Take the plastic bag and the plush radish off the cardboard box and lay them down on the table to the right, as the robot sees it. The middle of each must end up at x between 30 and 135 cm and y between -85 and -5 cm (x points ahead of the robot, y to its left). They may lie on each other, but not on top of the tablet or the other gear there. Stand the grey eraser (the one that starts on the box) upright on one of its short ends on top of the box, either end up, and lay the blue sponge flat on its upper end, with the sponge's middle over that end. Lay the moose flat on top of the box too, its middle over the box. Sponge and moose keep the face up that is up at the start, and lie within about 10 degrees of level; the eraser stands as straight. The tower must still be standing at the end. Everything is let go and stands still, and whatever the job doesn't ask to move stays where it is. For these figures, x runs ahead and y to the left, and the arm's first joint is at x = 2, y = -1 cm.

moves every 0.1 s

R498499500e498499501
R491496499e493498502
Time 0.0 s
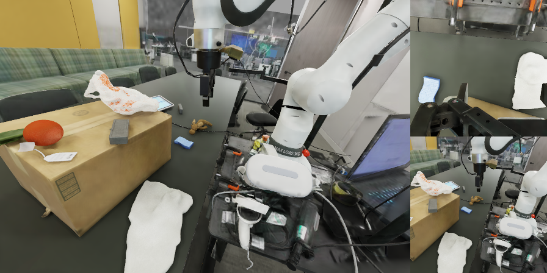C532 R512548388516599502482505402084e612440369

R480491497500502501500e485495505
R465484494500503501500e473492509
R450479491500504502500e461490512
R437476489500505502500e448489515
R426476486499507501500e436489516
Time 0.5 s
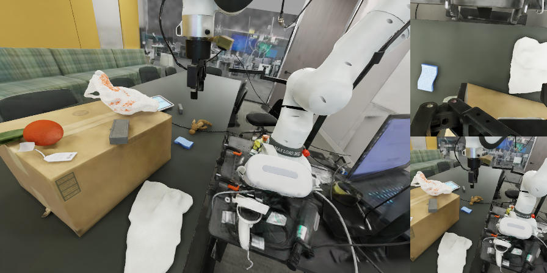C532 R501543386512599502480505402084e607438370

R417477484499508501500e425491516
R409480481499509500500e416495515
R404483478498509500500e409501513
R400488474498510499500e405508510
R398493471499511499500e402515506
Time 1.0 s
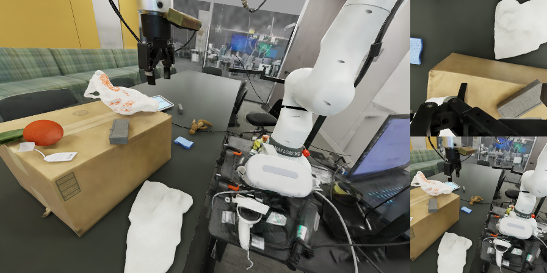C532 R467534377506600501470502405084e579437374

R398498467499511499500e401523502
R400504463499511499500e403531497
R403509460500511499500e406538492
R408514459500511500500e411544487
R415518458501511500500e418549483
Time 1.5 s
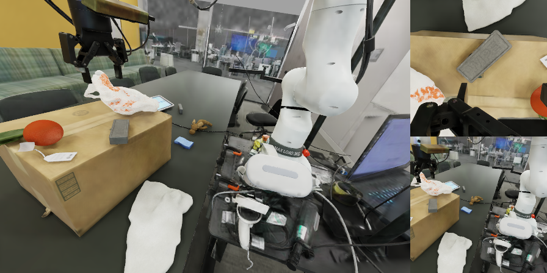C532 R433537362503600498459500409084e550446373

R423521459501511500500e425553481
R431523459501510500500e433555479
R439524461501509500500e441555479
R448523464502508500500e450554479
R457521468502508500500e458550481
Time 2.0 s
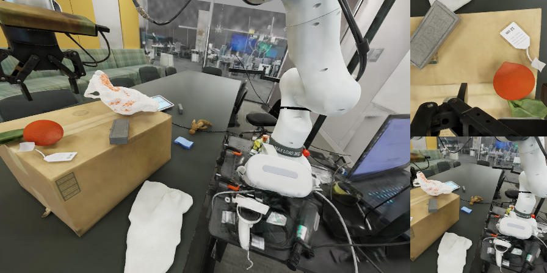C532 R412546345501600498450499414084e529462367

R465517474502507500500e467544483
R473513481502505501500e475536486
R481507490502504500500e483526490
R489502497502503500500e489517494
R494497501
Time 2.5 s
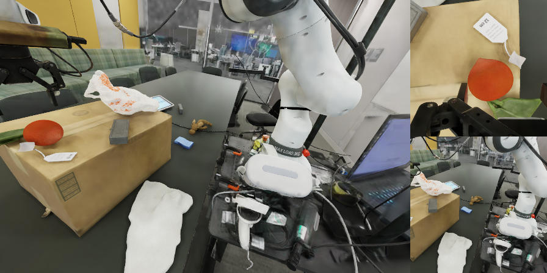C532 R404552338499600498446498416084e522472363

R497496503
R499495504
R500497504
R500498503
hold
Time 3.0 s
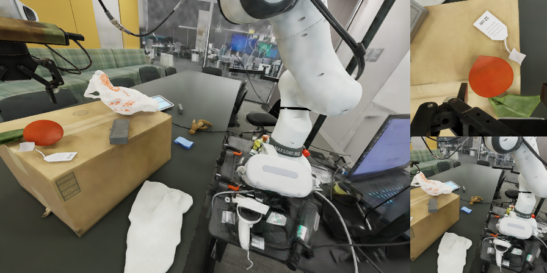C532 R404551339500600499445499417084e521473362

hold
hold
hold
R496513507500502500500
R493526513500505500500
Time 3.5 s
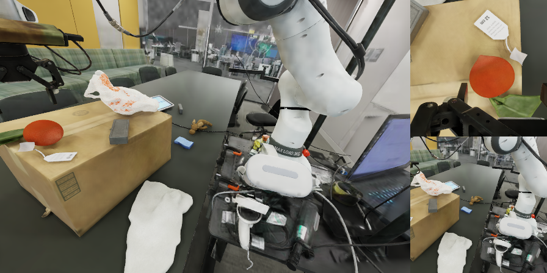C532 R404552339501600500444501417084e521475362

R491534516500506500500
R490539512499505501500
R490537506498503502500
R492532501498502502500
R495526498498501502500
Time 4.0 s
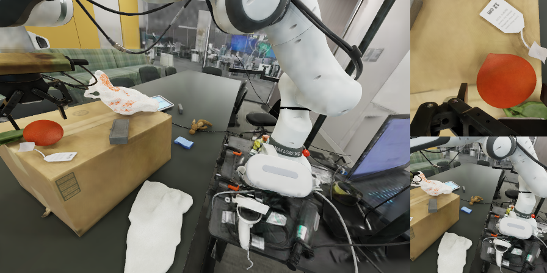C532 R402565344502600502440503420084e518479362

R496521498498501503500
R496516498498501503500
R498510499498501502500
R499509499498501502500
R499509499498501502500
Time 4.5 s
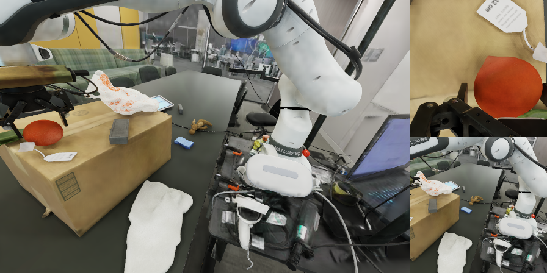C532 R401570343502600502439503420084e516482362

R499510499498500502500
R499512499498500502500
R499512499498500502500
R500509499498500502500
R500506499498500502500
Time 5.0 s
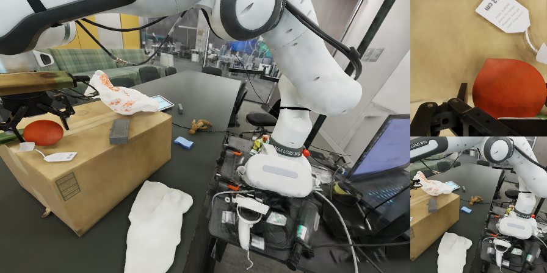C532 R401573343502600502439503421084e516483362

R500503499498500502500
R500502499498500503500
R500502499498500503500
R500502499498500502500
R503501500
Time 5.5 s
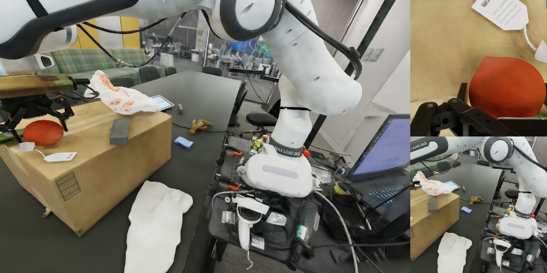C532 R400574343500600501439501420084e516483362

R505499500
R505498500
R505497499
R503498498
R502499497
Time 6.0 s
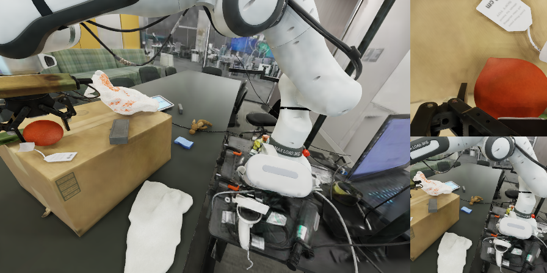C532 R401574344500600501439501421084e517481363

R500500497
R499501498
R499501499
hold
hold
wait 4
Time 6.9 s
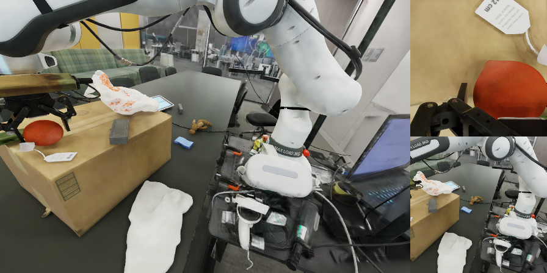C532 R401574343500600500439500421084e517481363

hold
hold
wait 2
R498501500500500500460
R498501500500500500460
R498501500500500500460
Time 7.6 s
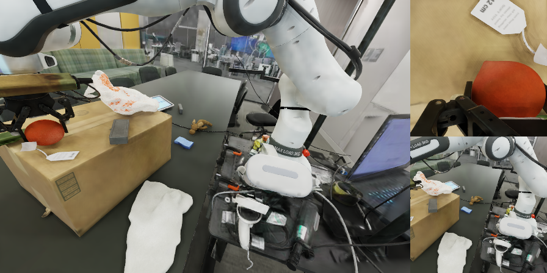C532 R401574343500600500439500420070e517481363

R499501500500500500460
R499502500500500500460
R499502500500500500460
R499502500500500500460
R499502500
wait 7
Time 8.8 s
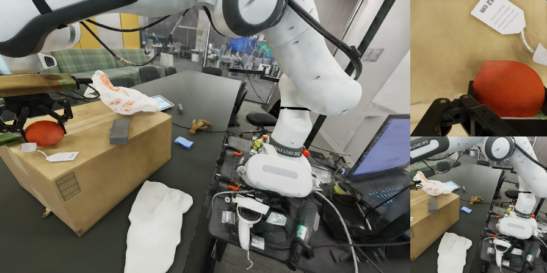C532 R401574343500600500439500420067e517481363

R500489500499500500490
R500477501497500501490
R501475501490500502490
R504473502482500503490
R507472506478500504490
R513472511476500504490
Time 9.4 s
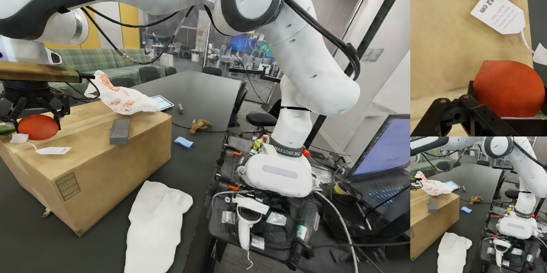C532 R398569344496598482439483422067e517479369

R522465521481500503490
R530459529486499502490
R535456533492499501490
R538456534495499501490
R541461533
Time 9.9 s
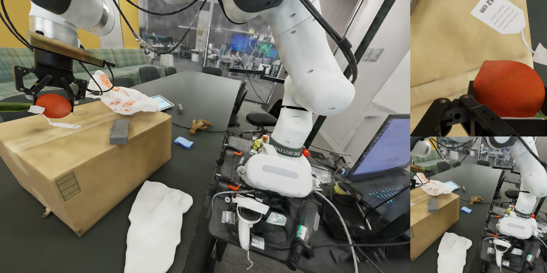C532 R400558357492594466440468426067e523469379

R543465532
R544469533501498498490
R545472534501498497490
R545473535502498497490
R545474536502498497490
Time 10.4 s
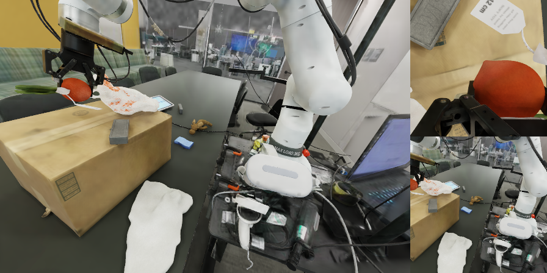C532 R408550371492594466441468426066e531461384

R545475537502498498490
R545476538503497498490
R545478539503497498490
R545480539503497497490
R545481538503498497490
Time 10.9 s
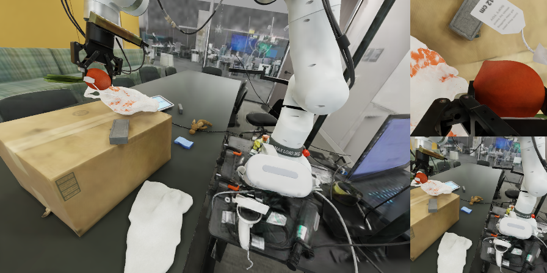C532 R417544387492595468444470423066e537455387

R545482539504498497490
R545483539504497498490
R546484539504497498490
R546486540505497497490
R546488540505497497490
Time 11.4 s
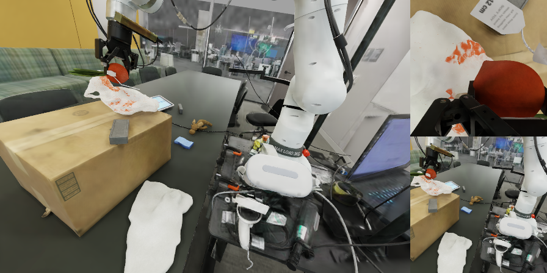C532 R425541403492595470445471421066e543452389

R546489540505496497490
R546491541505496497490
R546493541505495497490
R546494541505495497490
R545496540506495497490
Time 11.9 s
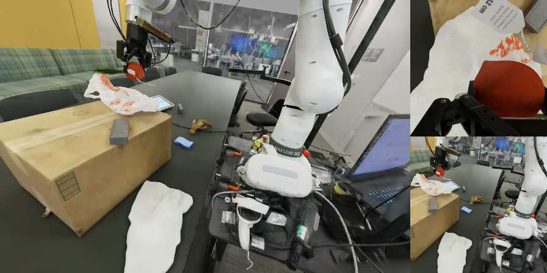C532 R434541420493596474449474418066e547450392

R545497539506495498490
R544498538505495498490
R543500538505495498490
R542502539505495498490
R540503539506495498490
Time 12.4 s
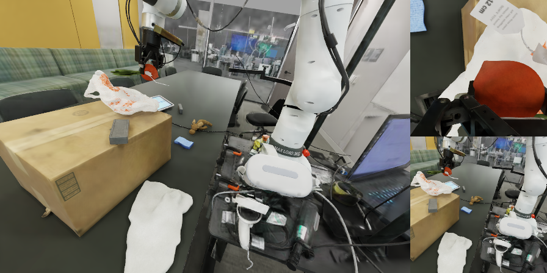C532 R443543435495597477453477415066e550449394

R539505538506494499490
R537507538506494499490
R535509538506494499490
R533513538506494499490
R531516539506494499490
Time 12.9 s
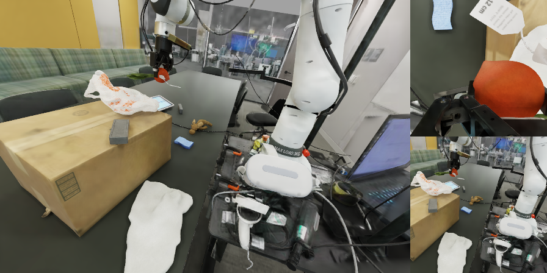C532 R454548451496598480460480411066e551449398

R529519539506494499490
R527522538506493499490
R525525537506493499490
R524526536505493499490
R522528535505493499490
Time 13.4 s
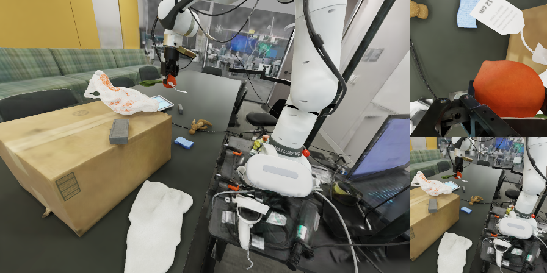C532 R461558465496599484467483407066e549452403

R520530534505492499490
R518531533506492499490
R515533531506492499490
R513534530506492499490
R511535529505492499490
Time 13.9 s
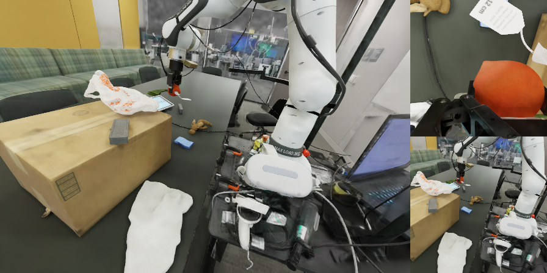C532 R465572477497599487475487404066e546457408

R508536528505492498490
R505537527505492498490
R501538526505492499490
R498539523505492499490
R496540521505492499490
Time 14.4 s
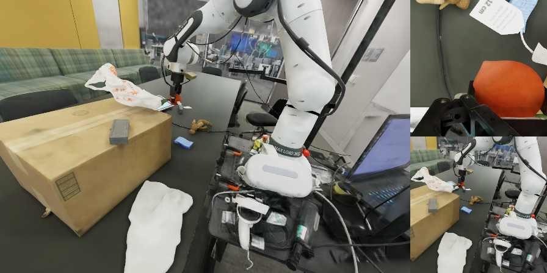C532 R466587484498599490483490402066e541464414

R494540519505491499490
R491540516505491499490
R489540514505492499490
R488540513505492499490
R486540511504492499490
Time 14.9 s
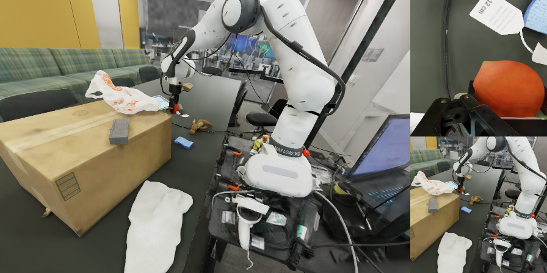C532 R464606488499600493492493401066e534477419

R485541510504492499490
R483540510504493499490
R483541509504493500490
R483540508505493500490
R484537507505494500490
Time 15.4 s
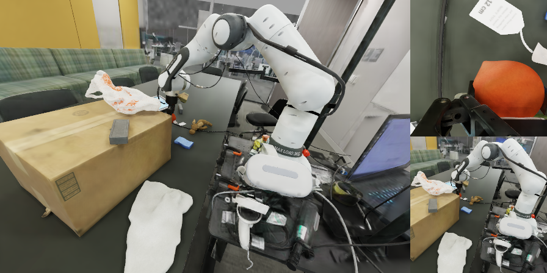C532 R460622489500600495499495400066e529489423

R487526506504495499490
R489521506503496499490
R491515506503496499490
R492513506503497500490
R493510505503497500490
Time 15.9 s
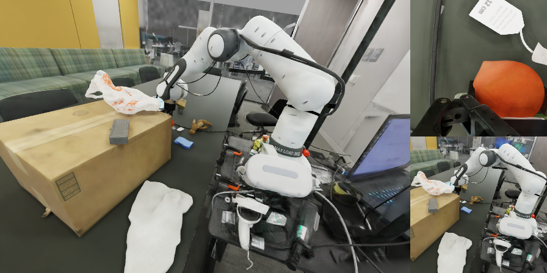C532 R457634489500600497502497400066e526499425

R495507504503498500490
R496505504503498500490
R496503504503498499490
R496502504503498499490
R496501504503498499490
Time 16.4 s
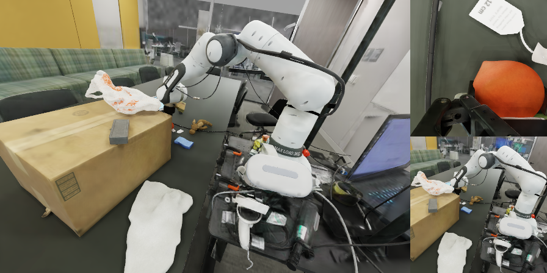C532 R457639490500600497503497400066e526503425

R496500503
R497501503
R498501502
R498500502
R499500502
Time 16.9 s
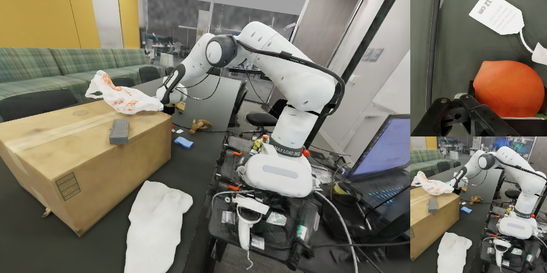C532 R456639490500600498503498400066e526504425

R499500502
hold
hold
hold
hold
hold
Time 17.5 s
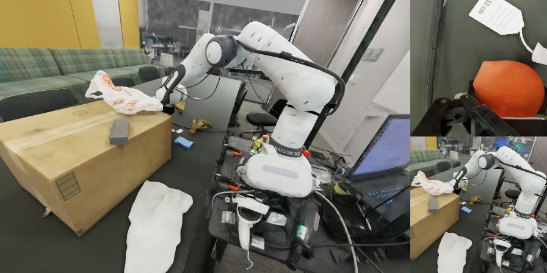C532 R456639491501600499506499400066e525504425

hold
hold
hold
hold
R500499499500500500518
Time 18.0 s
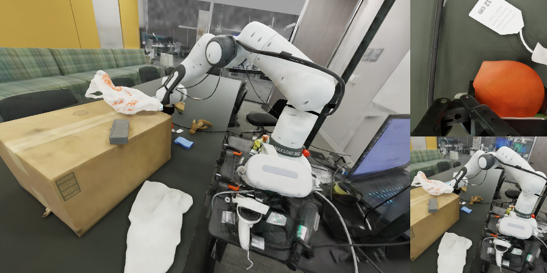C532 R456639491501600500505500400066e525504425

R500499499500500500518
R500499499500500500518
R501499499499500500513
R500497500499500500505
R500495500
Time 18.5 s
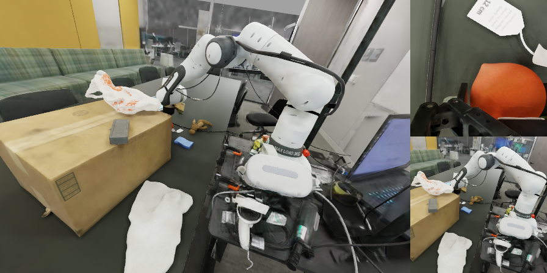C532 R456640490501600500505500400084e525505425

R499482500
R500470500
R503451500499497500500
R509437499499495499500
R525437499498489498500
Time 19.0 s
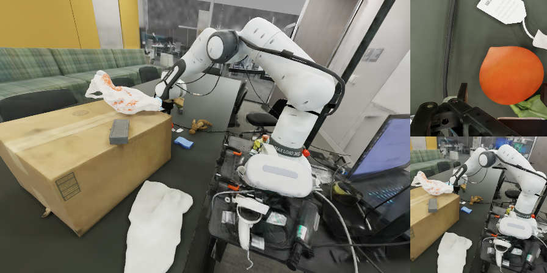C532 R453630494498600503506503400084e527499425

R540442500497484497500
R552456502496481497500
R558468502496479497500
R559478501496477498500
R557483500496476498500
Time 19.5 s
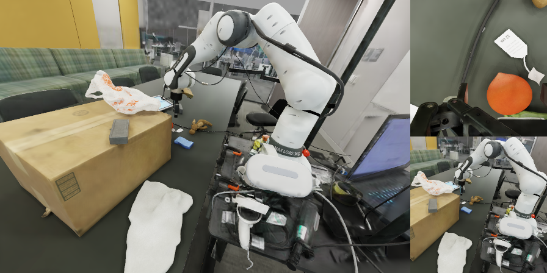C532 R468617500501600502528502404084e534485427

R553486501497475500500
R551487503498475500500
R550489504498475501500
R550490505498475501500
R549491505498475501500
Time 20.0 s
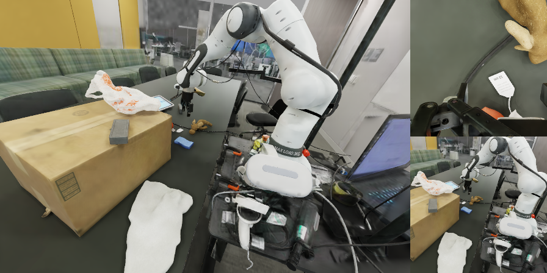C532 R485616506501600500553500415084e544479431

R549491506499475501500
R548492506499475501500
R547493506499476501500
R534493500499482501500
R531494500499484501500
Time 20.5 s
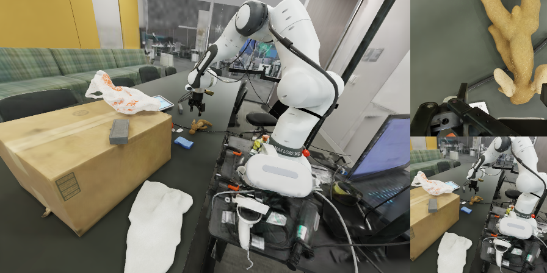C532 R500616511502600500572499430084e552477435

R527494499499485501500
R526495499499486501500
R521494498499490501500
R519494498500491501500
R517494497500492501500
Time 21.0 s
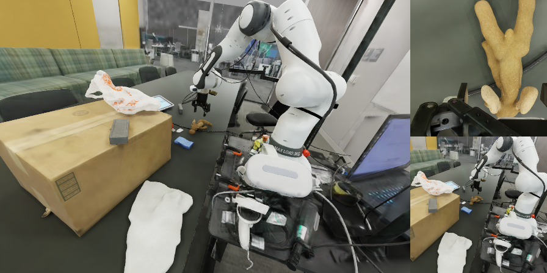C532 R509617514502600500580499440084e556476437

R516494497500492502500
R515494496499493502500
R515494496499494501500
R514493496499494501500
R513493496499494501500
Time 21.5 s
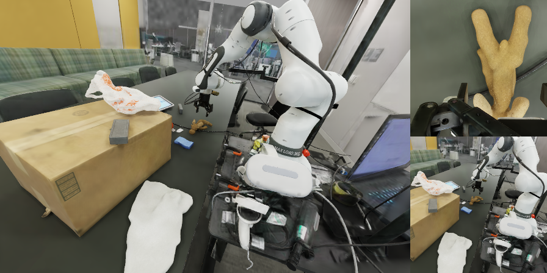C532 R513617515501600500583499444084e558476438

R512493496499494501500
R510493495499495501500
R508493494500496501500
R505493492500497501500
R504493492
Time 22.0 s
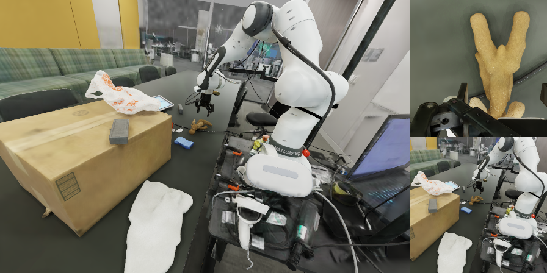C532 R515617516501600500584499446084e559476439

R504493492
R505493493
R505493494
R504495495
R502497497
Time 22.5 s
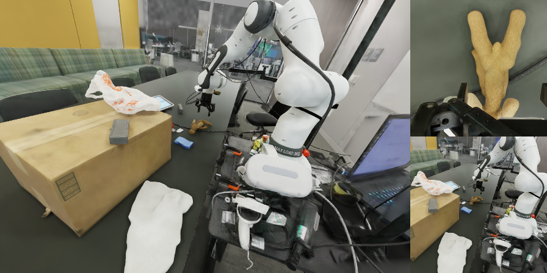C532 R516615515500600500586500448084e561473438

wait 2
R498502501
R499502502
R499502502
R499502502
R499502502
R499502502
R499502502
R499502502
R499502502
R499502502
R499502502
R499502502
R499501502
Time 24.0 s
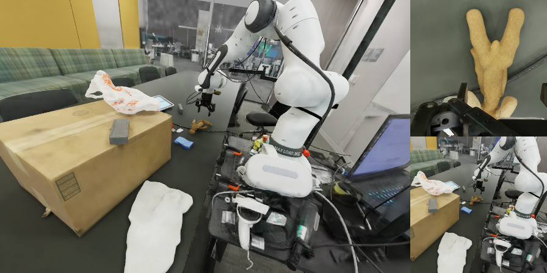C532 R516615514500600500586500449084e561473437

R499501502
hold
hold
hold
R500514501
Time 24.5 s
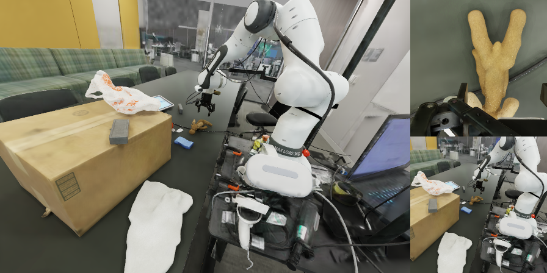C532 R516616515500600500586500448084e561474438

R499529503
R499536504
R499543504
R499542504
R499538505
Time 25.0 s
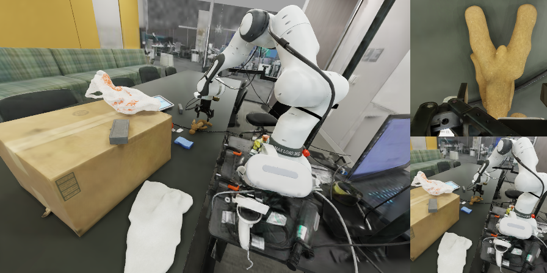C532 R515628514499600499585500448084e559482442

R499532505
R499522505
R500517505
R500513504
R500512504
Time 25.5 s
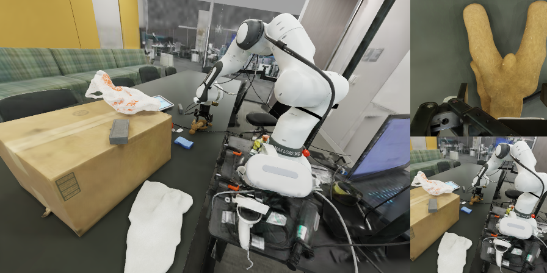C532 R515637515499600499585500447084e558489445

R501511503
R501511503
R501509502
R501509502
R501508502501498498500
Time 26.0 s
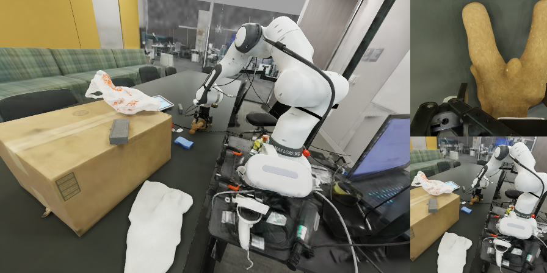C532 R515640515499600499585501447084e558492446

R501506502501498498500
R501504502501498498500
R501502502501498498500
R501500502501498498500
R502500501
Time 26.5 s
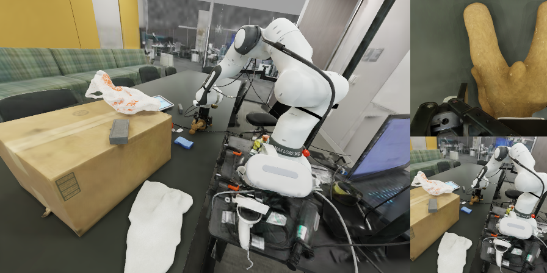C532 R515642515499600499586500448084e557493446

hold
hold
R501500500500501499460
R501500499500501499460
R500500499500501500460
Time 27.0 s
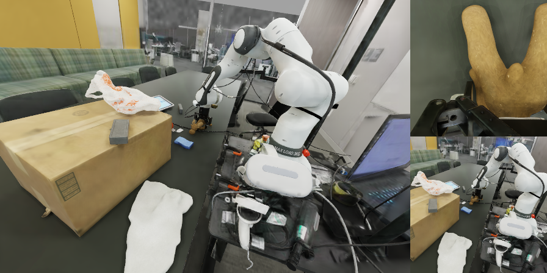C532 R515642516500600500586500449069e557493446

R500499499500501500460
R500500498500501500460
R500500498500501500460
R500500498500501500460
hold
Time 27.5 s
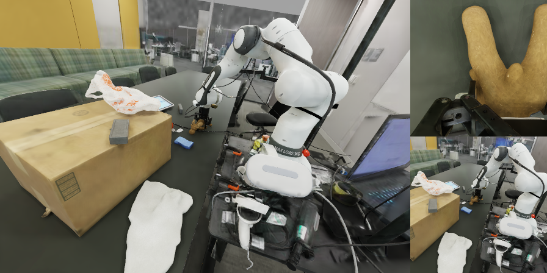C532 R515642516501600500586500448065e557493446

hold
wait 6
R500486499
R500472499500499500490
R498451496500497500490
R495431493500495500490
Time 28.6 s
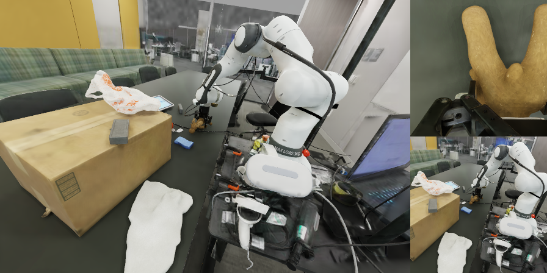C532 R515637516500600501586500449065e557489445

R490417483499492500490
R493433481498493500490
R492431474497492499490
R490433468497490499490
R485428463497488499490
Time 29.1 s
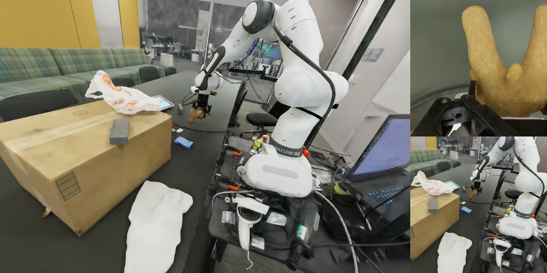C532 R510617512500600502589501454065e559474438

R480424458498487500490
R477422454498486499490
R476425451499485499490
R475428449499485499490
R474432448499485499490
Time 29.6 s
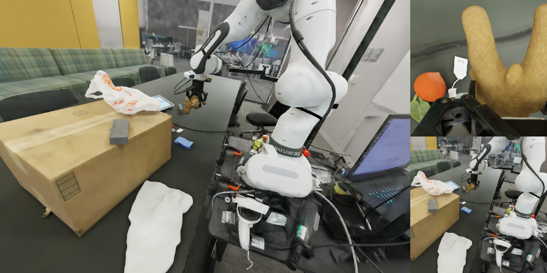C532 R497591496500600501595500468065e561458423

R474435448499485499490
R473440449499485499490
R473444451498486500490
R474448453498487500490
R474452455497488501490
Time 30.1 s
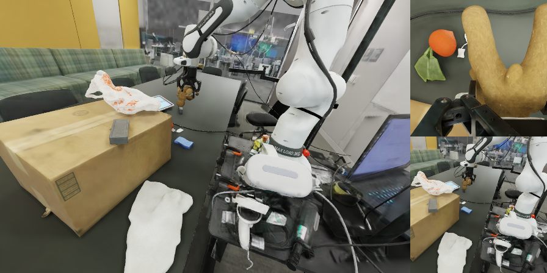C532 R485573479501600502599499483065e563449409

R475455457497488501490
R475458459497488501490
R476460460498489501490
R476462462497489501490
R476463462497490501490
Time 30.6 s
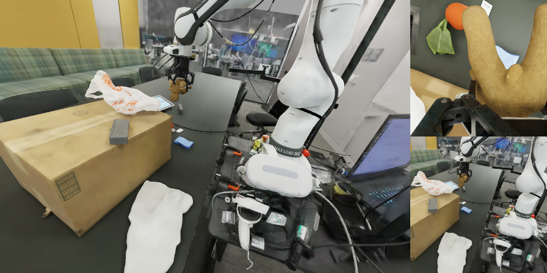C532 R475562465502600503600499495065e563445401

R475464463497490501490
R473464463497490501490
R471463463497490501490
R470464463497490501490
R470464463496490501490
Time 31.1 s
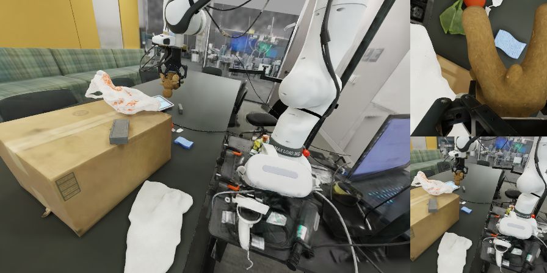C532 R466553451502600503600498506065e563443395

R470465463496491501490
R469466462496491501490
R469467462496491501490
R469468461496492501490
R468468461496492501490
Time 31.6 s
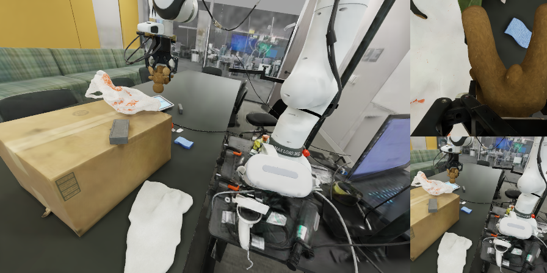C532 R456545438501600503599498516064e562443392

R468469461496493501490
R467471461496493501490
R466473461496494500490
R465475461496494500490
R464478462496494500490
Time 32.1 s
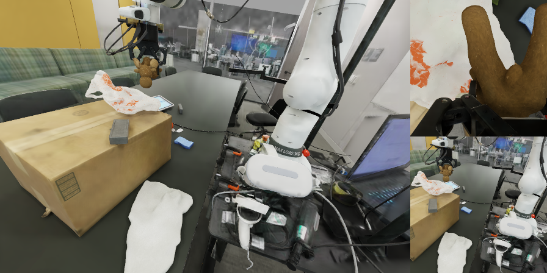C532 R447538425500600503597499524064e560443390

R463479463497494500490
R463480464498494499490
R463482464498495499490
R462483464498495499490
R462484464497496499490
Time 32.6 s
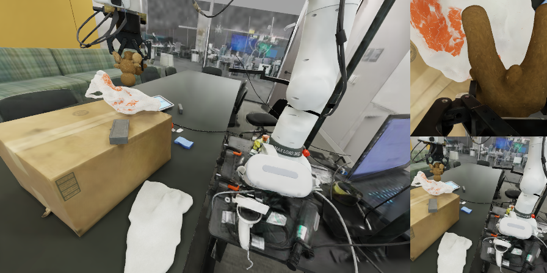C532 R436534410500600503595500530064e554445390

R462485464497497499490
R462487464497498499490
R462488464
R462491464
R462494464
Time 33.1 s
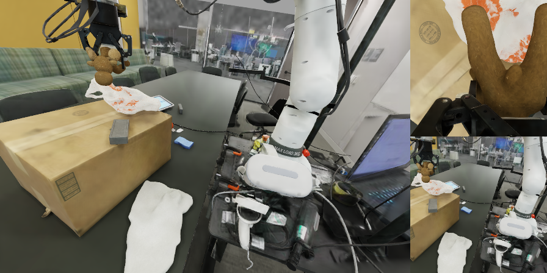C532 R425532396500600503595499533064e545450391

R462496464
R462500464
R462503465
R463505466
R464511468
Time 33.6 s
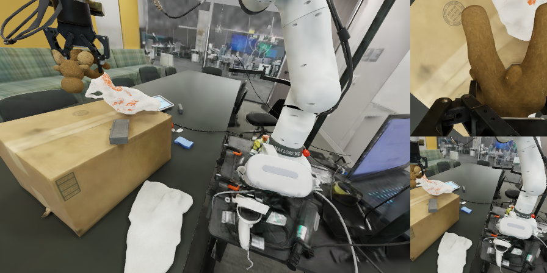C532 R414534381500600502594500533064e534459389

R466516471
R467520473
R470525477
R473529480
R475532483
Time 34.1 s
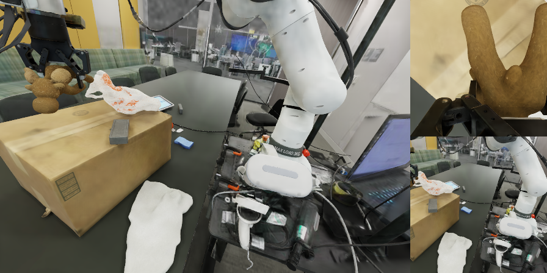C532 R404546368501600502594499533064e523470385

R478535488
R480537491
R481539493
R484525497
R486523500
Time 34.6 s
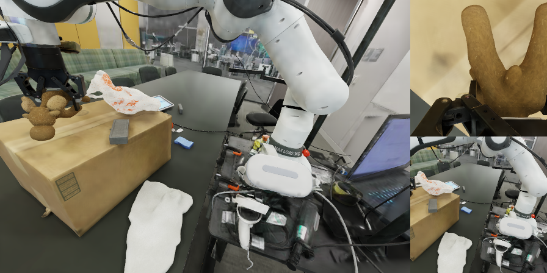C532 R401562363502600501594497533064e517479383

R487519502
R488518503
R490517503
R491515503
R492508503
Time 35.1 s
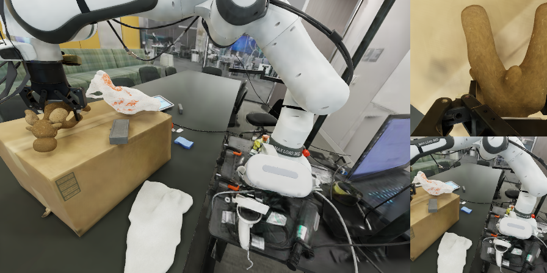C532 R400570363502600501594498533064e515483383

R493506503
R493504504
R493504504
R494505504
R494505504
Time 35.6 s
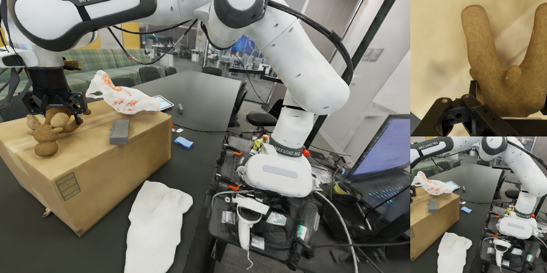C532 R399574363502600500594498533064e515484383

R494504504
R495504504
R495502503
R495500503
R495499503
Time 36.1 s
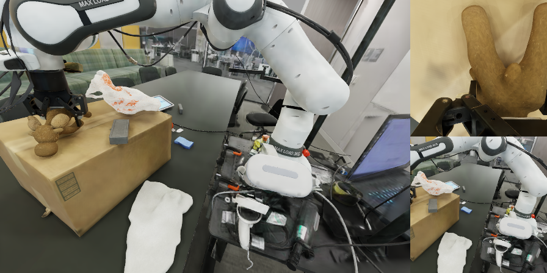C532 R399575363502600500594498533064e514485383

R495499503
R495499503
R495499504
R496499503
R497499503
R498499502
R499499501
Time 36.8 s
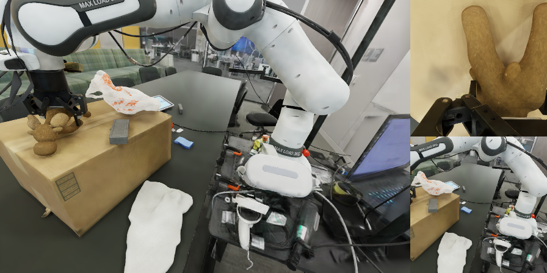C532 R398575363501600501594499533064e514485383

hold
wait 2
R500499500499500500521
R500499499499500500521
R500499499499500500521
R500499499499500500515
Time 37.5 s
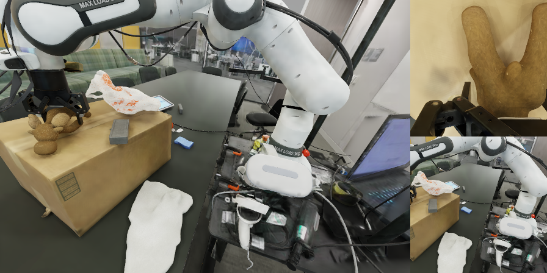C532 R398575364500600501595500532081e514485383

R500499499499500500507
hold
R501486498
R501473499
R502453499
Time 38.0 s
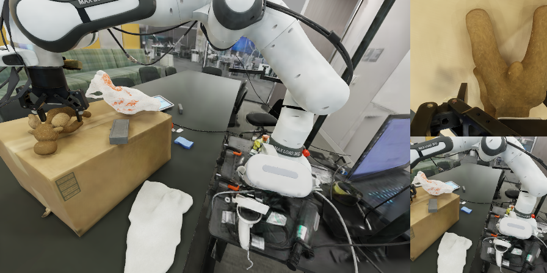C532 R397573364499600500595501532084e514485383

R505436499
R509436501501507497500
R512442503501514497500
R515457508501521497500
R517470513501526497500
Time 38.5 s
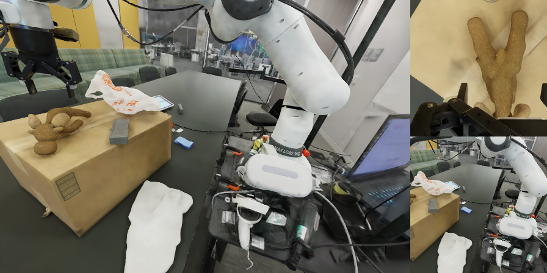C532 R396552365498600499598502519084e517479382

R520479518501528497500
R522483522501529497500
R525486523501529496500
R527487524501529496500
R528489523501529496500
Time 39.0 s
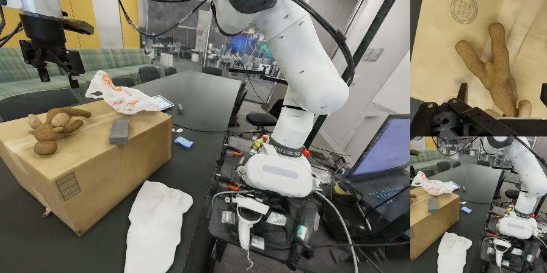C532 R399546372498600498599502484084e520474384

R529490522502529497500
R529491522502530497500
R528492521502530498500
R526493521502530498500
R525494521502529499500
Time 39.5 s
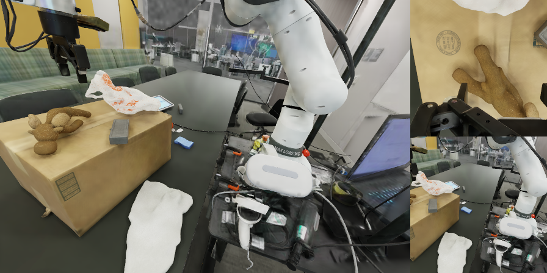C532 R404543380500600499587499450084e525468386

R525495520501529499500
R524496520501529499500
R525496520501529499500
R524496520502529499500
R524497519502529499500
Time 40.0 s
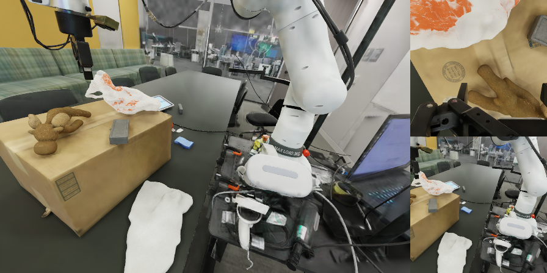C532 R408541387500600499564499423084e529464387

R524497518501529499500
R524497518501529499500
R525497519501530499500
R525498520501530499500
R525498519501529499500
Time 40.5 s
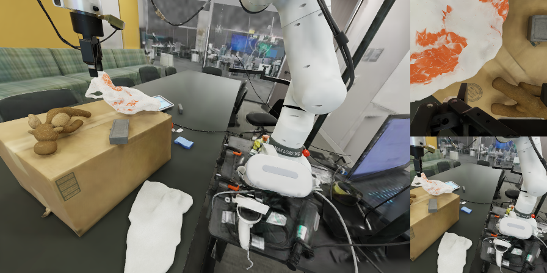C532 R412540394500600499536499407084e532460388

R525498519501529499500
R525499519501529499500
R525499520501529499500
R526499521501529499500
R526500521501528500500
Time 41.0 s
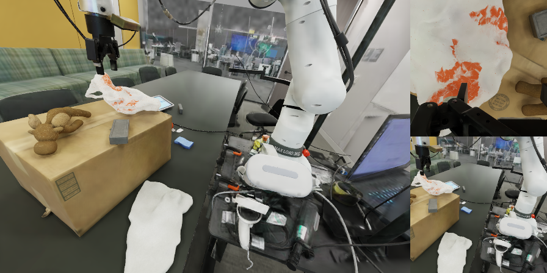C532 R417540403500600499501499400084e536457389

R525500519501526500500
R524500514501521499500
R522500511501517499500
R520500508500514499500
R518501506500512499500
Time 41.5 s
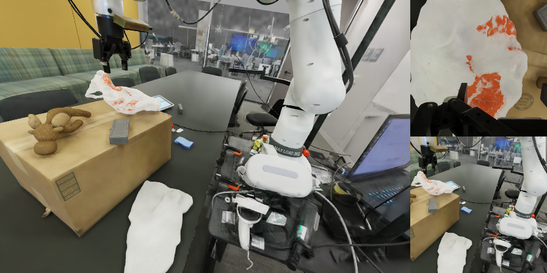C532 R421539410500600499476499403084e539455389

R517501506500510499500
R516501505501509499500
R516501505501509500500
R515501504501508500500
R514501501500506499500
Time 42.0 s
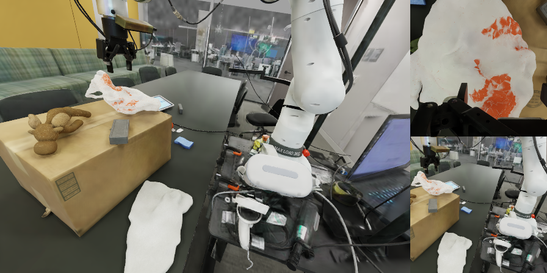C532 R423540413499600499465499406084e540454389

R513501499500504499500
R512501497
R512501497
R511501497
R511501497
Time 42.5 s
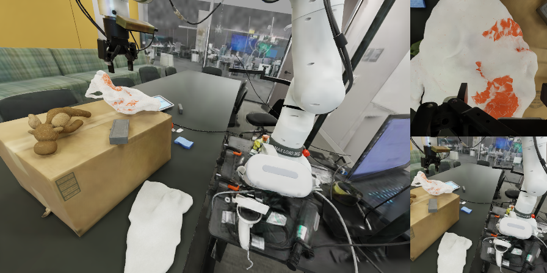C532 R424540414500600499463499407084e541453389

R509500497
R507500498
R504499499
hold
hold
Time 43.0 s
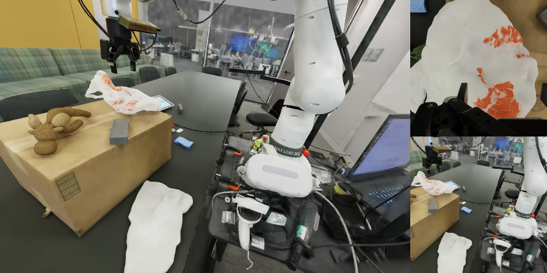C532 R427540413500600499462500407084e543452389

R498501500
R498501500
R498501500
R498501500
R498501500
R498501500
R498501500
R498501501
R498501501
R498501501
R498501501
R498501501
R498500501
R498500501
R498499501
R498499501
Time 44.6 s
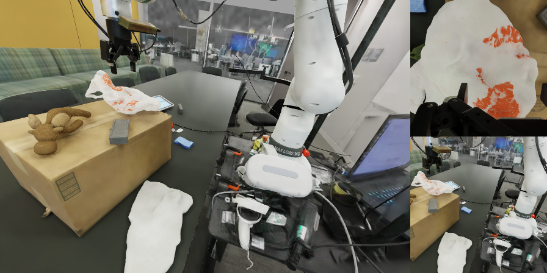C532 R427540413500600499462499407084e543452389

hold
R498513506500502500460
R497528511500505500460
R497534513500506500460
R498543511500506500467
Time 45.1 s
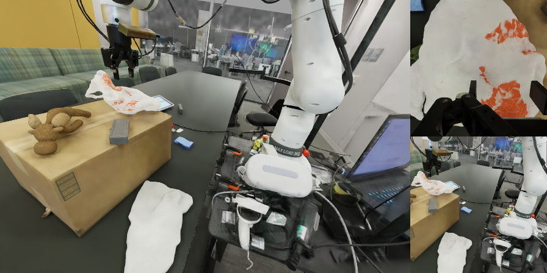C532 R425544415500600499460499408064e541453390

R501546507501505499476
R503544503501504499484
R505533502501502499493
R506526502
R506521502
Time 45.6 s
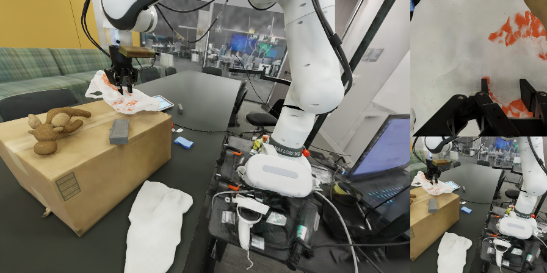C532 R424560416500600497456498410039e536458392

R507518502
R507517502
R507514503
R507512503
R507511503
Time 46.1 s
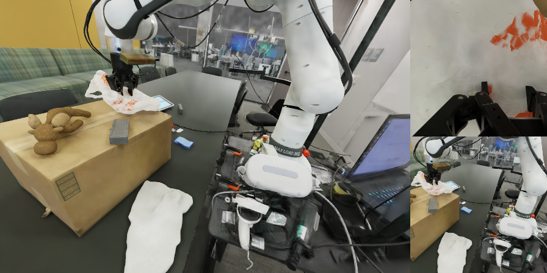C532 R424566416500600497456497410039e534459393

R507511503
R507511503503501500500
R507511503503501500500
R507508503503501500500
R507505503
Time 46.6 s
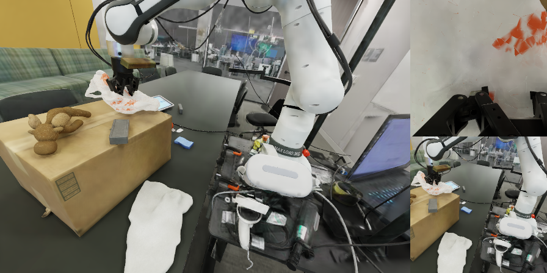C532 R424569416500600497456497410039e534460393

R507502503
R507501503
R507501503
R507500501
R506499500
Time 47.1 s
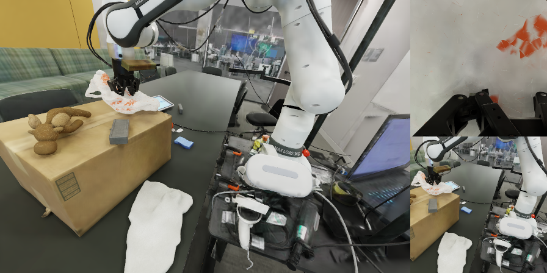C532 R424570417500600499455499411039e534460393

R505497499
R504496500
R503496500
R502497500
hold
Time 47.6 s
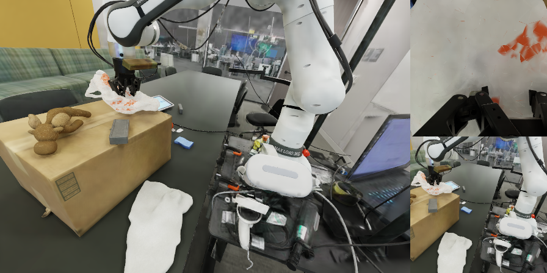C532 R426569417500600500455500411039e535459392

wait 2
R499502500
R498501500
R498501500
R498501500
R498501500
R498501500
R498501500
R498501500
R498501500
R498501500
R498501500
R498501500500500500460
R498501500500500500460
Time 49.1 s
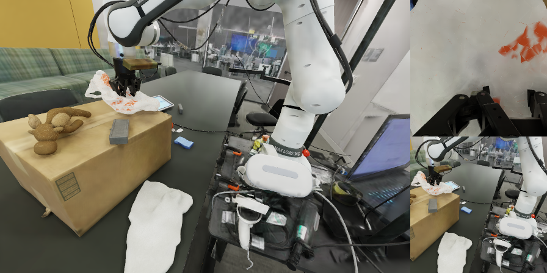C532 R426569417500600500455500411032e535459392

R498501500500500500463
R498500500500500500472
R498500500500500500480
R498500500500500500489
hold
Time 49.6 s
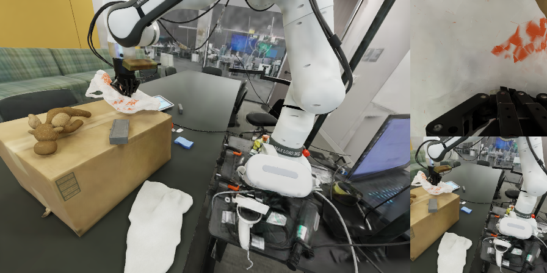C532 R426569417500600500455500411000e535459392

hold
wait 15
R502486500
R502472500
R508461508
R516454516
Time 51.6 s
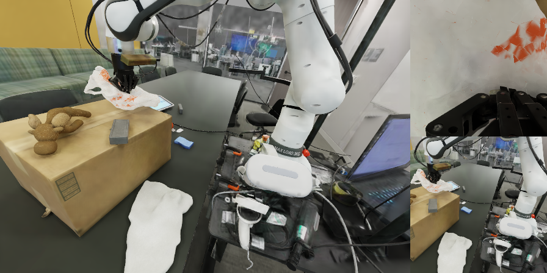C532 R425566417500600500455500411000e535459392

R526464526
R534476534499500500499
R538489536
R542500536498499499499
R542505533
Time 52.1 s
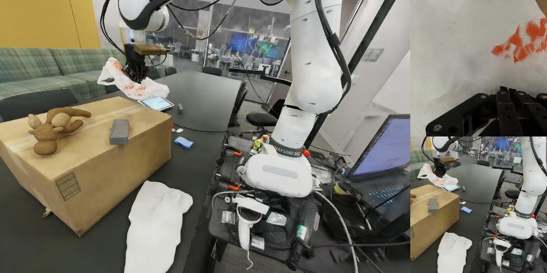C532 R434557432501600501453502412001e541454394

R540507531498499501499
R538509530498500502499
R536510530498500503499
R535511529498500504499
R534512529497500504499
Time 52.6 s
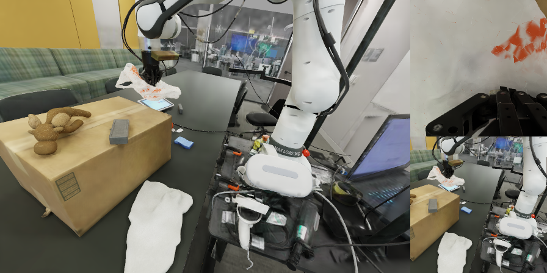C532 R446562445504600502451503413001e545452397

R534512529497500504499
R533512529498499504499
R533513529498499504499
R532514529498500504499
R532515528498500504499
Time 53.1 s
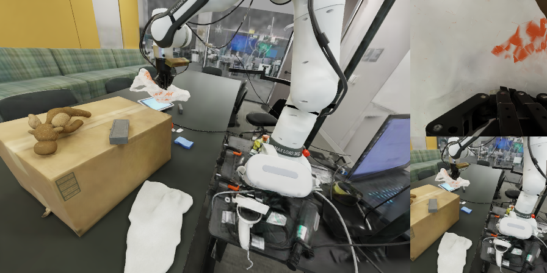C532 R457568459504600501450503414001e547452401

R531516529498500504499
R530517530499500505499
R528519530499500505499
R528521531499500504499
R527523531498500504499
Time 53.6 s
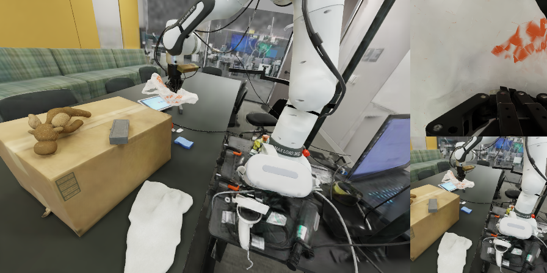C532 R469575471504600501448503415001e549453405

R526523531498500504499
R525524532499500504499
R525524533499501504499
R525524533499501504499
R525524533499500504499
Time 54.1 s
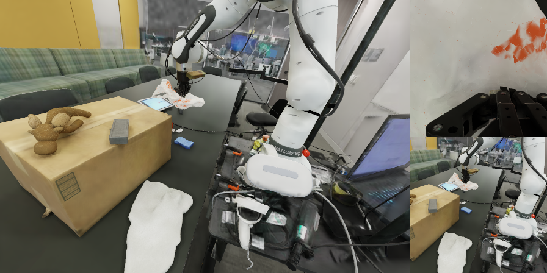C532 R479583483504600500446502416001e549456411

R525525534500500504499
R523524535500500504499
R522525536500501504499
R522525537500501504499
R521525538500500504499
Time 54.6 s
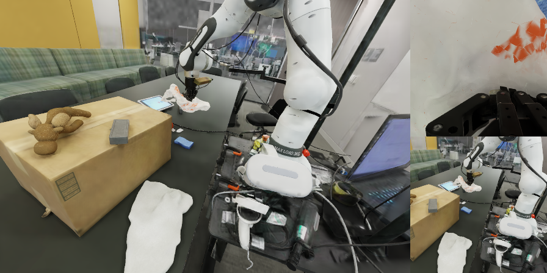C532 R490592494504600499444501417001e549460417

R521526538500500504499
R521526539501500504499
R520527539501500504499
R521527539501500504499
R521528539501501504499
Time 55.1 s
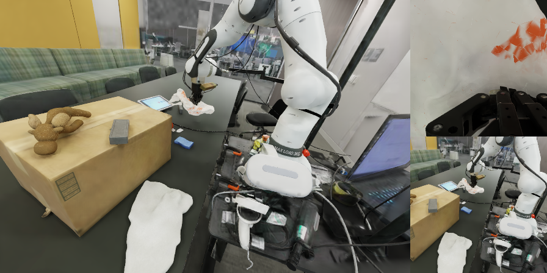C532 R500602506503600499443501418001e549467425

R521528539501501504499
R520529539501500503499
R520530539501500503499
R519530539501500503499
R519532539501500504499
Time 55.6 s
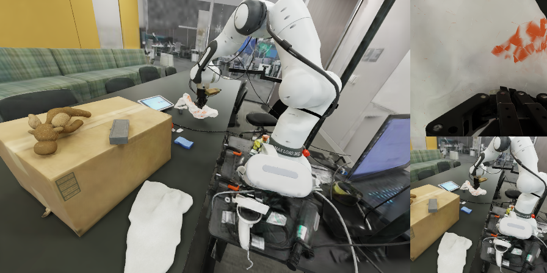C532 R508611516503600498441500419001e550474433

R519534539502500504499
R519534538502500504499
R512525529502500503499
R508525524502500503499
R504523521502499504499
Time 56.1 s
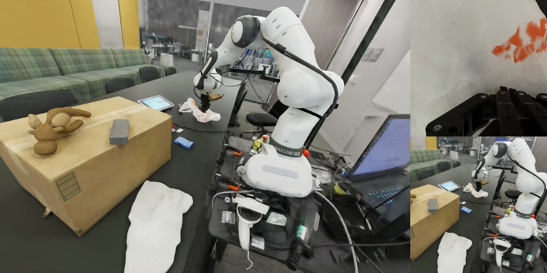C532 R516622526503600498440500420001e552485440

R503523520502499504499
R502517516502499504499
R501516513501499504499
R498515510501499504499
R497514509501499504499
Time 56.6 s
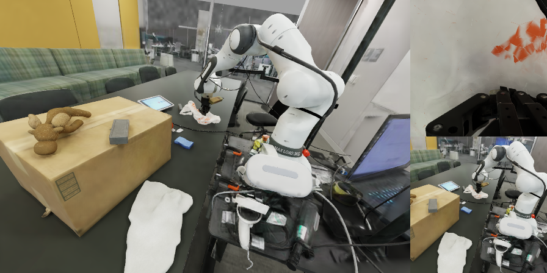C532 R518629529503600498440500420001e552491443

R497513507502499504499
R497511507502499504499
R497510507502499504499
R497510507501499504499
R497510507501499504499
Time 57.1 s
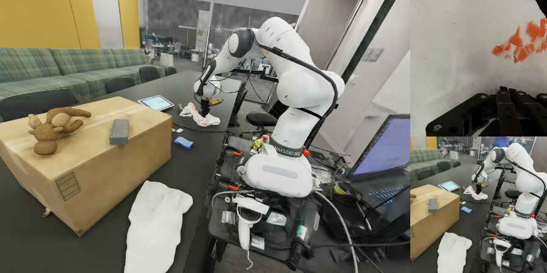C532 R517633529503600498440501420001e551494444

R497509506501499504499
R497506506501499504499
R498503506501499504499
R498502506502499504499
R498501506501499504499
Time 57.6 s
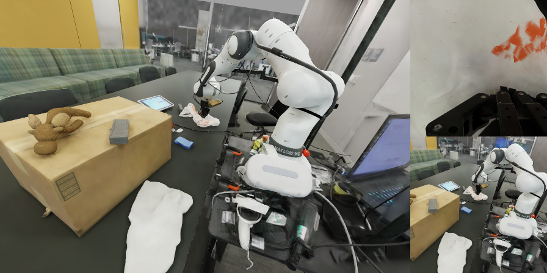C532 R517634529503600498440500420000e551496444

R498501505501499504499
R499501504501499503499
R500501503
hold
hold
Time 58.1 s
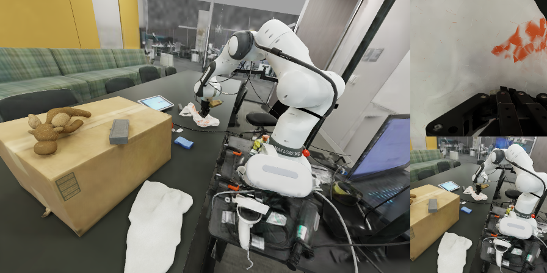C532 R517635531500600499441500419000e552496445

hold
hold
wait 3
R500499500500501500535
R500499500500501500535
R500499500500501500533
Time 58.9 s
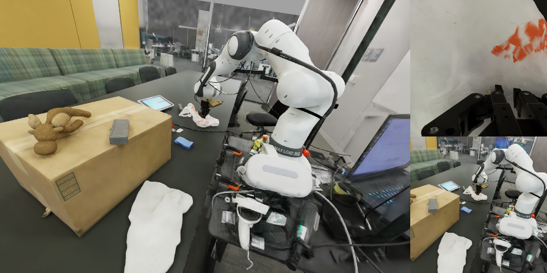C532 R517635531500600499441499419014e552496445

R500499500500500500525
R500499500500500500517
R500498500500500500508
R500485500
R500472500
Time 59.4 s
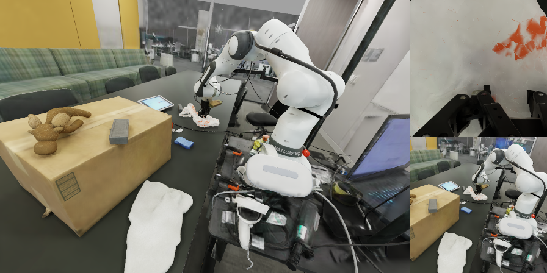C532 R517634531500600499441499419035e552496445

R500451497
R500435493499501499500
R496432475496502497500
R491435458493503495500
R488446447493504494500
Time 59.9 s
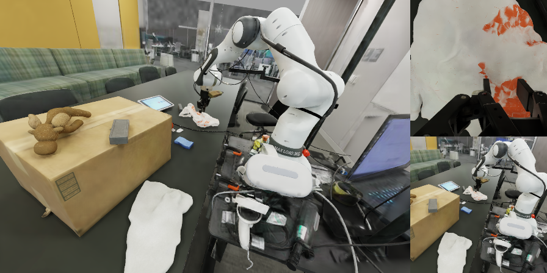C532 R511615530498600499440498420035e552484440

R487457444493505493500
R490466445494505492500
R493470448494505492500
R495471450494505492500
R495471452494505492500
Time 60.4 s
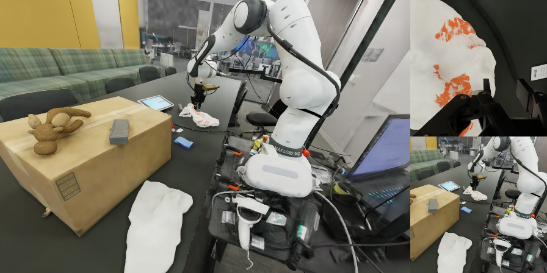C532 R501604513501600492437495423035e549473431

R495471453494505492500
R495471454495506491500
R494471454495506491500
R494472453495506491500
R494472454495505491500
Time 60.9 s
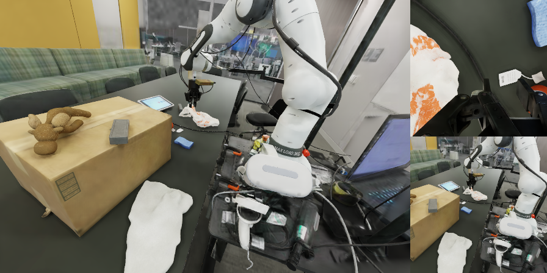C532 R493596498505599485432492427035e547467424

R494473455495505491500
R494473455495505491500
R493474456495506491500
R492475455495506491500
R491475455495506491500
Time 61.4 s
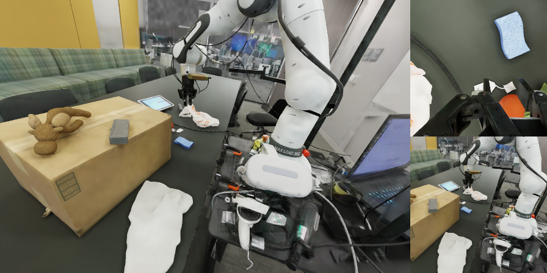C532 R486588483511597478428492431035e545463418

R490475455494506492500
R489475455494506492500
R487475456494507492500
R486475457494507492500
R484475457494507493500
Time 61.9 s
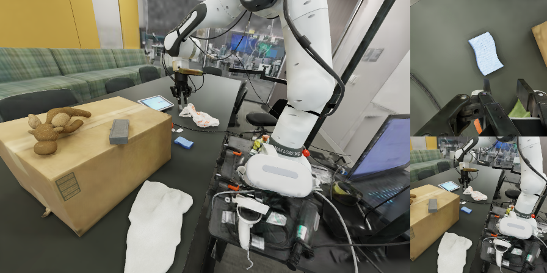C532 R480582469515595471425492435035e544461413

R483475457494507493500
R483476458494507493500
R483476458494507492500
R483476458494507492500
R483477459494507492500
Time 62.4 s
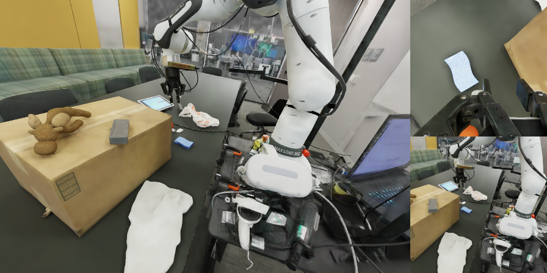C532 R470575452518591463420492440035e542460409

R483477459494507492500
R483478459494507492500
R483479459494507492500
R482480459494507492500
R482481459494507492500
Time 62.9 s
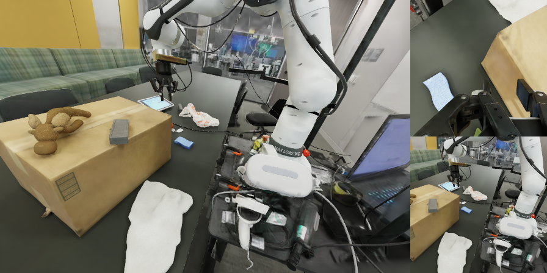C532 R463569437520587455417491446035e540460407

R481482460495507492500
R481484461495507491500
R480485461495506491500
R480486461495506491500
R479487461495506492500
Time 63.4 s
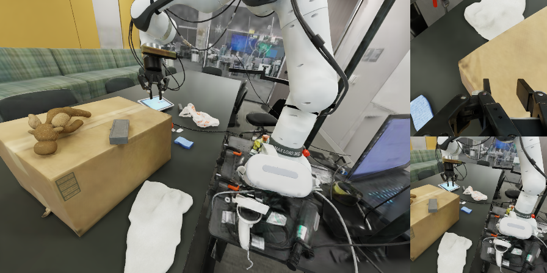C532 R453562420521583448413492452035e537461404

R479487460495506492500
R480487461495506491500
R480487460495505491500
R480488460495505491500
R480489460495505492500
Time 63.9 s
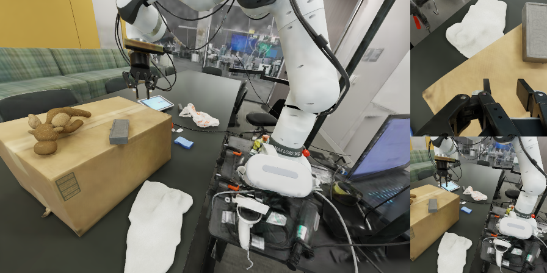C532 R445558404522578441410493457035e533464401

R480491460496505492500
R480492461496505492500
R482493463496504492500
R487495472497503492500
R490500477498503493500
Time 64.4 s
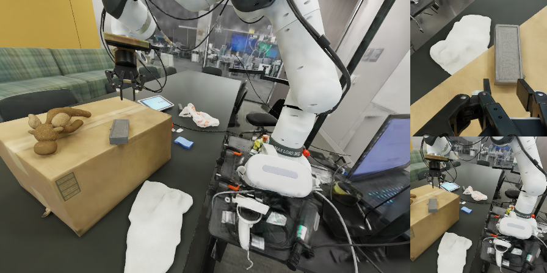C532 R437555390522574437408494461035e529467399

R493503482498503493500
R494504484498503494500
R495504486499502494500
R496504488499502494500
R496503489500502495500
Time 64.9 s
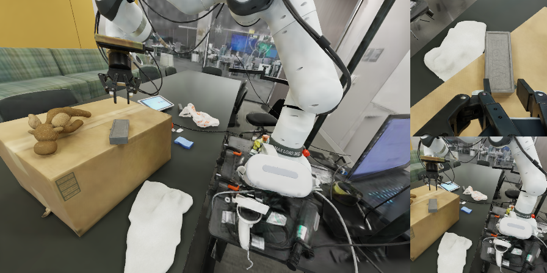C532 R434557384523572435407496462035e527469398

R497503490500502495500
R497503491500502495500
R497503491500502495500
R497503492500502495500
R498502495500502496500
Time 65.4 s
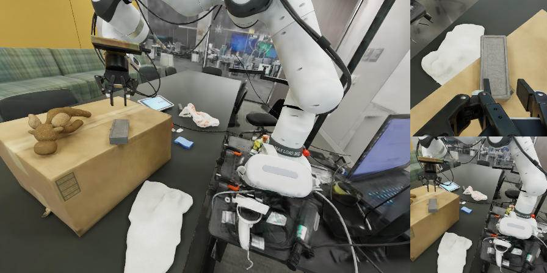C532 R433558381524571434407496463035e526470398

R499501497501502496500
R500501499501502496500
R500500499501502496500
R500501499501502496500
R500501499501501497500
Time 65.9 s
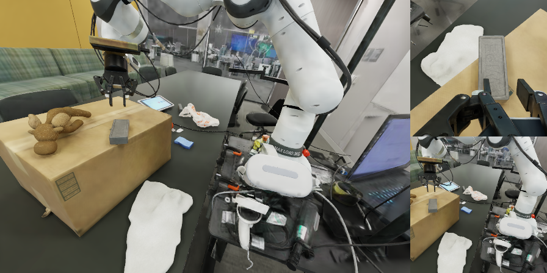C532 R433558381524571434407498464035e526471398

hold
R502500500
R503499501
R503499502
R502499502
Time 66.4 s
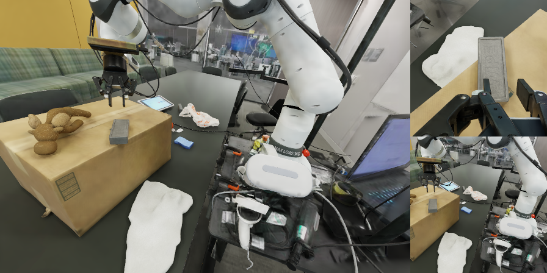C532 R433558380525570433406499465035e525472398

R502500502
R502501502
R501501502
hold
R505514495500500500540
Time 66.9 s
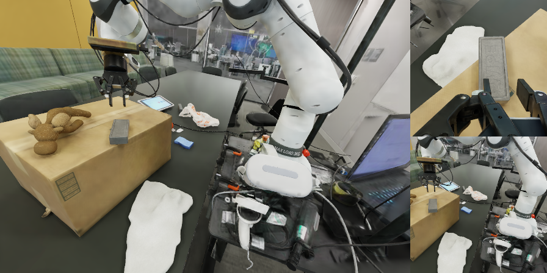C532 R433558380525570433406500465036e525472398

R509525490500500500540
R511534486500500500540
R508529489501501501539
R506527490501500502530
R504523492500500503522
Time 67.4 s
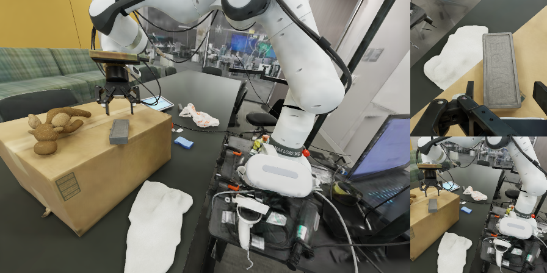C532 R436567376527570434406503465074e524473397

R503521493500500504514
R503520493500500504506
R502517494500501504500
R501515494500501504500
R501513494500501504500
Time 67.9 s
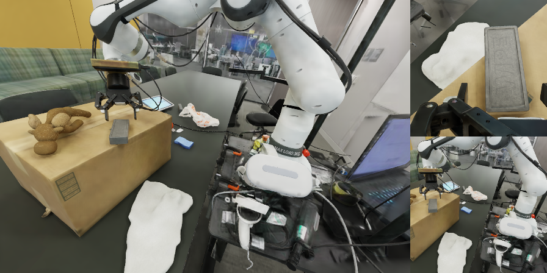C532 R437572375527570434407503465084e524473396

R500512494500501504500
R500512494499500504500
R500512494499500504500
R500510495499501504500
R499508496499501504500
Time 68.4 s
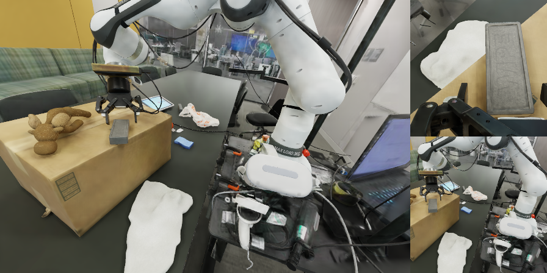C532 R438575374527570434407503464084e523473396

R499505496499501504500
R498503496499501504500
R498503496499501504500
R498503496499501504500
R500502497
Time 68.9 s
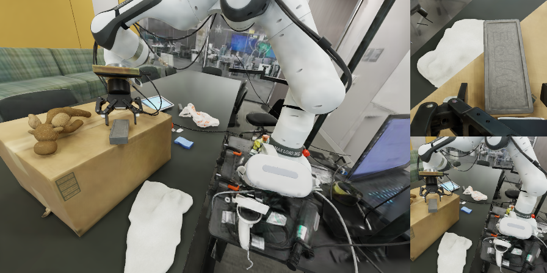C532 R437576374526570434406501465084e523473396

R501500498
R502497498
R502495499
R501495500
R501497500
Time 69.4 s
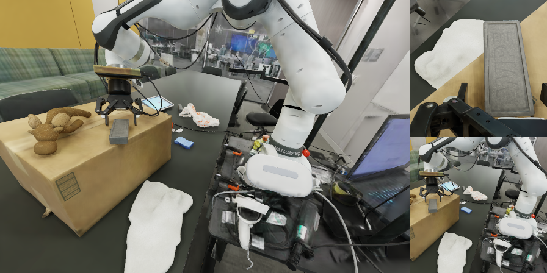C532 R437576373524571433406499465084e524472396

hold
hold
hold
hold
hold
hold
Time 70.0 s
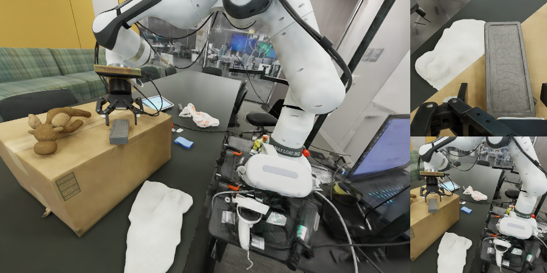C532 R438576373524571434406499465084e524472395

R499500500500500499460
R499500500500500499460
R499500500500500499460
R499500500500500499460
R499500500500500499460
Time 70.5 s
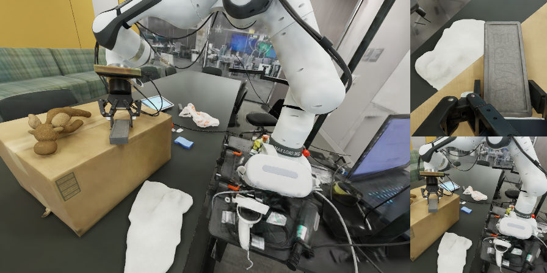C532 R438576373524571434406499465052e524472395

R499500500500500499460
R499500500500500499460
R499500500500500499460
R499500500500500499460
hold
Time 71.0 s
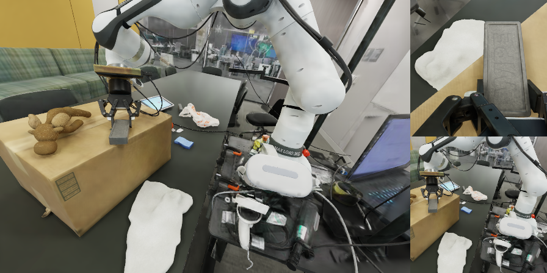C532 R437576373524571434406499465049e524472395

hold
hold
hold
hold
hold
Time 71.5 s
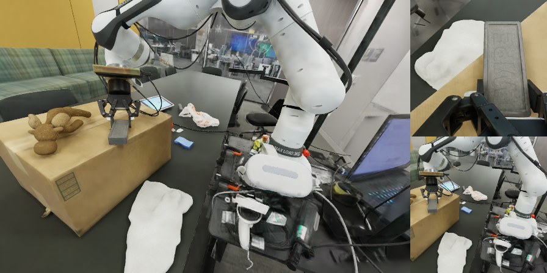C532 R437576373525570433406500465049e524472395

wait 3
R501489501503500501490
R501478501506500503490
R501469502514499505490
R502463502521499508490
R503463501526500510490
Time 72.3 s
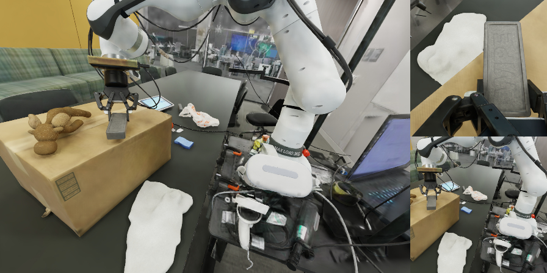C532 R435569374523578442407501464049e527468393

R506465501528501511490
R510470504528501512490
R513473507528501512490
R513476510528501512490
R513477511527501512490
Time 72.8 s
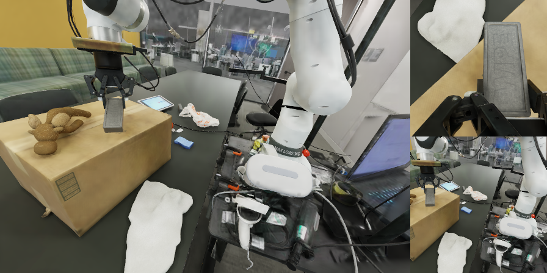C532 R433558375512595472407502464049e538455383

R512478512527500512490
R511478512526500512490
R511478513526500512490
R510478514525500513490
R510479515525499513490
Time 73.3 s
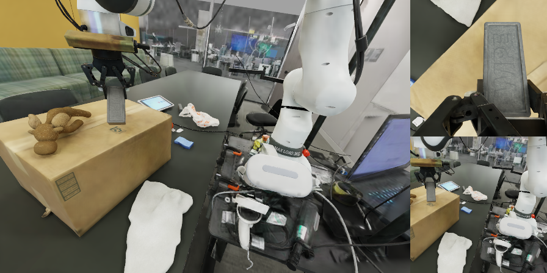C532 R433551379502600503406503465049e546448377

R509480517525499513490
R509483519525499512490
R508485520524498512490
R507490521523498512490
R507495523523497512490
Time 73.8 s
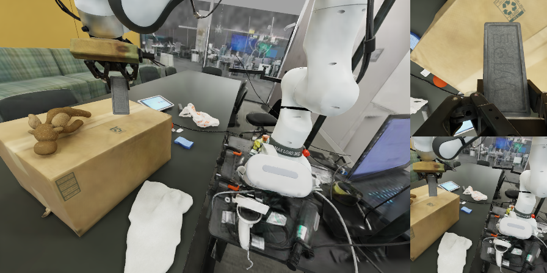C532 R433545387490592537406503467049e553444374

R507503523523497512490
R507509522523497511490
R508516516519497510490
R507520510515496508490
R505520504510496505490
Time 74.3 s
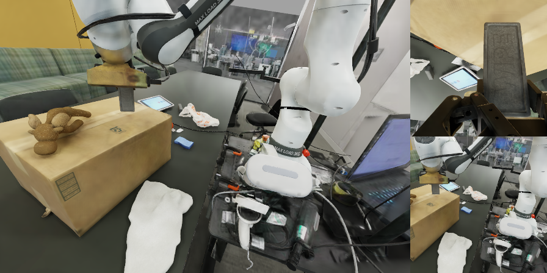C532 R434547397479574563405501468049e553444372

R503520500505496503490
R502518497502496501490
R502516496500496501490
R503514496499496500490
R503514495498496500490
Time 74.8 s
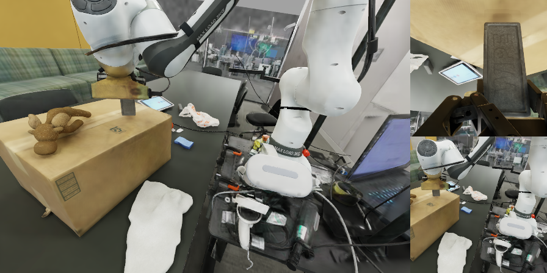C532 R434552399477570568405501467049e550446371

R503514495498496500490
R503514495498496500490
R504512495498496500490
R504511495498496500490
R504509494498496500490
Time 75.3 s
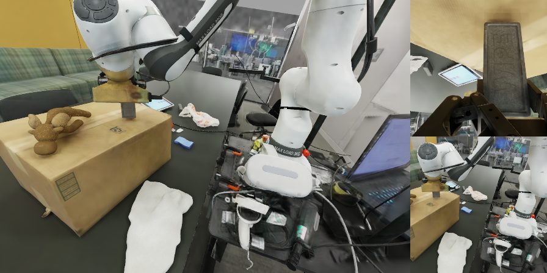C532 R434555399477569568405500467049e549446371

R504507494498496499490
R504506494498496499490
R504506495498496499490
R504506495498496499490
R504504496498497499490
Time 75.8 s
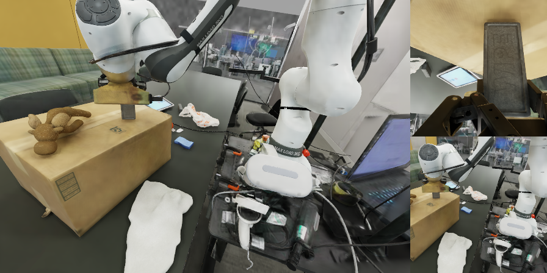C532 R434556398476570567406500466049e549447371

R504502497
R504500498
R504500498
R503500498
R503500499
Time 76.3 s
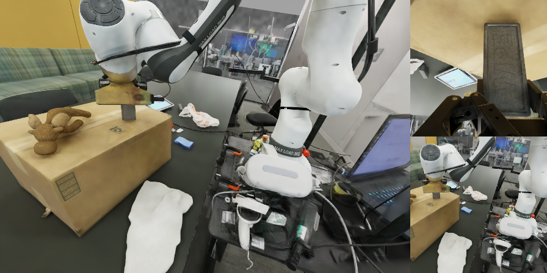C532 R434556397475571566407500464049e550446371

R502500500
hold
hold
hold
hold
R500499501500501500535
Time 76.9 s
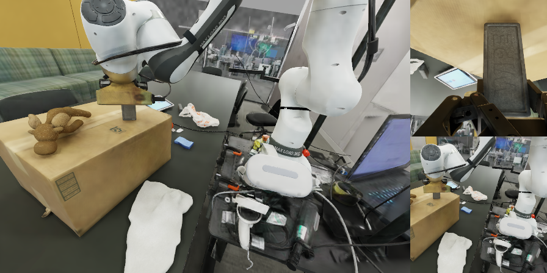C532 R435556397475571566407500464049e550446371

R500499501500501500535
R500499501500501500535
R500499501500501500529
R500499500500501500521
R500499500500501500513
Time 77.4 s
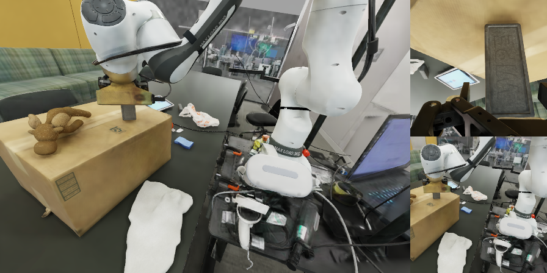C532 R435557397475571566407500464082e550446371

R500498500500500500505
R499498500
R503489492
R506480483
R514468473
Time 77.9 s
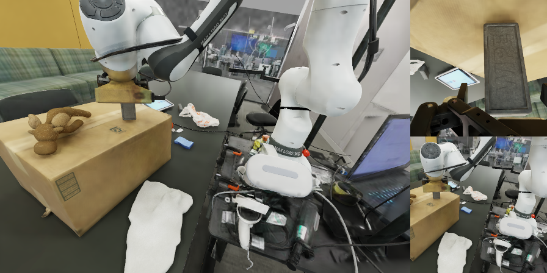C532 R435554395475571565407499465084e552445371

R521460466500498499500
R533467478498496497500
R544477494497495496500
R549486509497495496500
R551497519496495496500
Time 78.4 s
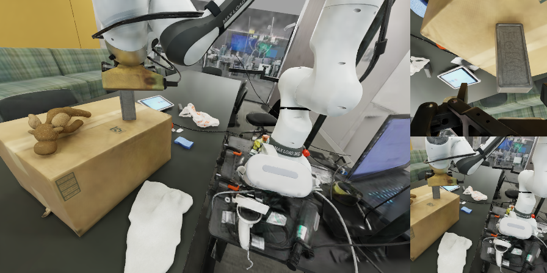C532 R446544390475574563408502461084e565440372

R549504524495493496500
R546509525494493497500
R543513527493492497500
R540515527493491497500
R538515527493491497500
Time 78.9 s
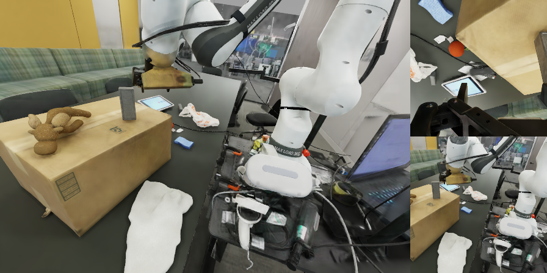C532 R461548401476579556411505455084e578437377

R536517528494490497500
R534518528494490497500
R532518528494490497500
R529520529495490497500
R528521530495489497500
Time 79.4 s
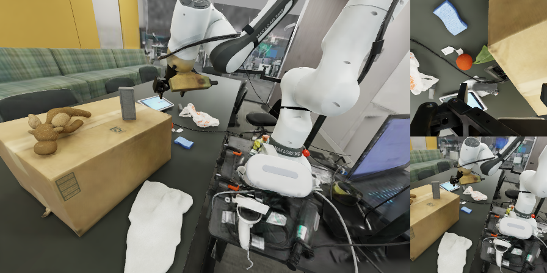C532 R474556412477585547416506447084e587436381

R526523530495489497500
R525525530494489497500
R523526530494490497500
R522527530495490497500
R519530530495490497500
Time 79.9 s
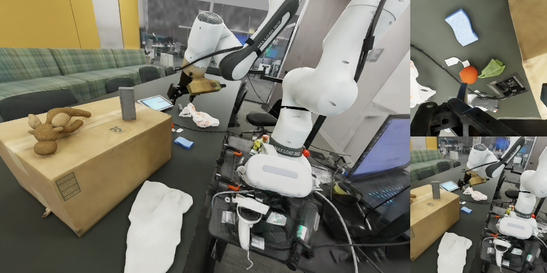C532 R483564422477590537421505439084e589437384

R517535531495489496500
R516537531495490495500
R514541531495490495500
R512543530495491495500
R510544530495491495500
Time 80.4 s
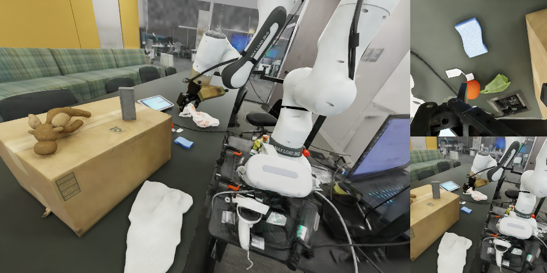C532 R491577433478594527430504429084e579438387

R508546530495491495500
R505547531495491495500
R504548530496491495500
R502551528497491495500
R499553528497491495500
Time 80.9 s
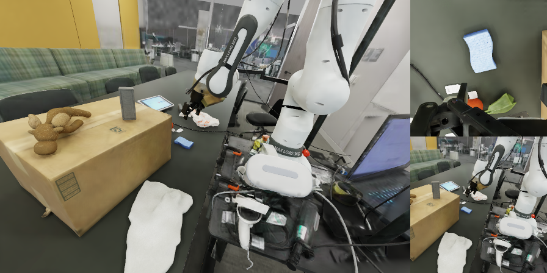C532 R495592442482597517437502423084e563442391

R496553527496491495500
R491554526496492496500
R487554524496493497500
R485552520496494497500
R484543514496495498500
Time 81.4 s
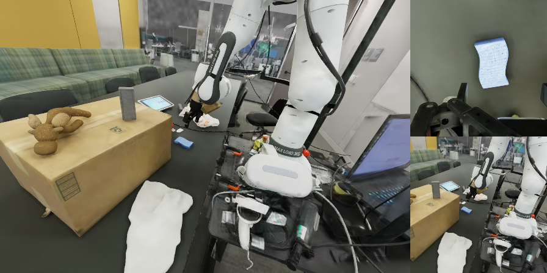C532 R496608450488599511444502417084e552451404

R484538511497496499500
R484533509497496500500
R486530507498497500500
R487527506498497500500
R488524505498498500500
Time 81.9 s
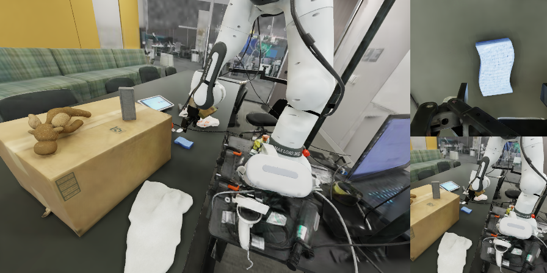C532 R494617452489599508447501415084e546458411

R489521504
R490519504499498500500
R491518504
R491517503499498500500
R491517503
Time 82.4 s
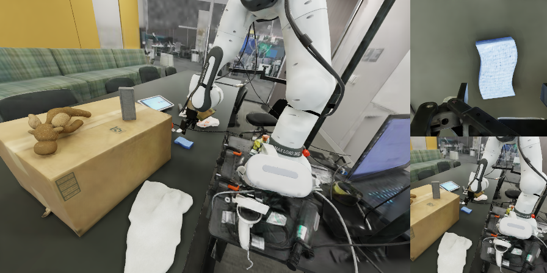C532 R492621454490599507447501415084e544462414

R492514502
R493511502
R494509501
R494508501
R495507500
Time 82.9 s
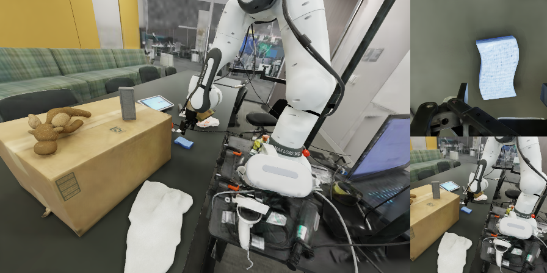C532 R492622454490599507448501415084e543463415

R495507500
R496507500
R497505500
R498503500
hold
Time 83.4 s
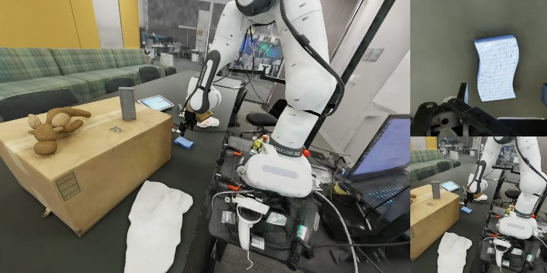C532 R491624454490599506448500414084e542465416

hold
hold
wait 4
R499514501
R498527502499502500500
R497536504499503500500
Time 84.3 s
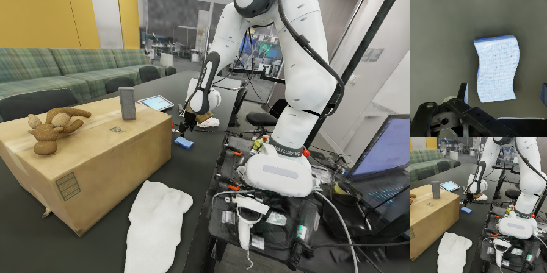C532 R491627454489599506449500414084e541467417

R496532505
R495531506
R495527506
R495524506
R496522506
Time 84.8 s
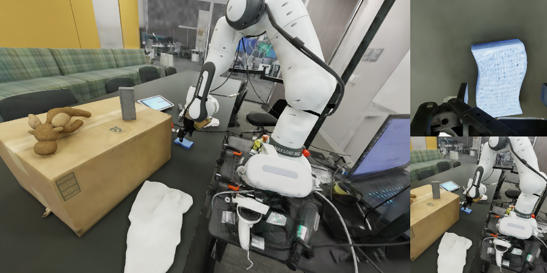C532 R490636454489599505447499415084e537474421

R497518506
R498516505
R498514505
R499513505
R499513505
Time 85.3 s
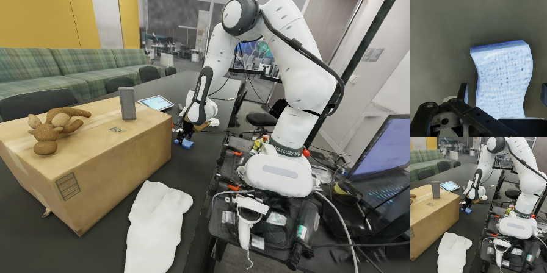C532 R489641455489599505447498415084e535479423

R499513505
R499510505
R500507505
R500505505
R500503504
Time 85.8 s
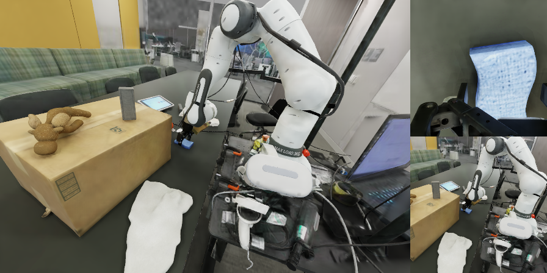C532 R488643455489599505447498415084e534481424

R501503504
R501503504
R501503503
R500502502
hold
hold
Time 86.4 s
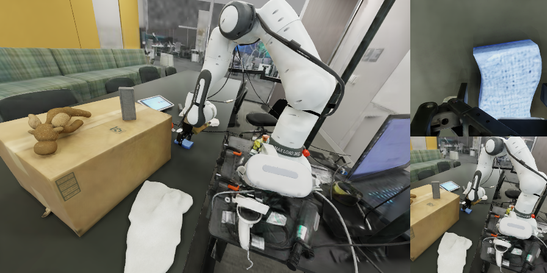C532 R489644456489599506447499415084e534482423

hold
hold
hold
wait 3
R501500500500501500460
R501500500500501500460
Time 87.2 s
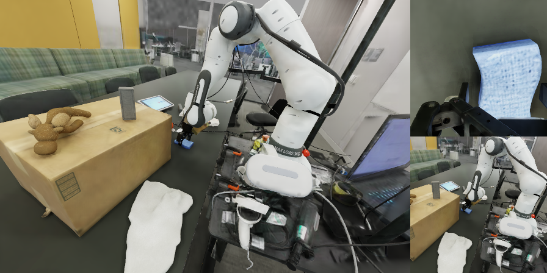C532 R488644456490599506447499415082e533482423

R501500500500501500460
R500500500500501500460
R500500499500500500460
R500500499500500500460
R500500499500500500460
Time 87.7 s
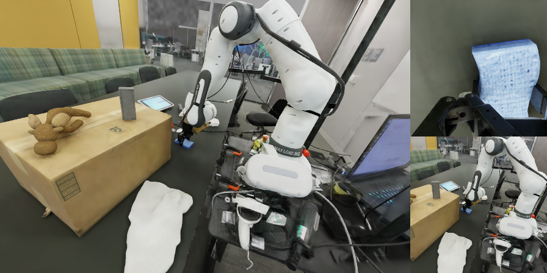C532 R489644456490599506446499416058e533482423

R500500499500500500460
hold
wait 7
R501486500
R501473500
R500452498
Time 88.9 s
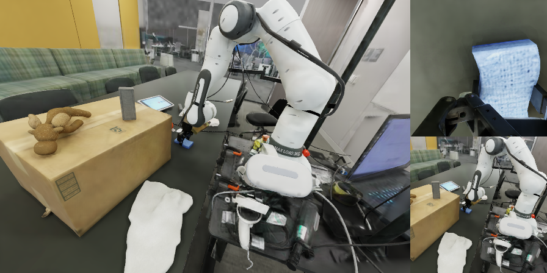C532 R488642456489599507446499416058e534480422

R500433496
R498418490
R498410483498500497490
R501429483498500497490
R500430479498501497490
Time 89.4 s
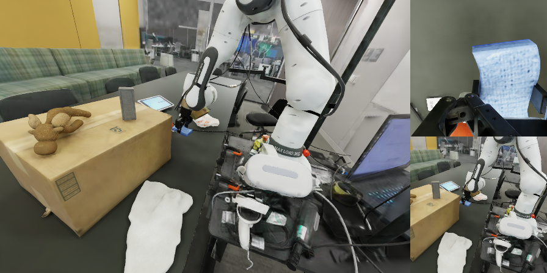C532 R483619456488599508447500415058e543463414

R498431476498501498490
R493426471498501498490
R489420469498501498490
R486417466498501497490
R485417465499501497490
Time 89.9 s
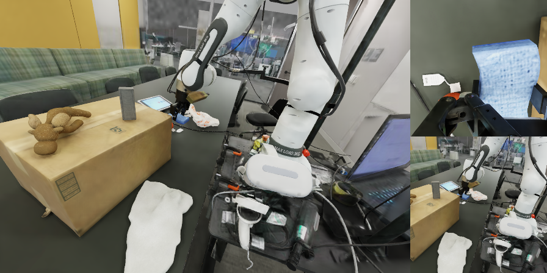C532 R476594447488599507447499415058e553449401

R484419464
R483422464
R481425464
R477427465
R474429464
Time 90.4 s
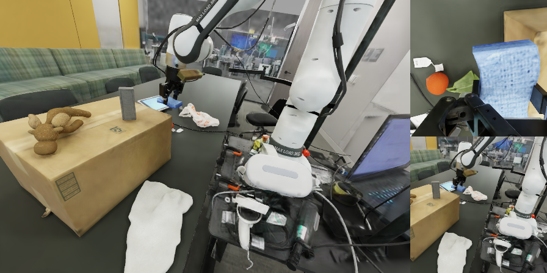C532 R466568434488599507447499415058e564441388

R472431464
R470434463
R469436463
R468440463
R468444464
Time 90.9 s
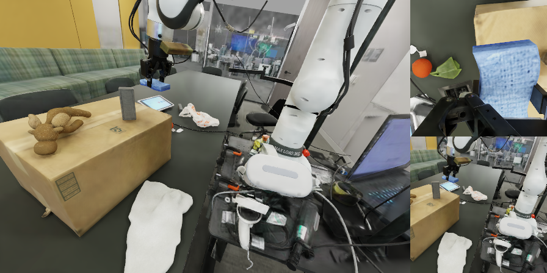C532 R453546418488599506447499415058e568439382

R469450466
R470456469
R471464471500501497490
R470472473500501497490
R470478476500501497490
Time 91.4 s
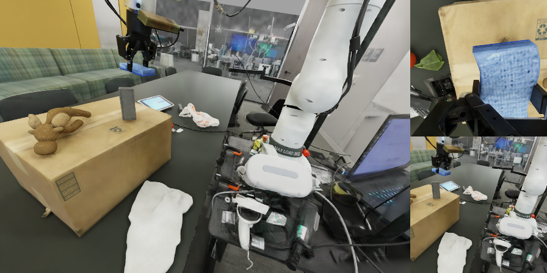C532 R442532404487599505448497415058e566440380

R471491479501502496490
R473502482502502496490
R480515491502502496490
R488522499503501496490
R493518506503501497490
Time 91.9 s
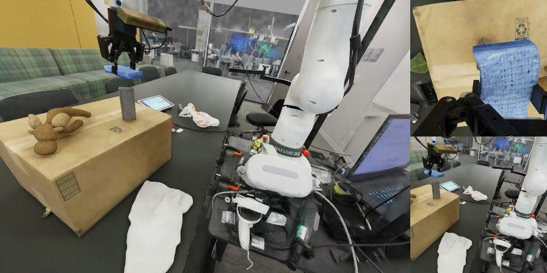C532 R435536395489599503447497415058e559442381

R495515510503501499490
R495511510503501500490
R497510510504501500490
R499507510504501500490
R500506509504502500490
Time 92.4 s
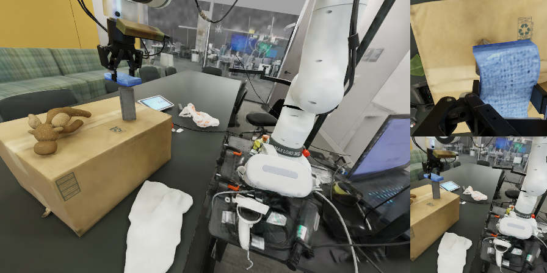C532 R434541395490599503447497415058e556443382

R500506509504501500490
R501507509504501500490
R501506509504501500490
R501506509504501500490
R501506509504501500490
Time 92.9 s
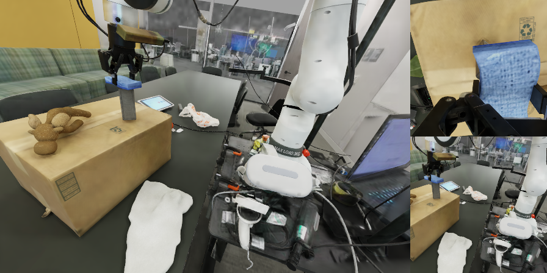C532 R433544395490599503447497415058e555444383

R501504509504501500490
R501502509504501500490
R501500509504501500490
R501498508504501500490
R501498507
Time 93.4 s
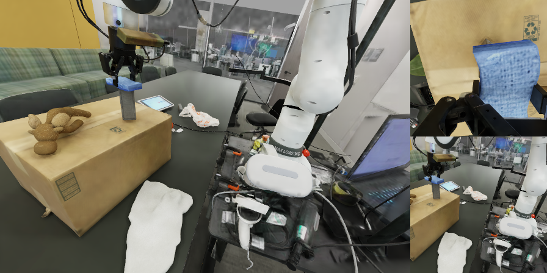C532 R433545396490599505446499416058e554444383

R501498505
R501498503
R501498502
R501498501
hold
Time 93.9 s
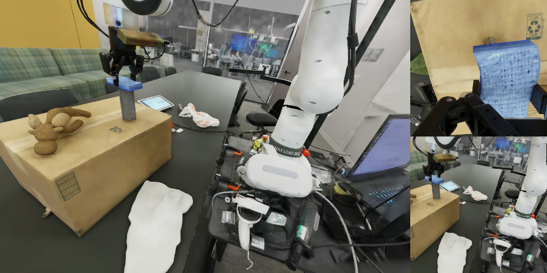C532 R434545397490599507446500416058e555444383

hold
hold
hold
hold
hold
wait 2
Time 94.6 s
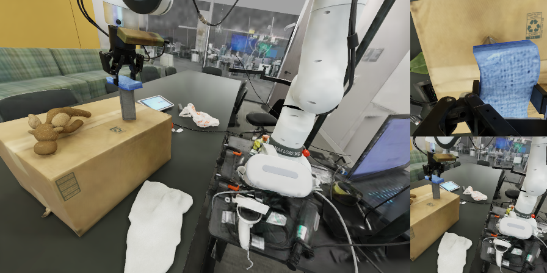C532 R433544397489599507446500416058e555444383

hold
hold
R501501500499500499526
R501501500499500499526
R501501500499500499526
R501500499499500499521
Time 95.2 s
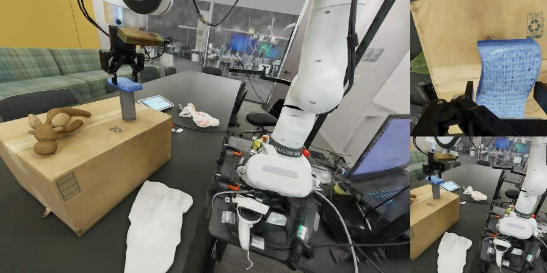C532 R433544398489599507446500416075e555444383

R501500498499500499513
hold
R501494498
R500487499
R499470499
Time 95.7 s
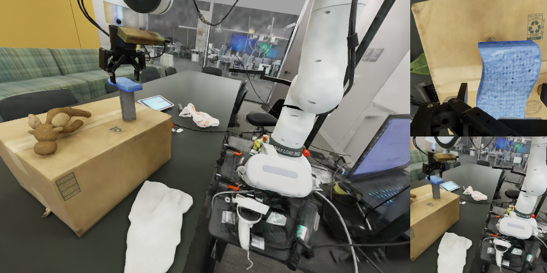C532 R434543398490599507446501416084e555444383

R498455499
R498444498
R498440498
R498457497
R498475497
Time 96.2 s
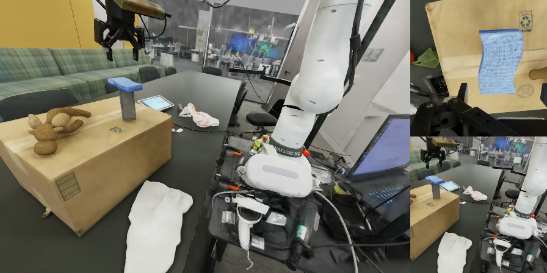C532 R434526398490599508445501417084e559442381

R497492497
R497500498
R497501498
R496501498
R496501499
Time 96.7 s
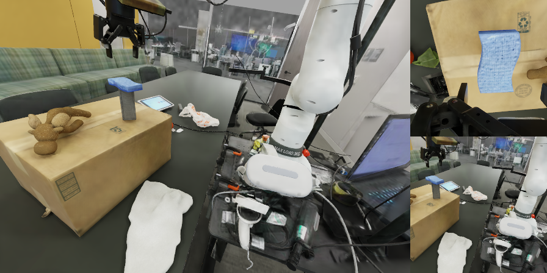C532 R435524397490599507445500416084e560442381

R496501500
R496500500
R497500501
hold
hold
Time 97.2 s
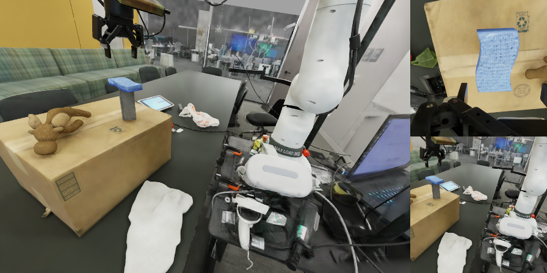C532 R433525397490599506446500416084e559442381

hold
hold
hold
hold
hold
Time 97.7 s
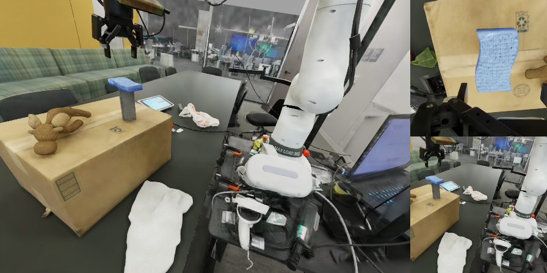C532 R433525397490599506446500416084e558442381

hold
hold
hold
hold
hold
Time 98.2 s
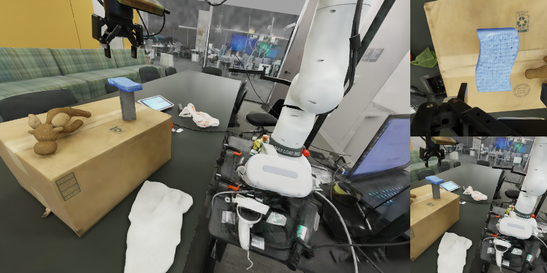C532 R433525397490599506446500416084e558442381

hold
hold
hold
hold
hold
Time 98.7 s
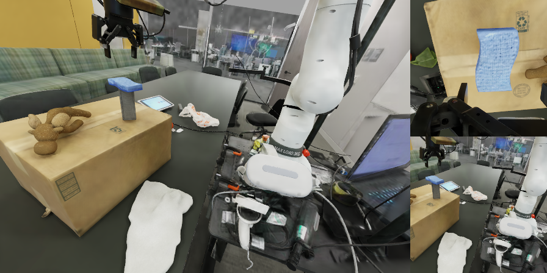C532 R433525397490599506446500416084e558442381

done
